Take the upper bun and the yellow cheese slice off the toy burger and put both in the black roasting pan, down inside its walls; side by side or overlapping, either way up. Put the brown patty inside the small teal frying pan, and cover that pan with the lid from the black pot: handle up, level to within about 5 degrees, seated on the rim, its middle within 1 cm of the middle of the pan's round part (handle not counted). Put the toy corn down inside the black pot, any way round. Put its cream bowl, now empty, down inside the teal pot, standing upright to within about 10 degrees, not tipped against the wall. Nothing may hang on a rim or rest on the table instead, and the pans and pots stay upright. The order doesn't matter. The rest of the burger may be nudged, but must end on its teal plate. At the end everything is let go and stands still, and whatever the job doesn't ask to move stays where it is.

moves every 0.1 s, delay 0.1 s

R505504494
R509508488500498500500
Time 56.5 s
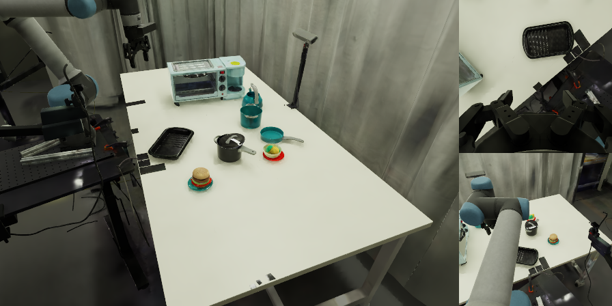C535 R403604563503600500463501407085

R521519473500495500500
R531528460500492501500
R542539446500488501500
R550547435500484501500
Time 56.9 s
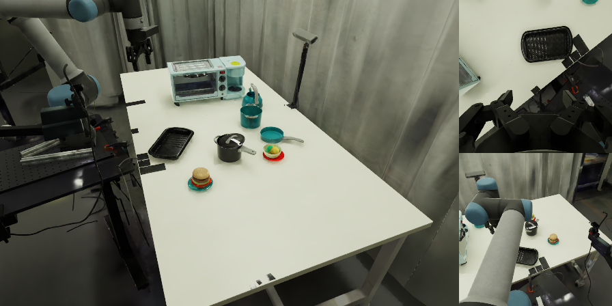C535 R407607557503600500467501406085

R555552427500480501500
R558556423500478501500
R559557421500475502500
R560558420500474502500
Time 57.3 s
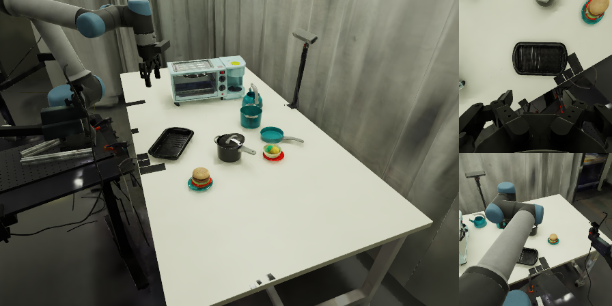C535 R421618541503600500481501402085

R560558420500473502500
R560558419500473502500
R561558419500474501500
R561558419500474501500
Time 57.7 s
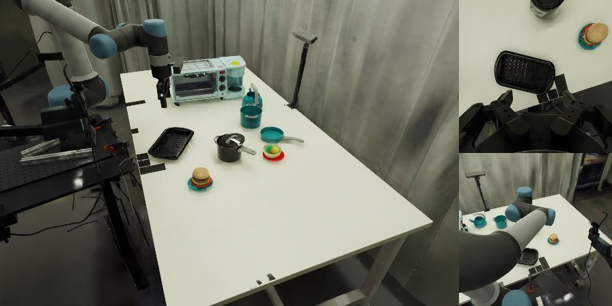C535 R435632522501600500503500400085

R561557419500476501500
R561557419499477501500
R560560420499481501500
R559563421499484501500
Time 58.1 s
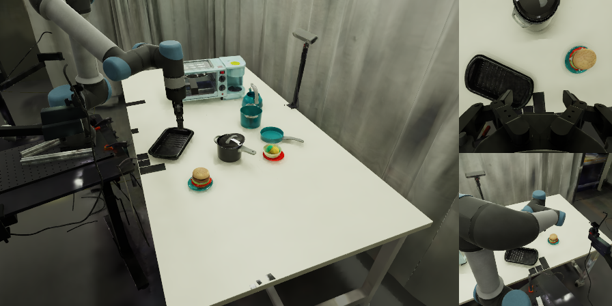C535 R450645503501600500524500403085

R554565428500489501500
R550566434500493501500
R539557447500497501500
R530548459
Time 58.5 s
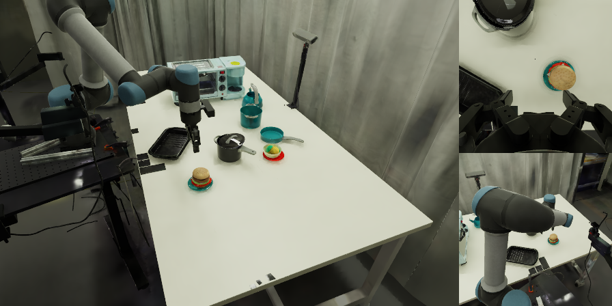C535 R464660485500600500534500406085

R519533473
R511521484
R505512491
R502507495
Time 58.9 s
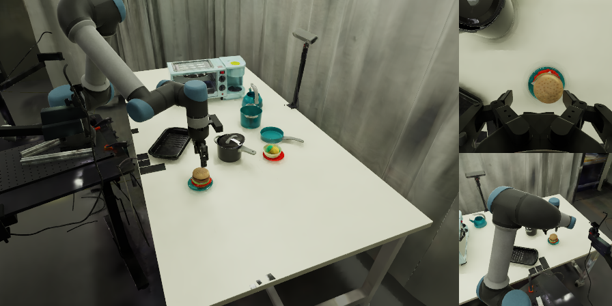C535 R470668477500600500534500406085

R500504498
R499502500
hold
R498499501
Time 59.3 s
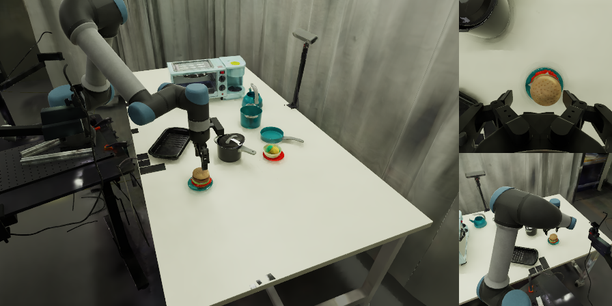C535 R470670476500600500534500406085

R498498502
R498498502
R499498501
R499498501
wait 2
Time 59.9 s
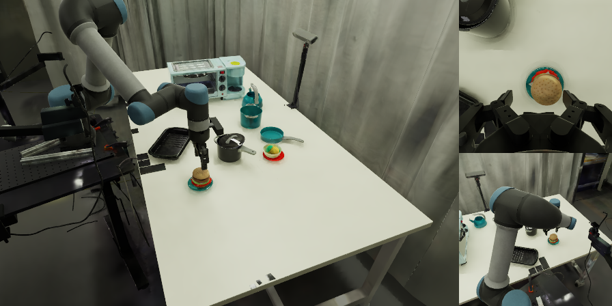C535 R470670476499600500534500406085

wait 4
R501504494
R502508488
R502516485
R503524482
R502525486
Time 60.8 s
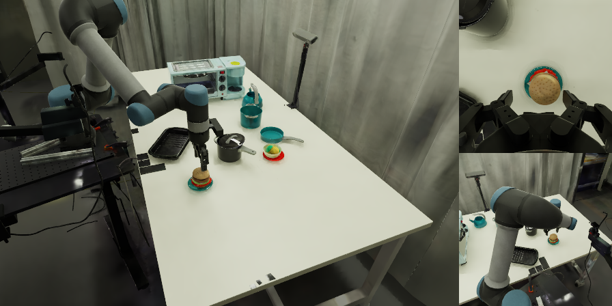C535 R470671475499600500534500406085

R502523490
R502517493
R501512496
R501508497
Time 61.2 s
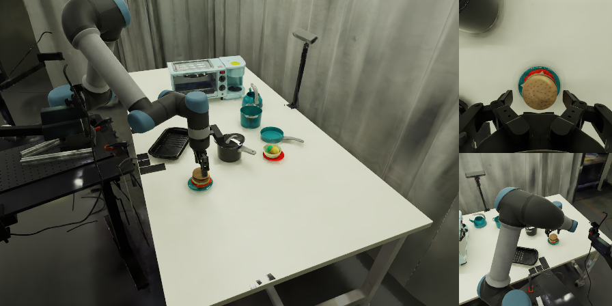C535 R470676472499600500534500406085

R500506498
R500505499501500500460
R500504499501500500460
R500504499501500500460
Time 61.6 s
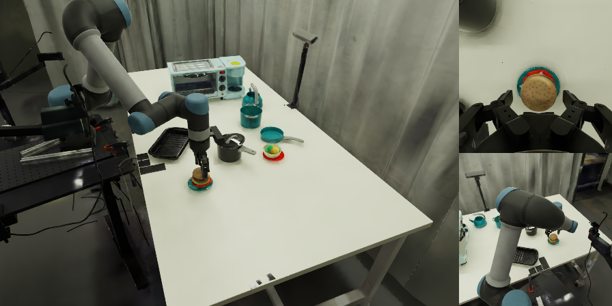C535 R470677472500600500534500406085

R500502500
R501501500500500499473
R500499500500500500487
R500500500500500500488
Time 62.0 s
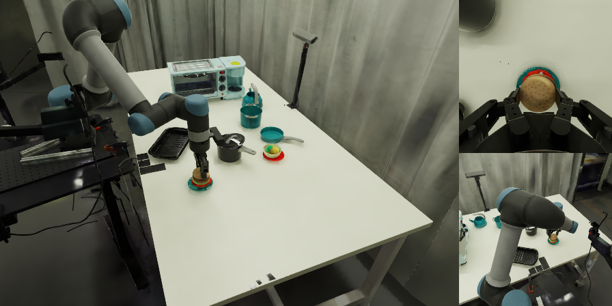C535 R470678472500600500534500406057

R500500501500500500488
R500500501500500500488
R499493501
R499486502
R493479514
R487472525
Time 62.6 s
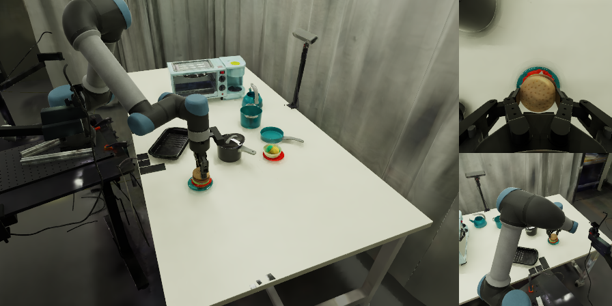C535 R470677472500600500534500406057

R477475547500501500490
R468481565500502500490
R461489580500504500490
R457494590500505500490
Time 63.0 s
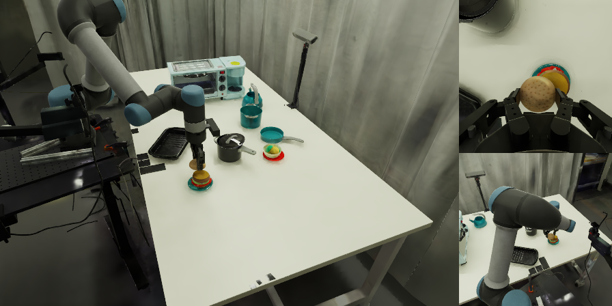C535 R466672481499600501534501406057

R454499595499506499490
R453501597499507499490
R452503598499507499490
R451505598499507499490
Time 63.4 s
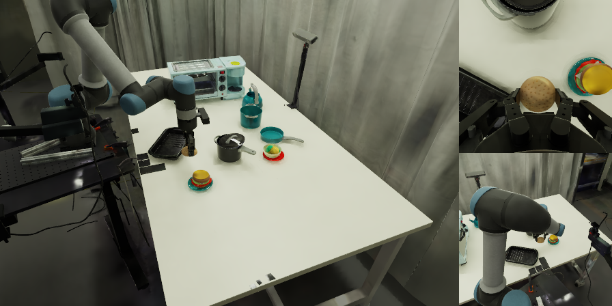C535 R455672503500600500529501404057

R451506598500506500490
R450507597500506500490
R454509591500505500490
R457511585500504500490
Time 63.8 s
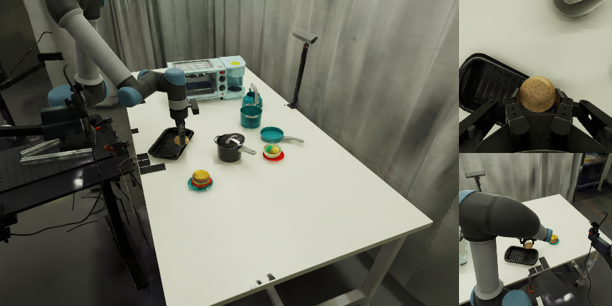C535 R444674526500600500524501403057

R465511568
R472511554
R482507536
R489504522
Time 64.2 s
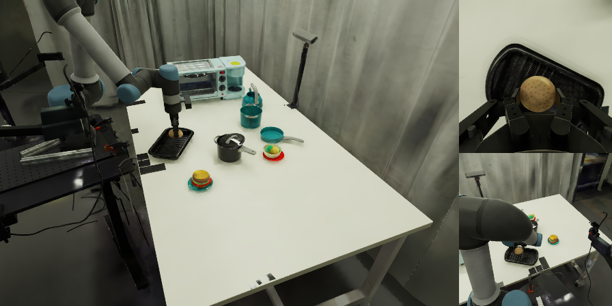C535 R435677543499600501521501402057

R494501512
R497499507
R499498504
R499498503
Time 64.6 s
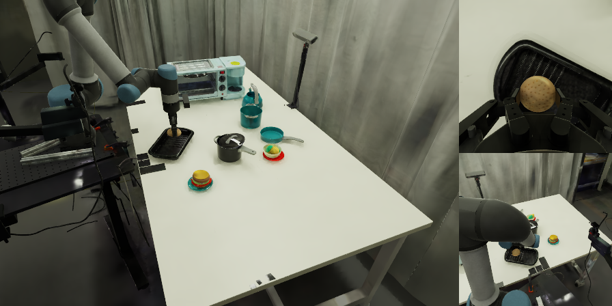C535 R433678547499600500521501402057

R500498502
hold
hold
hold
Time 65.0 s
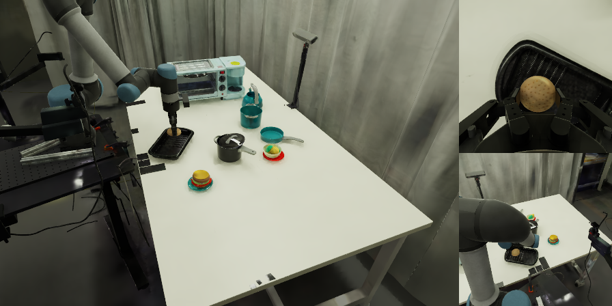C535 R433678548500600500521500402057

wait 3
R501508500
R503515500
R502525501
R502533501
R501531501
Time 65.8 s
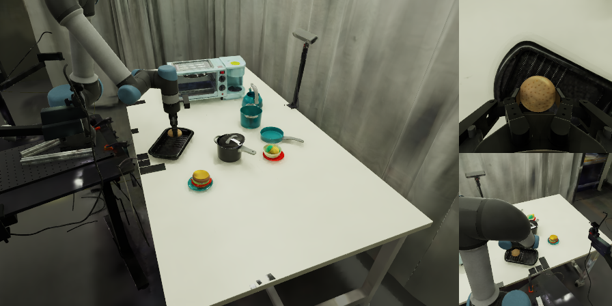C535 R434680548500600500521500402057

R500528501
R499520500
R499513500
R499508500
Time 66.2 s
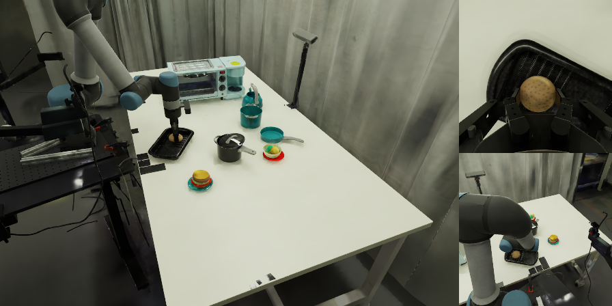C535 R434687548500600500521500402057

R499505500
R499504500500500500517
R499503500500500500517
R499503500500500500517
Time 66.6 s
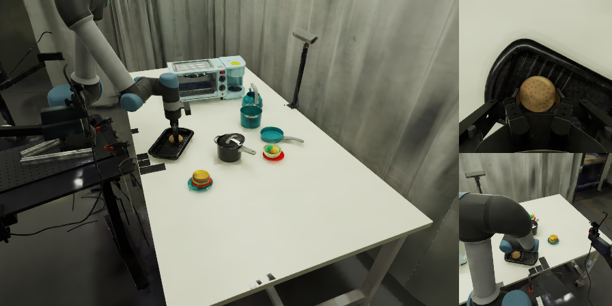C535 R434688548500600500521500402057

R499502500500500500517
R499501500500500500512
hold
hold
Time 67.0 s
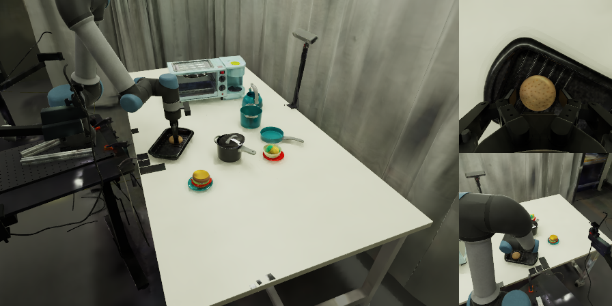C535 R434689548500600500521500402074

hold
R501492500
R501484500
R503468496
R505454492
R515453472500499500509
R524455453500499500509
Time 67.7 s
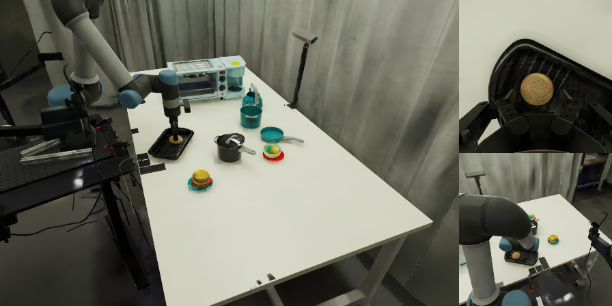C535 R434683547500600500521500402074

R534465432499497500510
R542474416499496499510
R547481405499495499500
R549485399500494499500
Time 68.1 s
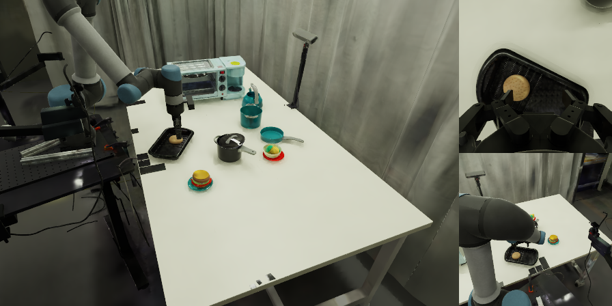C535 R441674533500600500523500403084

R550489395500493500500
R550491394500493500500
R550493393500493500500
R551495393500493500500
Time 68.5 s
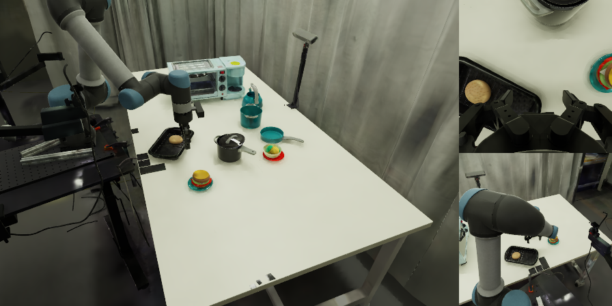C535 R453672509500600500528500404084

R548497399500494500500
R546499404500495500500
R537500421500497500500
R530501436
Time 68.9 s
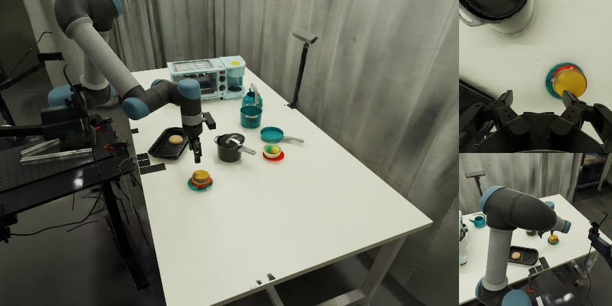C535 R464671485500600500533500406084

R520501457
R512500474
R507500486
R503499493
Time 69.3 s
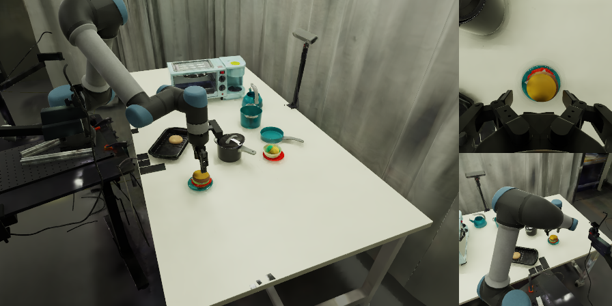C535 R470671473500600500534500406084

R502499496
R501499498
hold
hold
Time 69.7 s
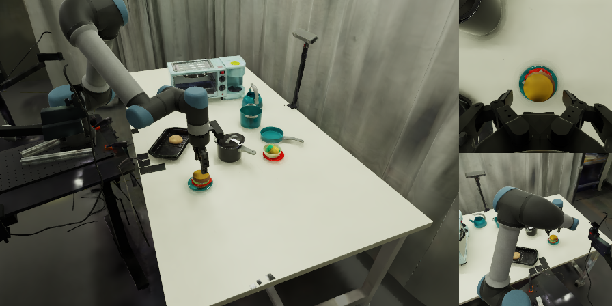C535 R470671472500600500534500406084

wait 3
R499508499
R498515499
R498521498
R498526499
R499524499
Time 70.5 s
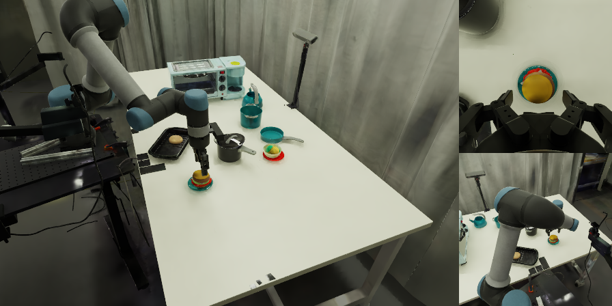C535 R470673471500600500534500406084

R499521500
R499515500
R499509501
R499506501
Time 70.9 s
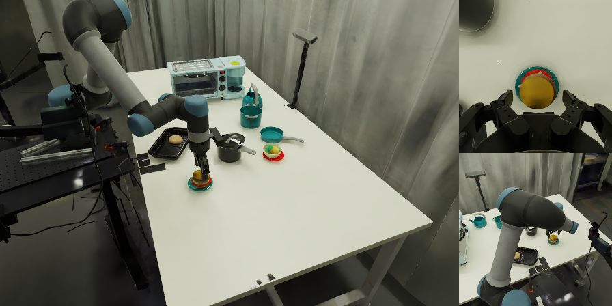C535 R470678471500600500534500406084

R499503501
R499502501
R499502501
R499502501
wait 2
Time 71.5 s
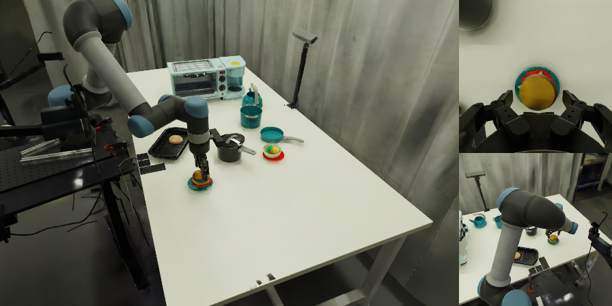C535 R470679471500600500534500406084

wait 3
R500500501
hold
R500500501500499500461
R500500501500499500461
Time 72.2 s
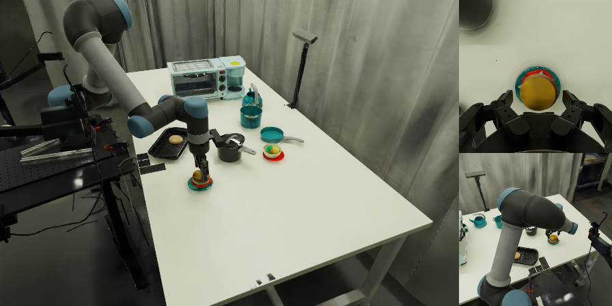C535 R470680471500600500534500406084

R500500501500499500461
hold
R500500501500500500473
R500500501500500500487
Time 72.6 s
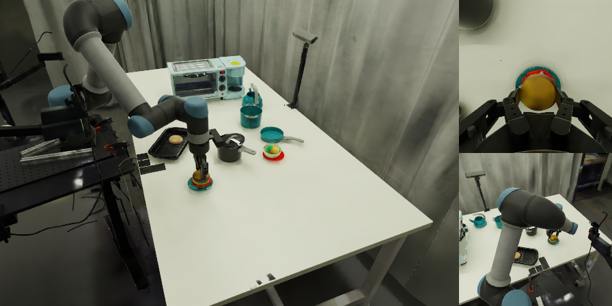C535 R470680471500600500535500406058

R500499501500500500487
R500493501500500500487
R500486501
R493476509
R487466517
R474469535499502500490
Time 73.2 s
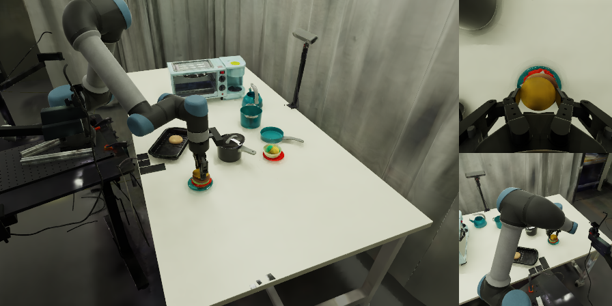C535 R470677472500600500535500406058

R461475552499504500490
R450485566499506500490
R443493575500507500490
R439499580500508500490
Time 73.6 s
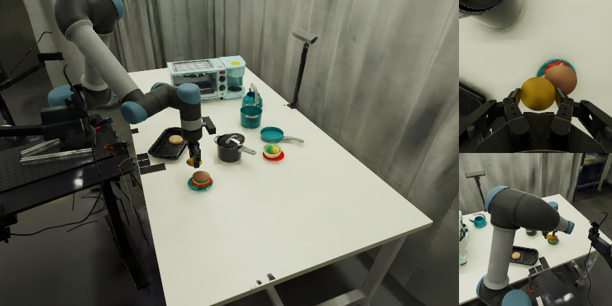C535 R462672483500600500533500406058

R437504583500508500490
R436507584500508500490
R436510584499508499490
R440512578499507499490
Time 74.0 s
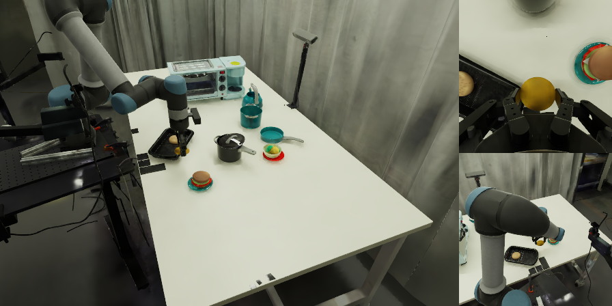C535 R447673503499600500527501404058

R444514573499506499490
R455514558500505499490
R464513545500503500490
R477509529
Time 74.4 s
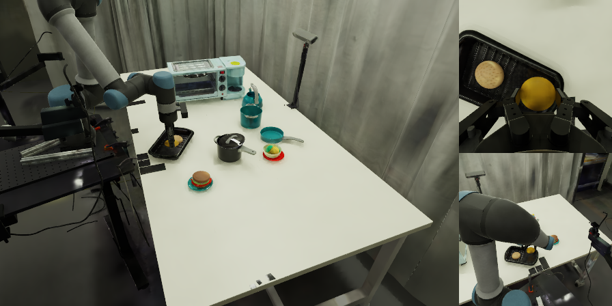C535 R433676521500600500522500402058

R486505517
R493502509
R497500504
R499499502
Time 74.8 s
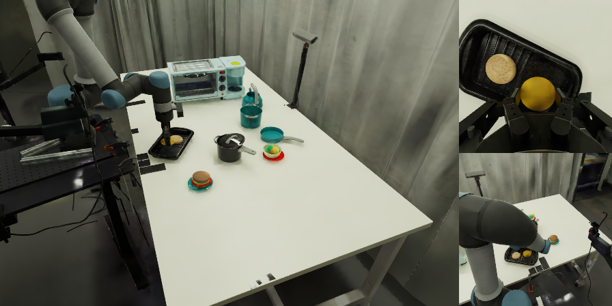C535 R429678527499600500521500402058

hold
R501498500
R501498499
hold
hold
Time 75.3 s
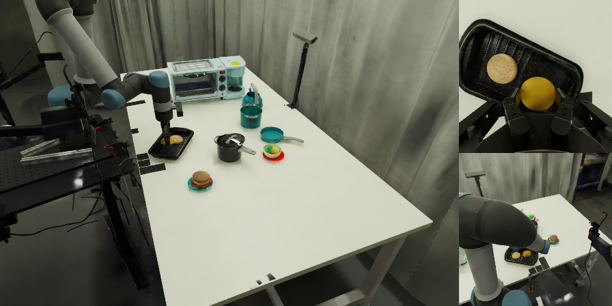C535 R429678527500600500521500402058

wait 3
R500508499
R500515499
R500525499
R500534499
R499533499
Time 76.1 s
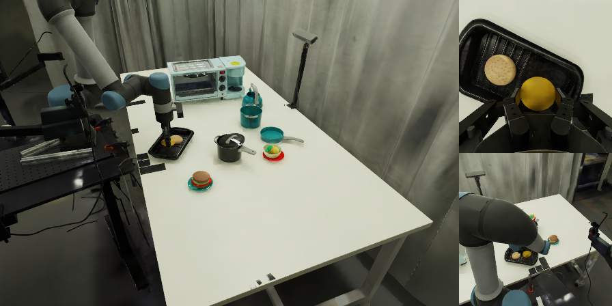C535 R429680527500600500521500402058

R499529500
R498521500
R498514500
R498509500
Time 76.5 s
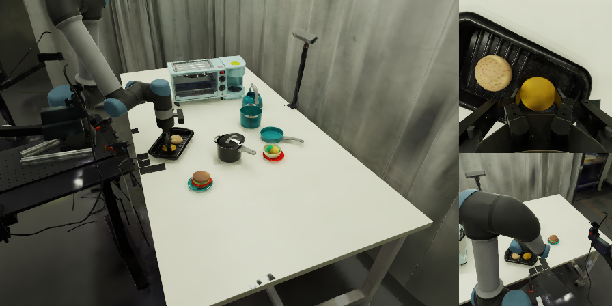C535 R429687527500600500521500402058

R498506501
R498504501500500500514
R498503501500500500514
R498502501500500500514
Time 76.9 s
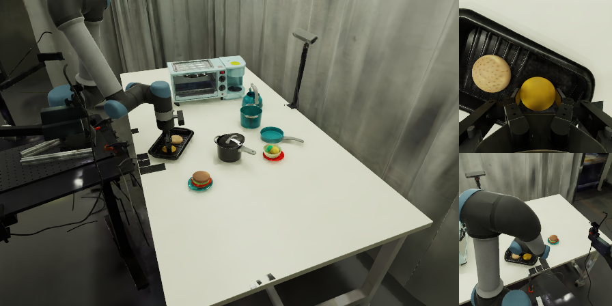C535 R429688527500600500521500402058

R499501500500500500514
R500500500500500500508
hold
hold
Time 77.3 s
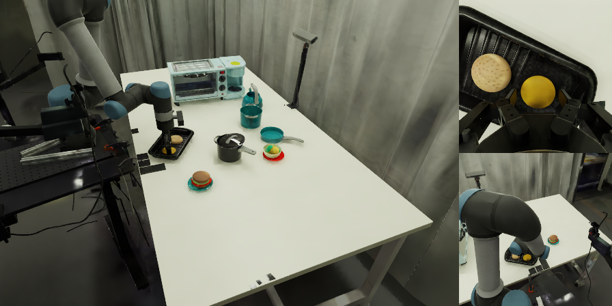C535 R429689527500600500521500402072

hold
R500492500
R500484500
R503468497
R506454493
R519451476500499499513
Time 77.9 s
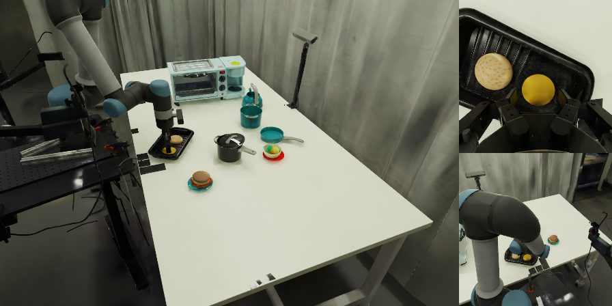C535 R429686527500600500521500402072

R531453460500498499513
R545463441500496499513
R556471427500494500513
R563479417500493500500
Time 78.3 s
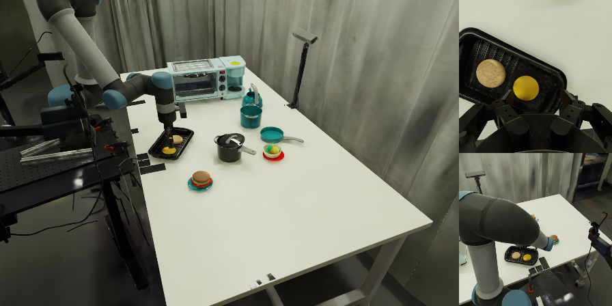C535 R435675519500600500522500402083

R566484412500492500500
R568489409500492500500
R568492408500491500500
R565497412500492500500
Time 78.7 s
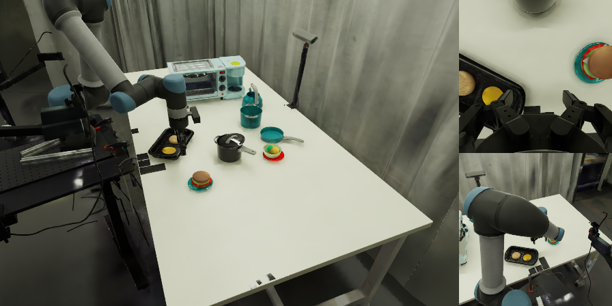C535 R450671498500600500528500404085

R562501417500493500500
R550505432500495500500
R540507445
R526506464
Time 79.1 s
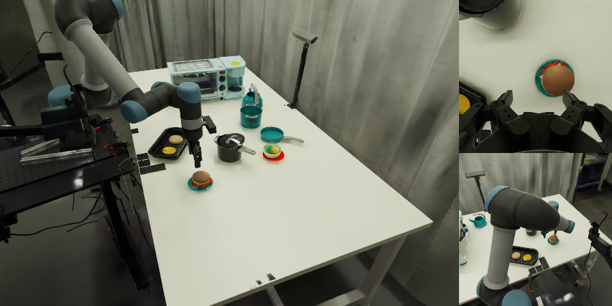C535 R465671479500600500534500406085

R516504478
R509502488
R504501494
R502501497
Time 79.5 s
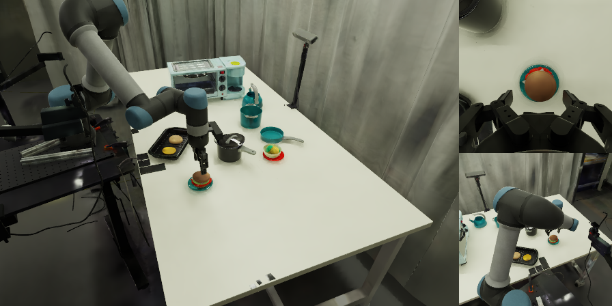C535 R470672472500600500535500406085

R501500498
hold
hold
hold
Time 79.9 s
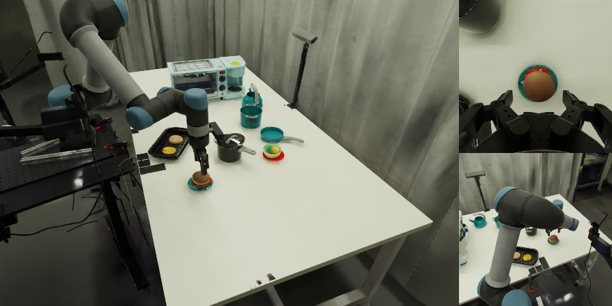C535 R470672471500600500535500406085

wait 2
R501506500
R502513499
R502520498
R502526498
R502525499
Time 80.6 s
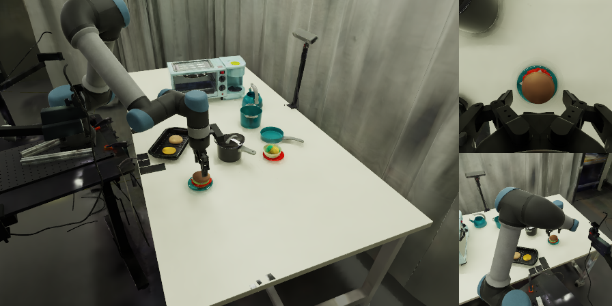C535 R471674471500600500535500406085

R501523499
R500516500
R499511500
R499507501
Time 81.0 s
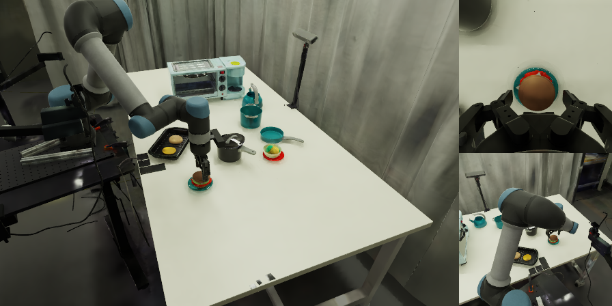C535 R471680470500600500535500406085

R499504501
R499503501500501500460
R499503501500501500460
R499502501500501500460
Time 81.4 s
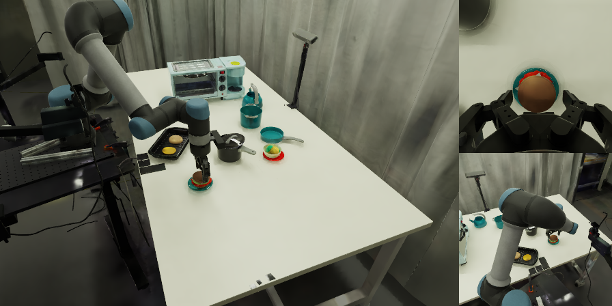C535 R471681470500600500535500406085

hold
R500501501500500500473
R499499501500500500480
R499499501500500500480
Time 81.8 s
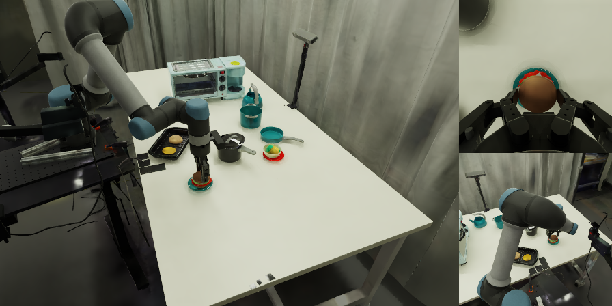C535 R471681471500600500534500406065

R499499501500500500480
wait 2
R499491501
R499483501
R505465507
R511449513
R527440529500502500490
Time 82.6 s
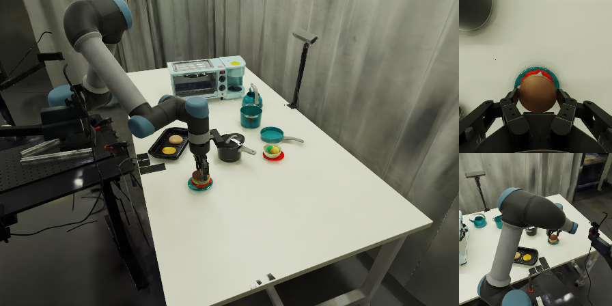C535 R471678471500600500534500406065

R541437544500504500490
R554441559499507500490
R563447569499509499490
R569458577499511499490
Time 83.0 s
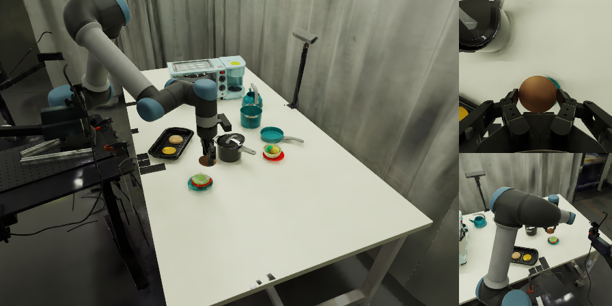C535 R479665480499600500531500405065

R573468581500512499490
R574479584500513500490
R575487585500513500490
R576492586500514500490
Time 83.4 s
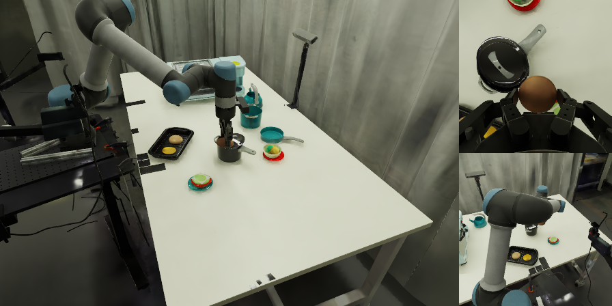C535 R496657498500600500522500402065

R576495587500514500490
R576500587500514500490
R575504587500514500490
R573514585500513500490
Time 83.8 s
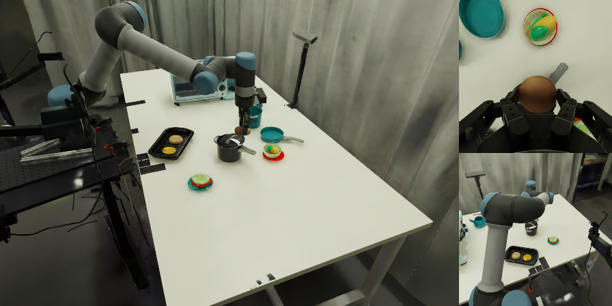C535 R514657518500600500510500401065

R572524583500513500490
R569535581500512500490
R567543579500511500490
R562546574500509500490
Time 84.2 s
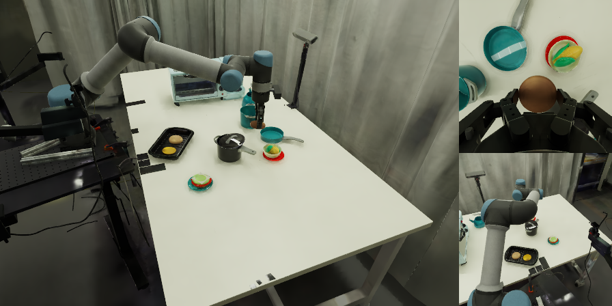C535 R532662538499600500499500400065

R558546569500507500490
R546538556500504500490
R536531545
R523520531
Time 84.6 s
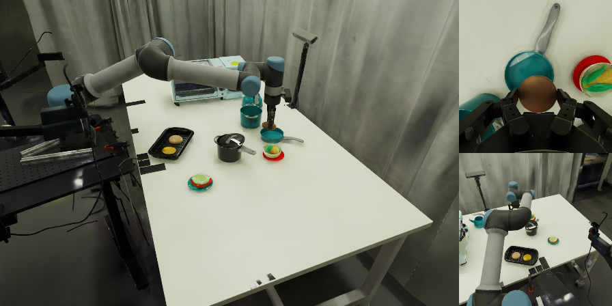C535 R546673553499600500492500400065

R513512520
R507505512
R503502507
R501500504
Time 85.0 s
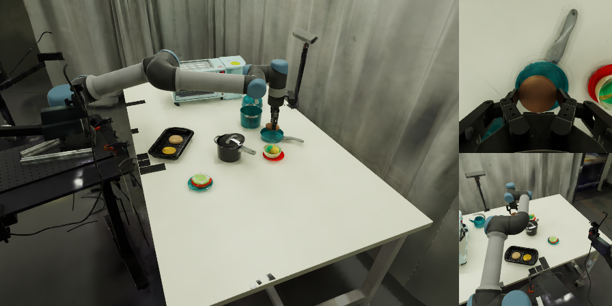C535 R550677559499600500492500400065

R501499503
R500498502
R500498501
hold
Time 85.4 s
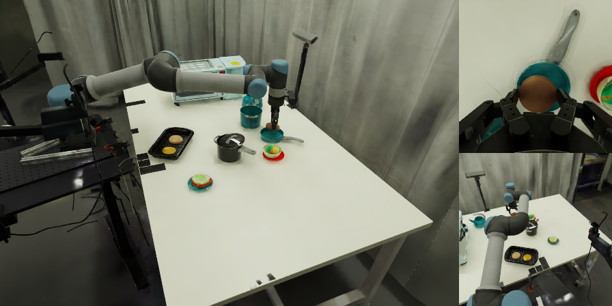C535 R551677560499600500492500400065

hold
hold
R498506495
R497512489
R497522488
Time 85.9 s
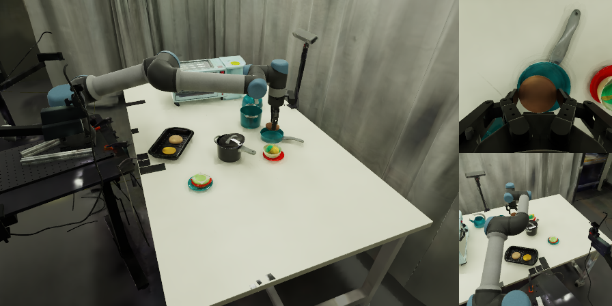C535 R551678560499600500492500400065

R497530487
R498529490
R499525493
R500516495
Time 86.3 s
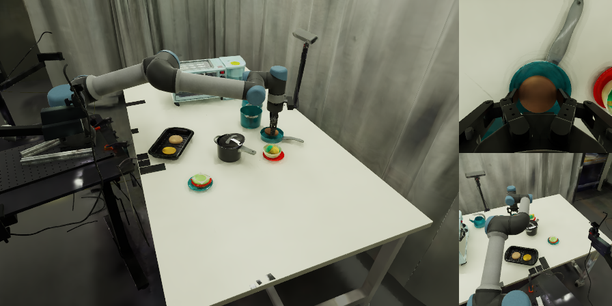C535 R550684557499600500492500400065

R501510496
R500507497
R500505497
R500504497500500500514
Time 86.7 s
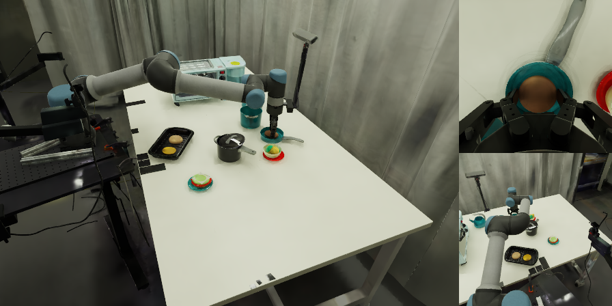C535 R550687557500600500492500400065

R500504497500500500510
R500503498500500500510
R500502498500501500510
R500501499500501500506
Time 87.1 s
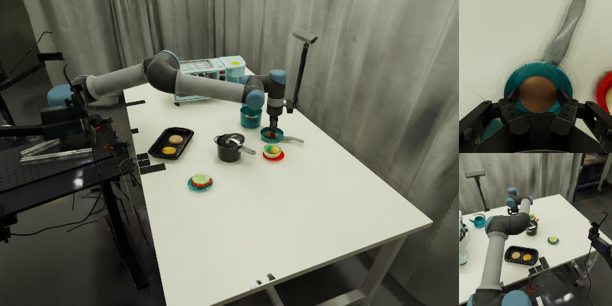C535 R550688557500600500492500400072

hold
hold
hold
hold
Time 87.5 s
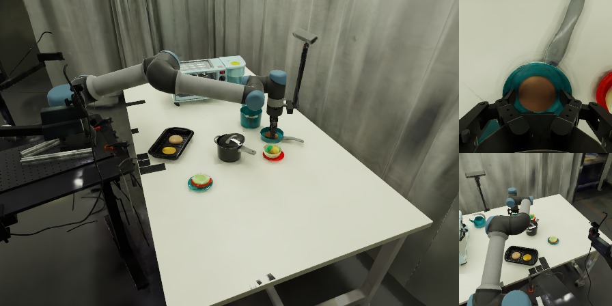C535 R550688556500600500491500400075

R500493501
R500486501
R495470498500499500500
R492453494
R476440482501491498478
R460433470501484498478
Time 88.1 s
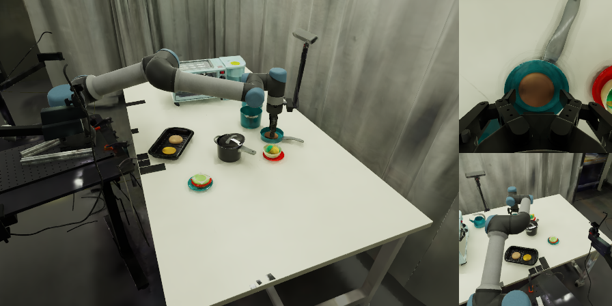C535 R549683556499600500492500400075

R445434459501474497478
R434436452501467496490
R426443446501461495490
R421449443501457495500
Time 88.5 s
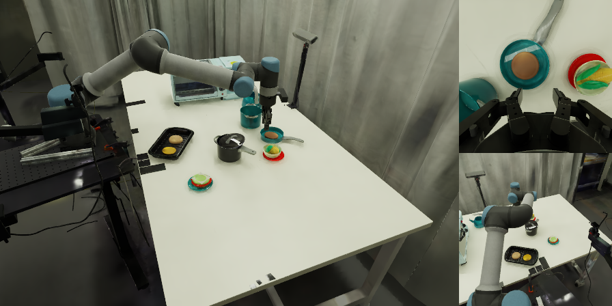C535 R537669547501600501510501400053

R417460441501457495500
R414470439501457495500
R418480442501463496500
R422487445501468496500
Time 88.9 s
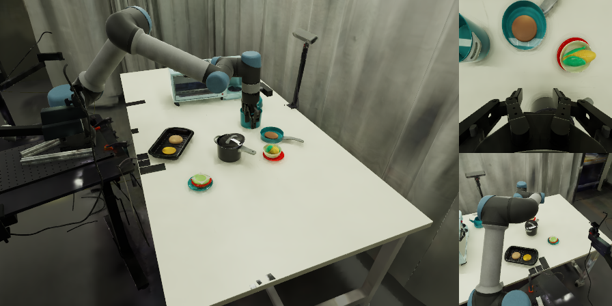C535 R518660533503600503544501410052

R437492455501478497500
R450494464500486498500
R467495476500492498500
R480495486500496499500
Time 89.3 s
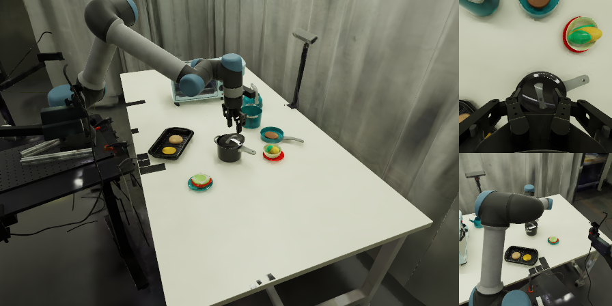C535 R502659521505600504561501421052

R490495493
R495495497
R498495498
R500495499
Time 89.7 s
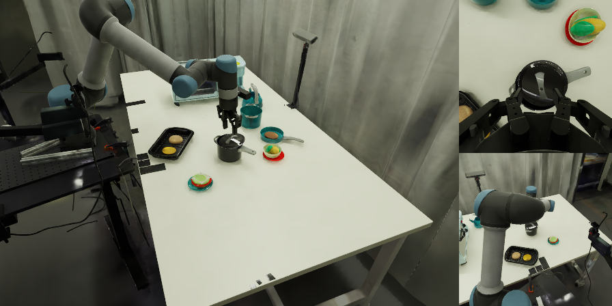C535 R498659518505600505563501422052

R500495500
R501496500
R501497500
hold
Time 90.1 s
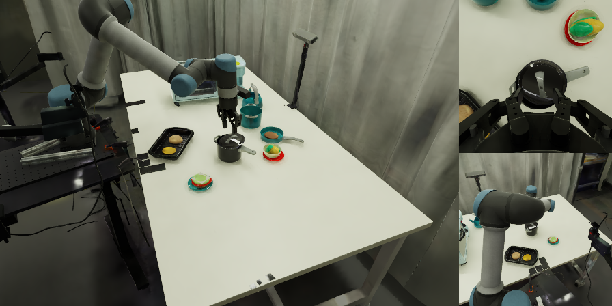C535 R498657518505600504563500423052

hold
hold
hold
R502507499500495496488
R504513497500490493488
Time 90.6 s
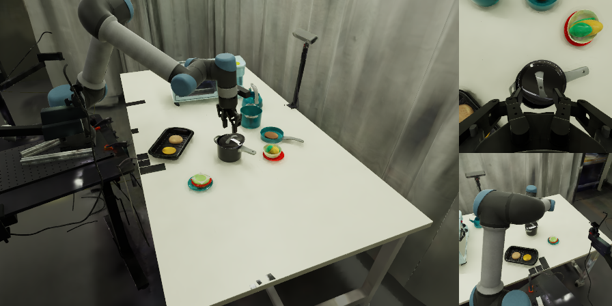C535 R498657518505600504564500423052

R505521496500485490488
R505527495500482488490
R503526496500485490500
R501525498500490493500
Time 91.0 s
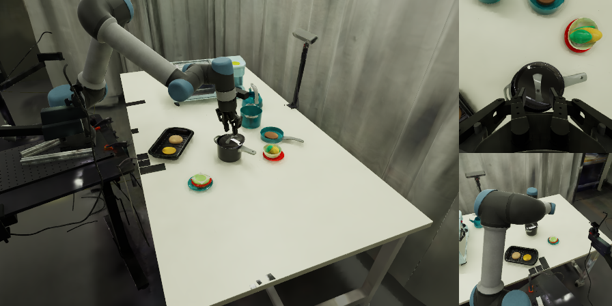C535 R499660517512599505571495430040

R500519499500494496500
R499514500500497499500
R499510500
R499508500
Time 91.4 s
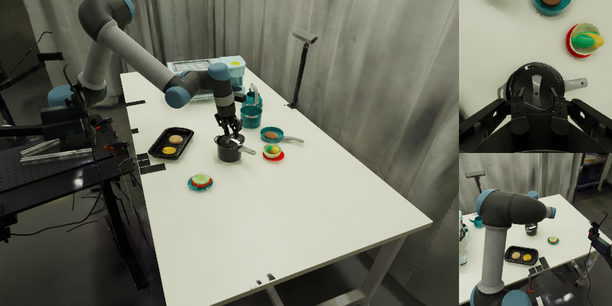C535 R500664517517598506575491435040

R498507500501500501460
R499506500501500501460
R499505500501500500460
R499504500
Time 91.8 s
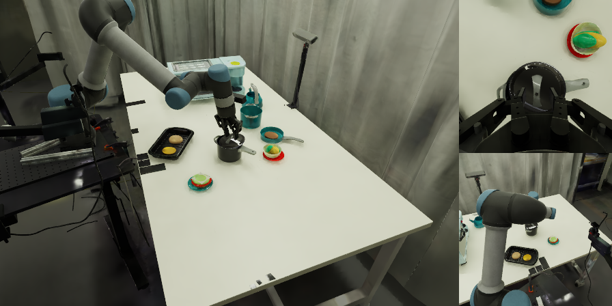C535 R500665517517598507576492435034

R499503500500500500472
R499501500500500500487
R499501500500500500488
R499501500500500501488
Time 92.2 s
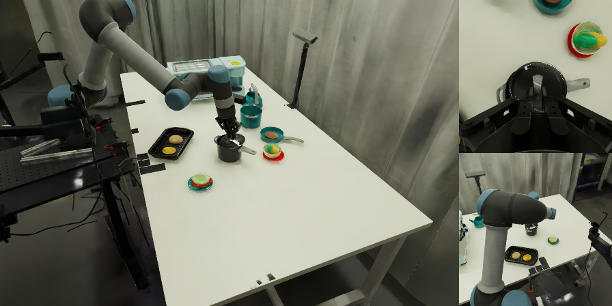C535 R500666517517598507576492435012

R500494501500500501488
R500486501
R511477509
R522467517
R542470533499501502490
R559475546499502503490
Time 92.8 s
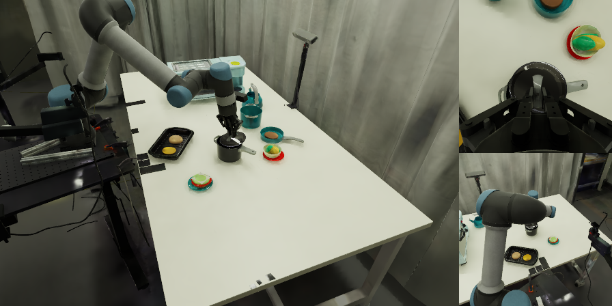C535 R502662518516599507576493435012

R572486556499504505490
R580494563499504506490
R582509565499505507490
R582521566498505508490
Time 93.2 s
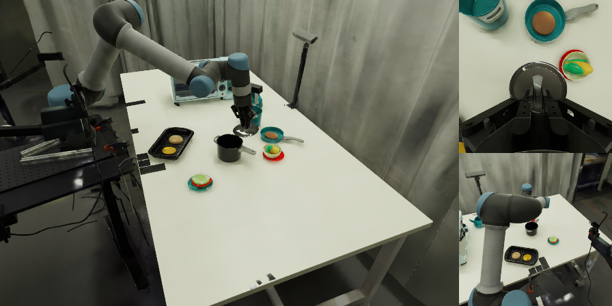C535 R518659530512599507574495433012

R575532561498504507490
R568540556499504506490
R553537545499503504490
R541532535499502502490
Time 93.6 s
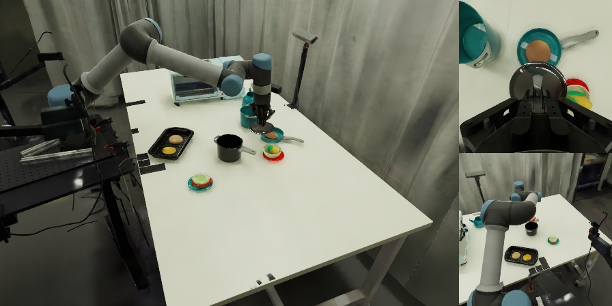C535 R536666544506600506572499430012

R526522524
R516512515
R508505509
R504501505
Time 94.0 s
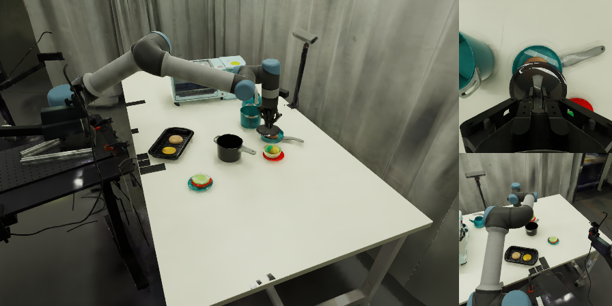C535 R544673551505600505571500429012

R502499503
R501498502
R501497502
R501498501
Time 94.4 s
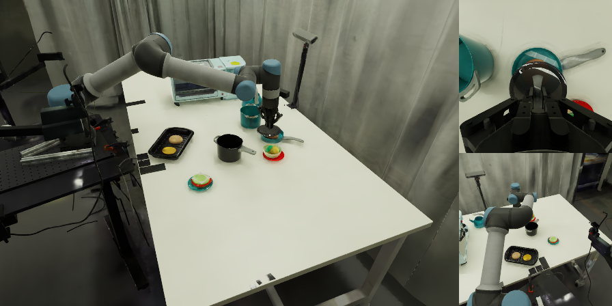C535 R545673551505600505571500429012

hold
hold
hold
hold
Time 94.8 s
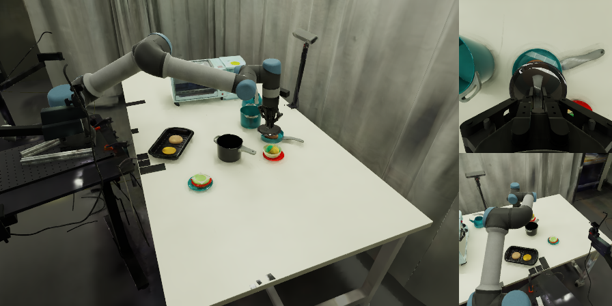C535 R545673552505600504571500429012

hold
R505504506501500502490
R511507511501500503490
R515513516501500505490
R518518519501500506490
R514519516501500505490
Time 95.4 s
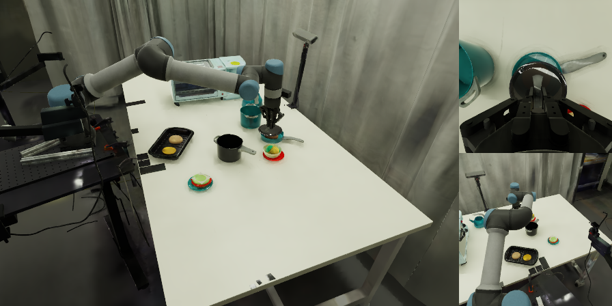C535 R547674553503600505571501429012

R510518511501500503490
R505513507
R502509504
R501505503
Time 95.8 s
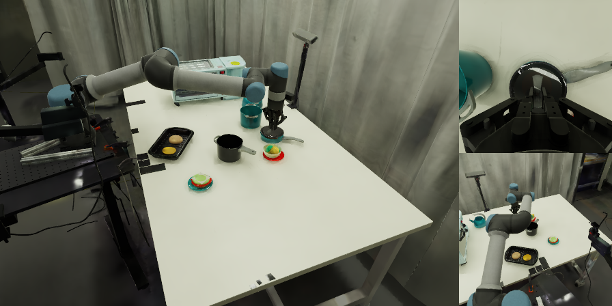C535 R550678556500600505571504429012

R500503502
R501501501
R501501501
R501501501500500500524
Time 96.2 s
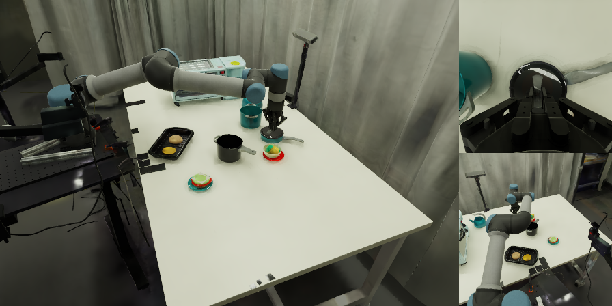C535 R550679557499600506571504429012

R501501501500500500524
R500500501500500500524
R500500500500500500524
R499500500500500500517
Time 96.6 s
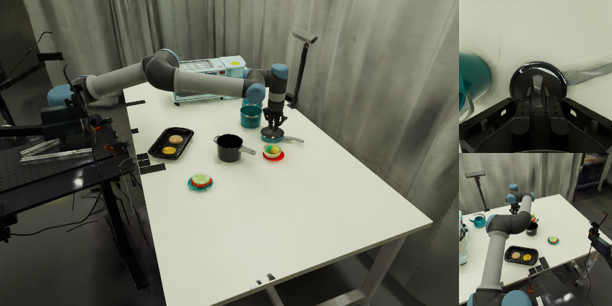C535 R550680557500600506571504429027

hold
hold
hold
R500498500
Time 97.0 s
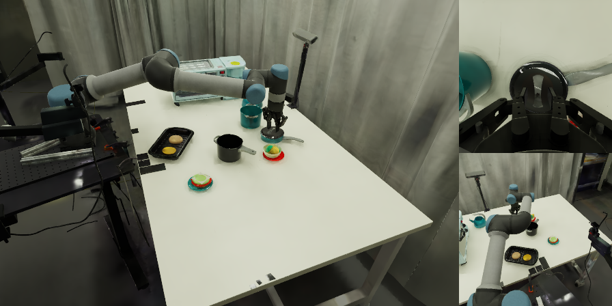C535 R550680557499600506571505429036

R501497500
R501496500
R501497500
R501497500
R501498500
hold
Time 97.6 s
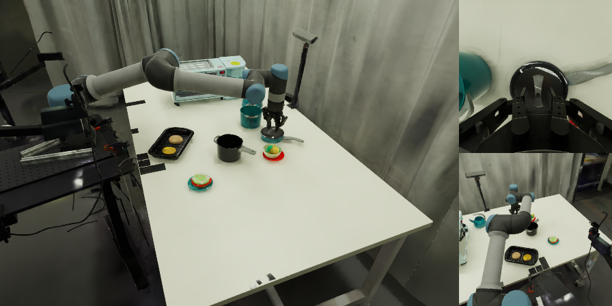C535 R550680557499600506571504429036

hold
hold
hold
hold
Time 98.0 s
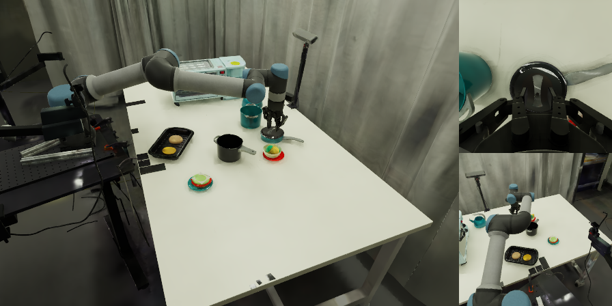C535 R550679557500600506571504429036

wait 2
R499493499
R499485498
R499473487499509501516
R499462476499517501516
R498464463499532501520
R498470454498544501520
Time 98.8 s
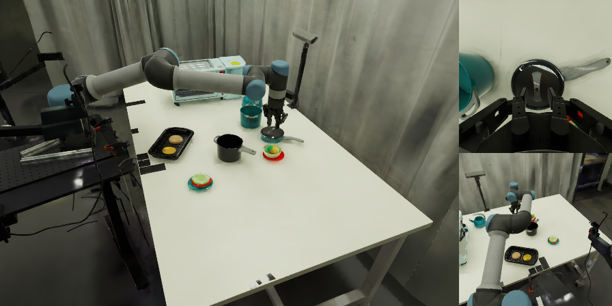C535 R550674555499600505566505425042

R498479450498554501508
R497486449498559501500
R497492449498562501500
R497495450498563501500
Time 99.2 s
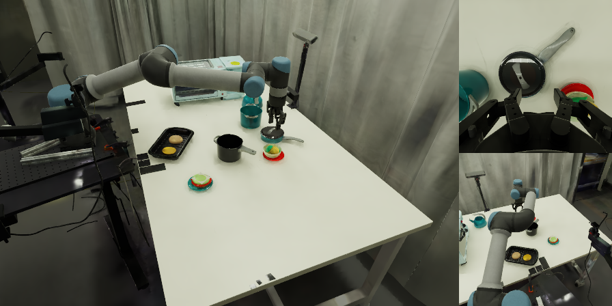C535 R549669544500600504531504405056

R497497450498564501500
R497498449498564502500
R497499445498564502500
R496501441498564502500
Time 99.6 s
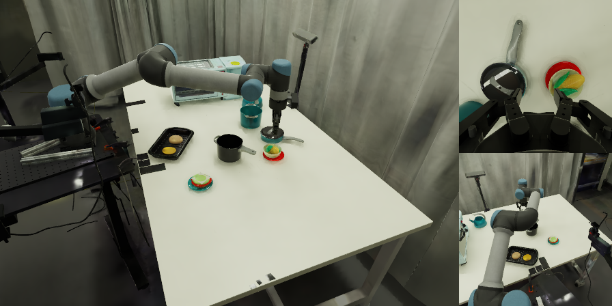C535 R549668533500600502479502402056

R496502444498552501500
R496504448498539501500
R497504461499525501500
R498504474499514500500
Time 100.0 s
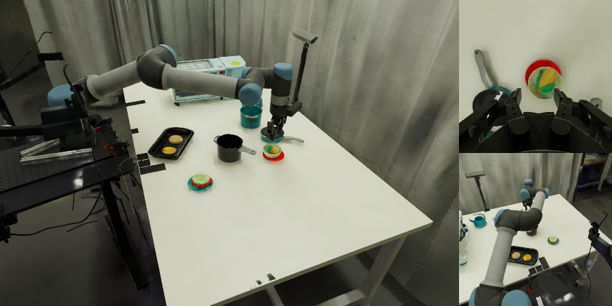C535 R548668520500600501439500421056

R499504484500507500500
R499504491500503500500
R499504494
R499503496
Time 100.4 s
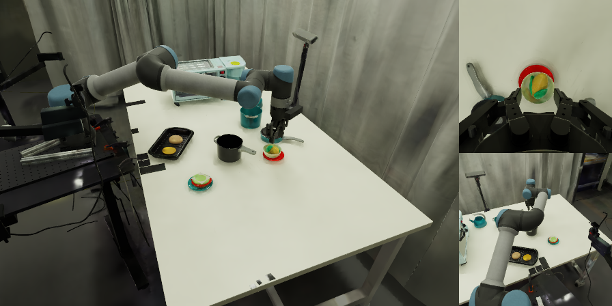C535 R548668516500600500432500427056

R499503497
R500502498
hold
hold
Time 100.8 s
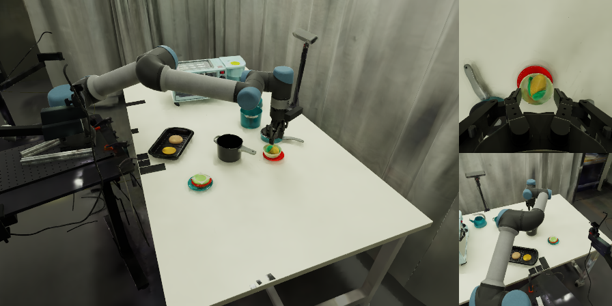C535 R547669515500600500432500427056

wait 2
R498508503500501500500
R495515505500502501500
R494527506
R494534506500503500500
R495531505
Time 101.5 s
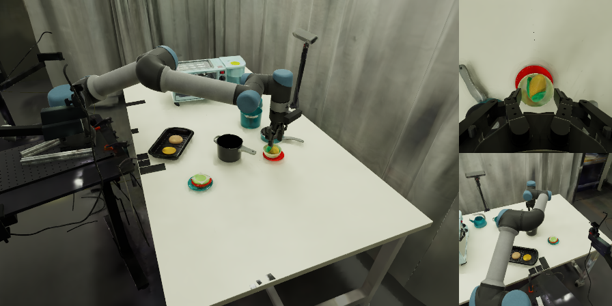C535 R547673515499600500431500428056

R497526504
R498517503
R499509502
R500504502
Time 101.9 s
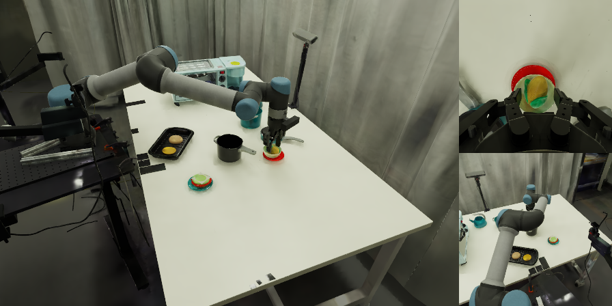C535 R546680516500600500430500429056

R500502502
R500501502
R500500502
R500500502500500500460
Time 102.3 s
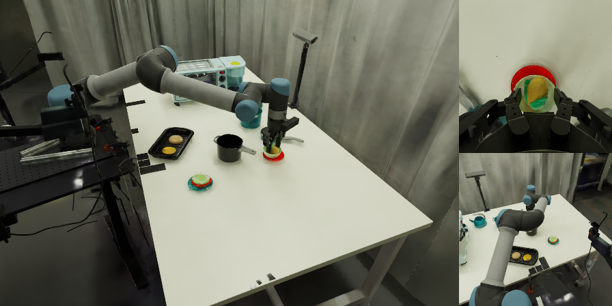C535 R546681516500600500429500429056

R500500502500500500460
R500500501500500500460
hold
R500499500500500500472
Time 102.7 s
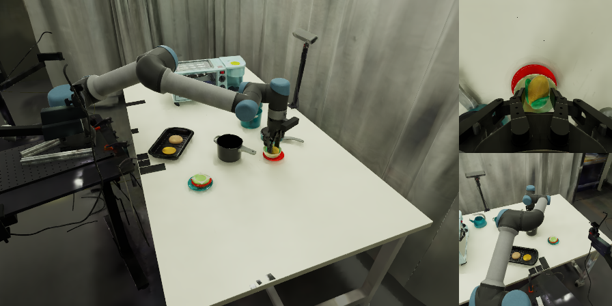C535 R546681516500600500429500429041

R500499500500500500477
R500499500500500500478
R500499499500500500478
R500492499
R500484499
R499464499
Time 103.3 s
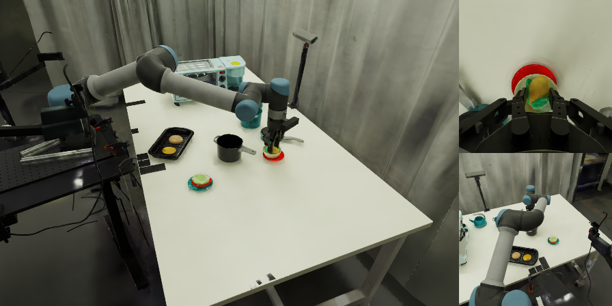C535 R546681516500600500429500429037

R498445499
R486430499500499500490
R475421500
R452429500500497500490
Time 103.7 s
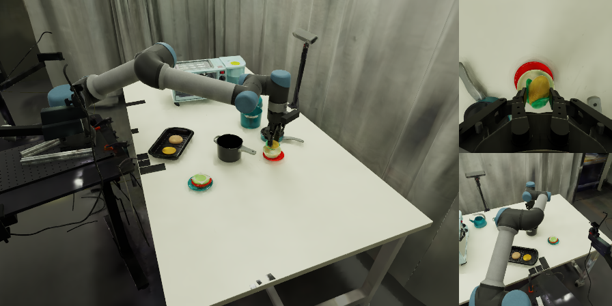C535 R544671517499600500430500429037

R431441499500495500490
R412460499499494500490
R398475499499493499490
R396490499499494499490
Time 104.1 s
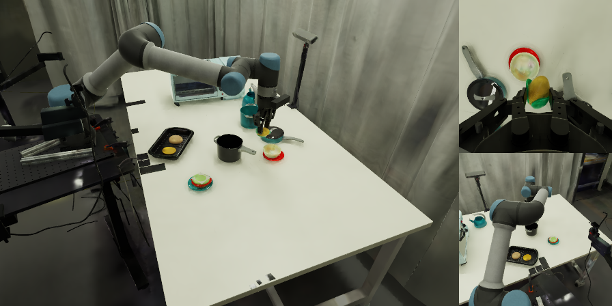C535 R530656517499600500432500427036

R398499499500495499490
R416505499500496500490
R433508499
R456507499
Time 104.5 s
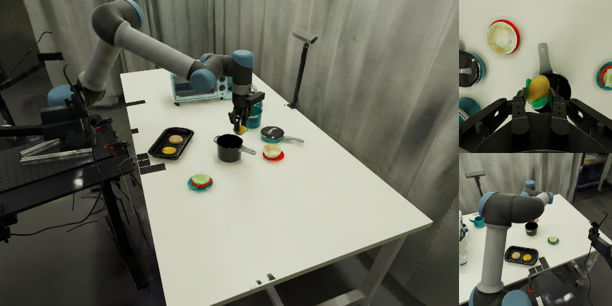C535 R507655517499600500436500424036

R473504499
R486502498
R493500498
R497499497
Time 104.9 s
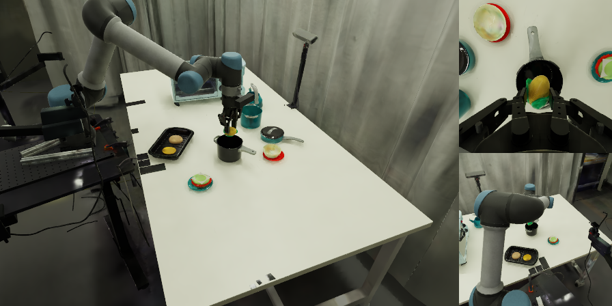C535 R498657518499600500436499423036

R499499497
R500499498
R500499498
hold
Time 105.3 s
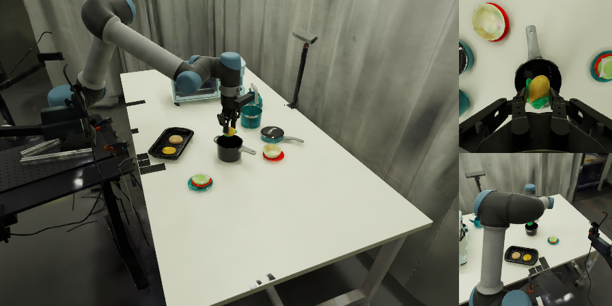C535 R498657517499600500436499423036

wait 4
R501510499
R501519497
R501536497
R500550498
R499558499
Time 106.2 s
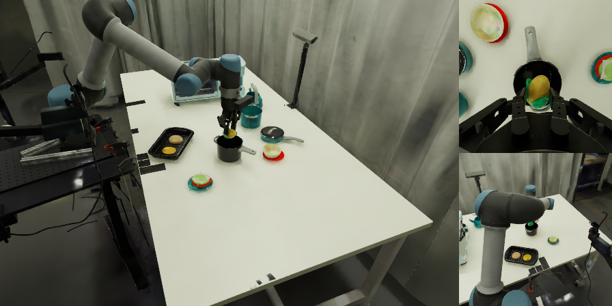C535 R498660516500600500436500423036

R499561499
R499552500
R499543500
R499530500
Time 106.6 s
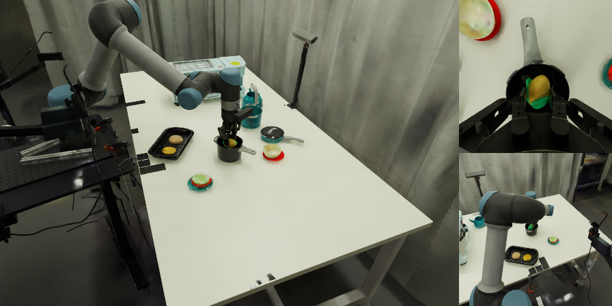C535 R498672516500600500436500423036

R498520500
R498513500
R498509500
R499507501500500500514
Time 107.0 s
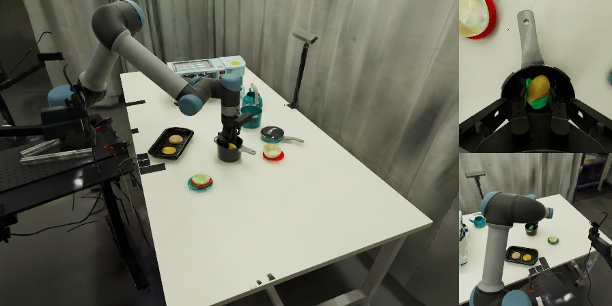C535 R498677516500600500436500423036

R499506501500500500511
R499505501500500500511
R499504501500500500511
R499502500500500500509
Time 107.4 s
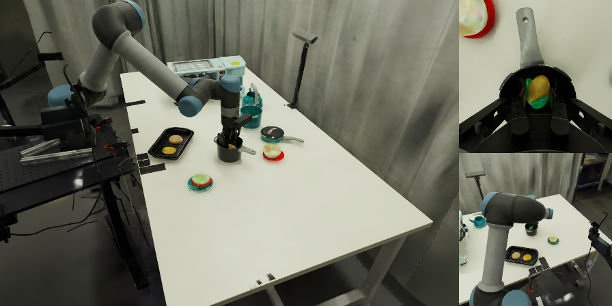C535 R498678516500600500436500423043

R500501500
hold
hold
hold
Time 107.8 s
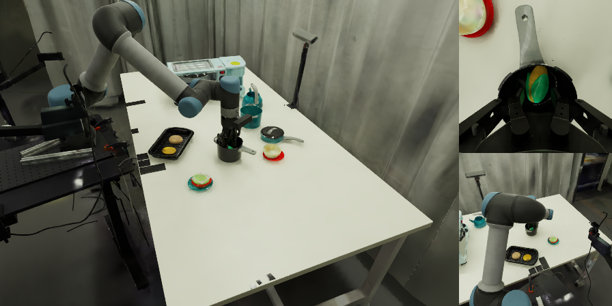C535 R498679516500600500436500423047

hold
R500493500
R500486500
R500472500
R501459500
R510449500
R518443500500498500500
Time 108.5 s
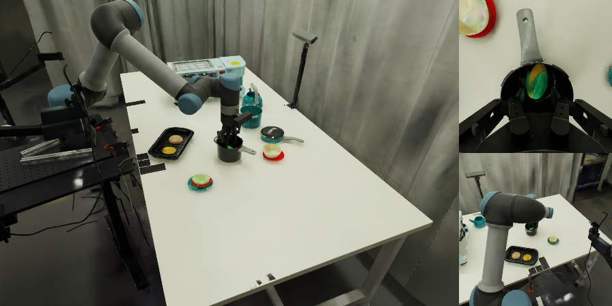C535 R498674516499600500436500423047

R538452501500485500481
R554462502500472500481
R563474503500460499481
R567486503500451500490
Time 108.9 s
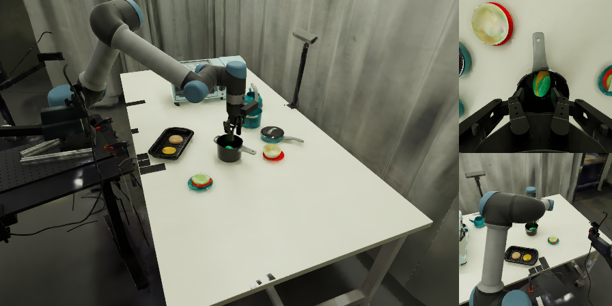C535 R505663516499600500444500417041

R566494503500446500493
R565500504500443500500
R564507504500442500500
R564512504500442500500
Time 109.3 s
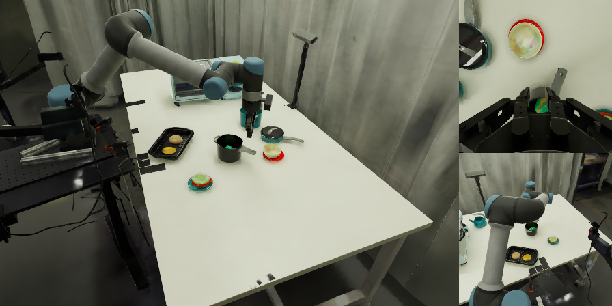C535 R521661516499600500484500401028

R563523503500445500500
R562532503500447500500
R551534503500460500500
R541533503500472500500
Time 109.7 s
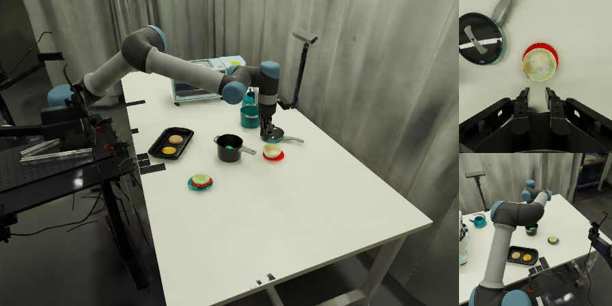C535 R536666517500600500530500405028

R527524503500484500500
R516516502500492500500
R508509502500496500500
R504504502
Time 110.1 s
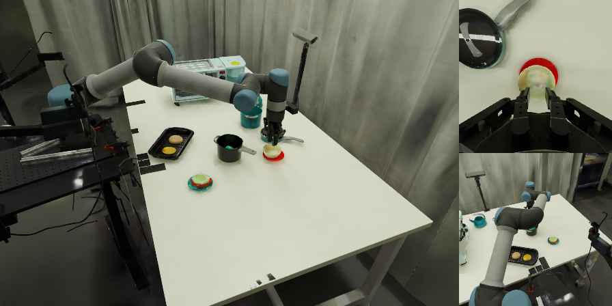C535 R544672517500600499546500411028

R502502502
hold
hold
hold
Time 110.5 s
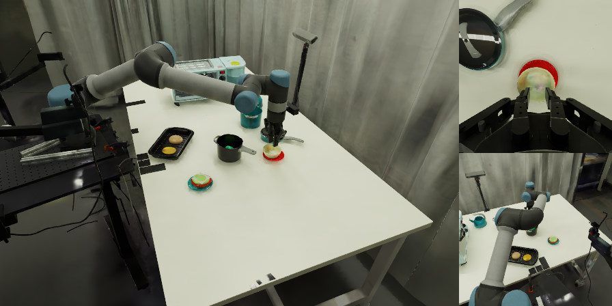C535 R545673517500600499547500412028

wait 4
R500509500
R501518501
R501527502
R501534502
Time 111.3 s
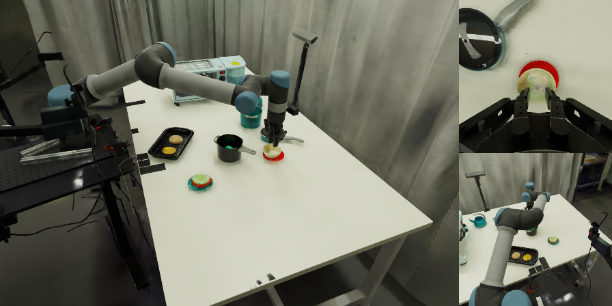C535 R545675518500600499547500412028

R500532502
R500528501
R499520501
R499514500
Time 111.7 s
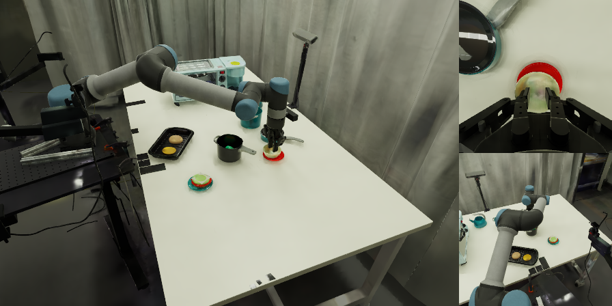C535 R545682518500600499548500412028

R499509500
R499506500
R500504500
R500503500
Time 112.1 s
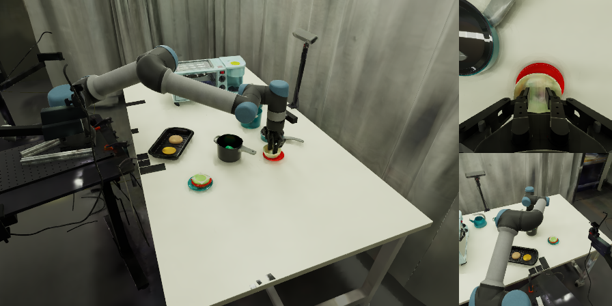C535 R545684518500600499548500412028

R500502500501500500523
R500501500501500500523
R500500500501500500523
R500500500500500500523
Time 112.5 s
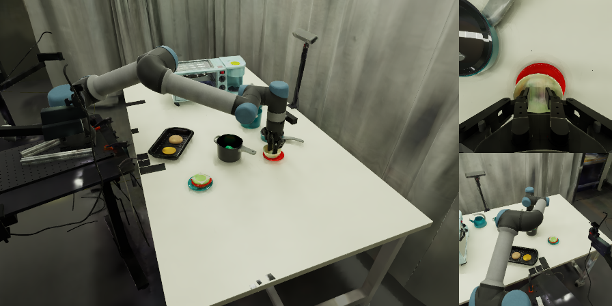C535 R545685518500600500547500412034

R500499499500500500511
R500499499500500500508
R500499499500500500508
R500491499500500500508
R500483500500500500508
R497464510500500500508
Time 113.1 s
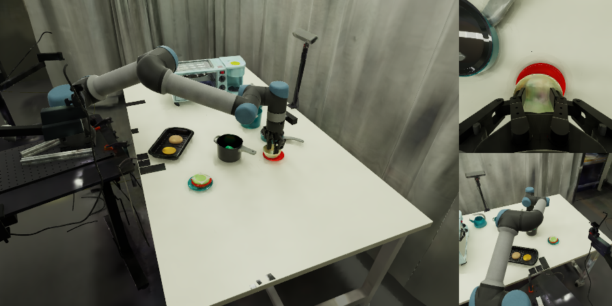C535 R545685518500600500547500412043

R495445519500500500508
R488436544500500499508
R483433565500500499508
R476439586500500499508
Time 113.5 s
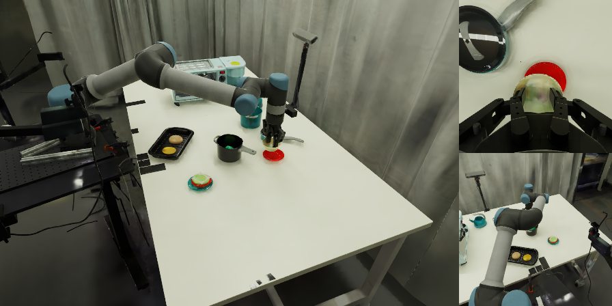C535 R544676522499600500547501412043

R472447599500500499508
R469455608500500499508
R468461612500500499508
R467470615500500499508
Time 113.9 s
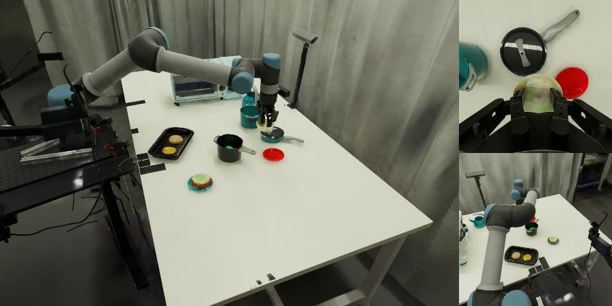C535 R538664544499600500547501412043

R466477616500500499508
R468487612500500499508
R469495607500500499508
R474500588500500499508
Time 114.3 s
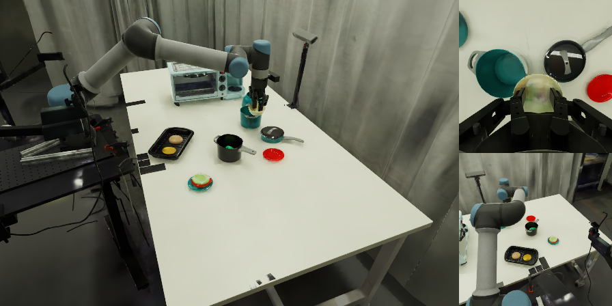C535 R530659571499600500547501412043

R479504571500500499508
R486502548500500499508
R492500530500500499508
R496498517500500499508
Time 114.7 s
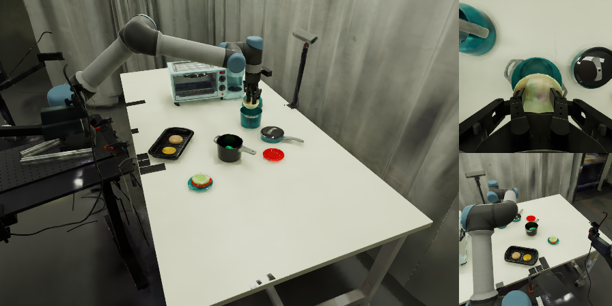C535 R525661589499600500547500412043

R498496509500500499508
R499496505500500500508
R499496504500500500508
R500496503500500500508
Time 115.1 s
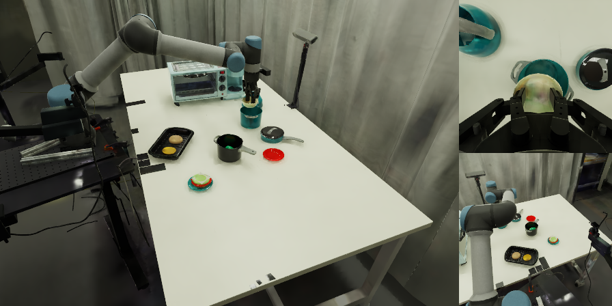C535 R524661591499600500547500412043

R500496502500500499508
R501497501500500499508
R501497500500500499508
R501499499500500500508
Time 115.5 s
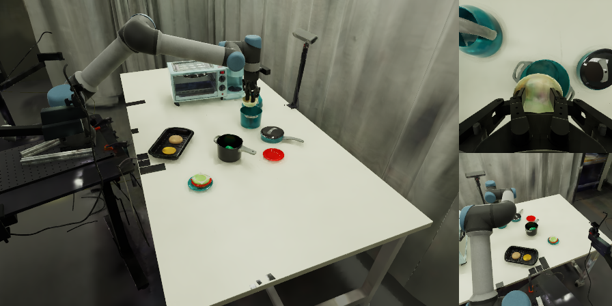C535 R524660592500600500547500412043

R500500499500500500508
R500501499500500500508
R500501499500500500508
R503505494500500500508
R506510489500500500508
R507523487500500500508
R507536487500500501508
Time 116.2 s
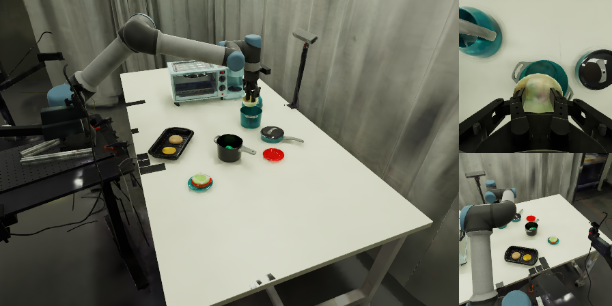C535 R524660591500600500547500412043

R506547491500500501508
R503555494500500501508
R501552496500500501508
R500546497500500501508
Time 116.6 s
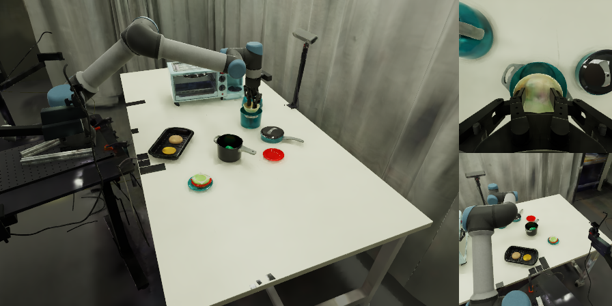C535 R526668589500600500547500412043

R499537498500500501508
R499530498500500501508
R499522499500500501508
R499517499500500501508
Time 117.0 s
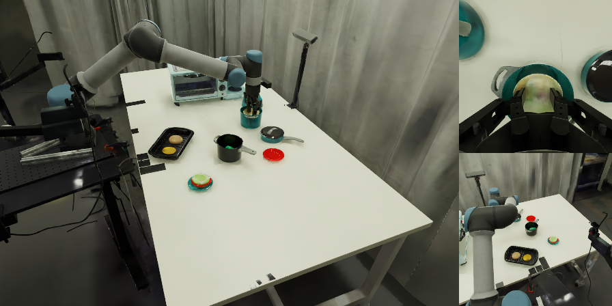C535 R526676589500600500547500412043

R499513499500500501508
R499510499500500501508
R499509499500500501508
R499507499500500501508
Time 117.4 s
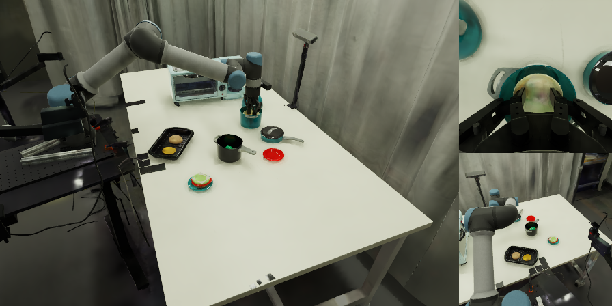C535 R526679589500600500547500412043

R499506499500500500485
R499503499500500500485
R499501500500500500485
hold
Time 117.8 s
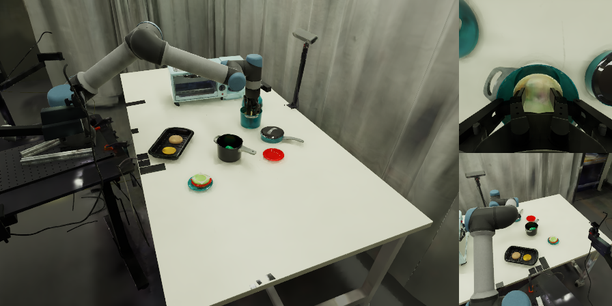C535 R526681589500600500547500412041

R500499500500500500489
hold
hold
R500500500
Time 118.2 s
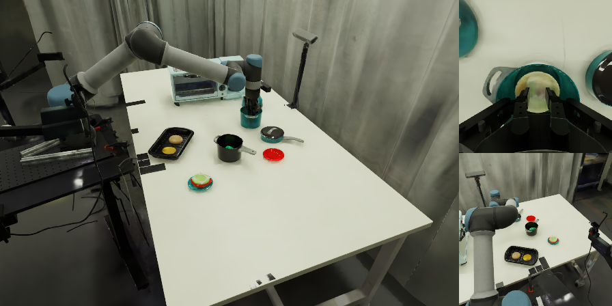C535 R526681589500600500547500412028

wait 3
R500494500
R500487500
R500471500
R501456500
R501440497
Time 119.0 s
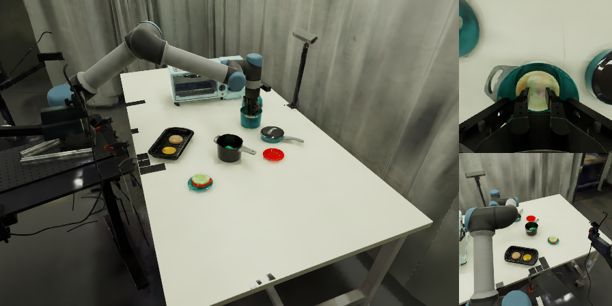C535 R526679589499600500547501412028

R501430495
R498430480500500499540
R496433466500500499540
R495446461500500499540
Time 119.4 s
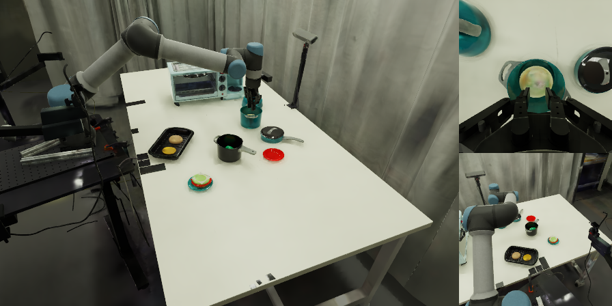C535 R525665587499600500547501412028

R495457461500500499540
R496471471500500500540
R497481481500500500530
R498488490500500500517
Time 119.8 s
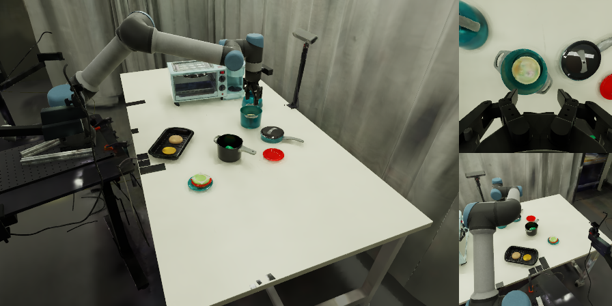C535 R524655578499600500547500412068

R499492495500500500517
R500495498500500499507
R500496499
R500496499
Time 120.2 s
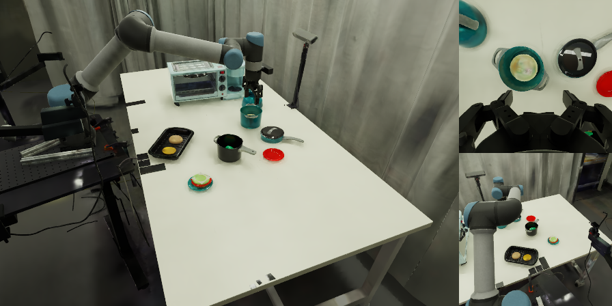C535 R524653576499600500547501412085

R500497500
hold
hold
hold
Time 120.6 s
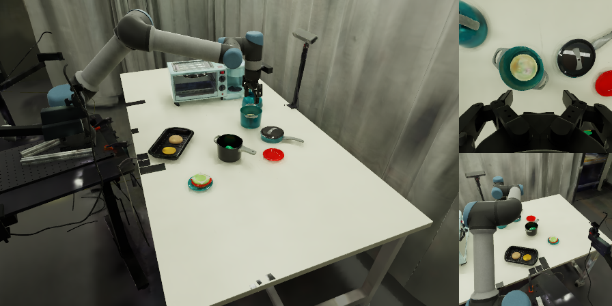C535 R524652576500600500547500412085

hold
hold
hold
hold
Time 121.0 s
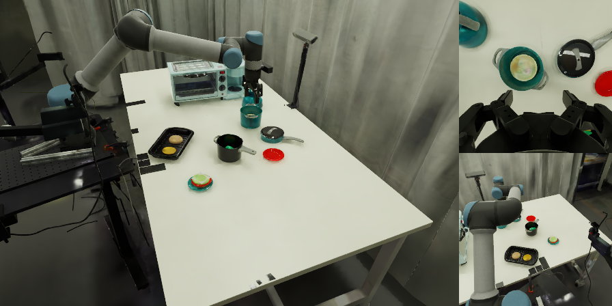C535 R524652576500600500547500412085

hold
hold
hold
hold
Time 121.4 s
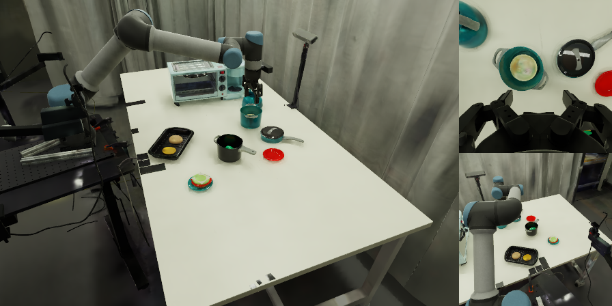C535 R524652576500600500547500412085

hold
hold
hold
hold
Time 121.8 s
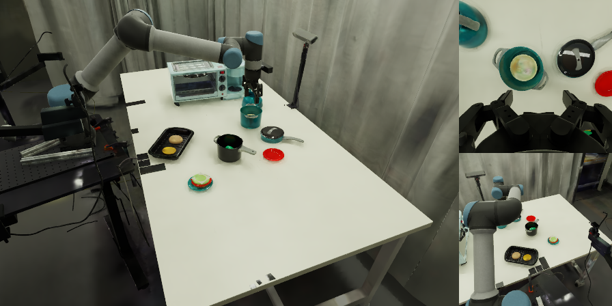C535 R524652576500600500547500412085

done
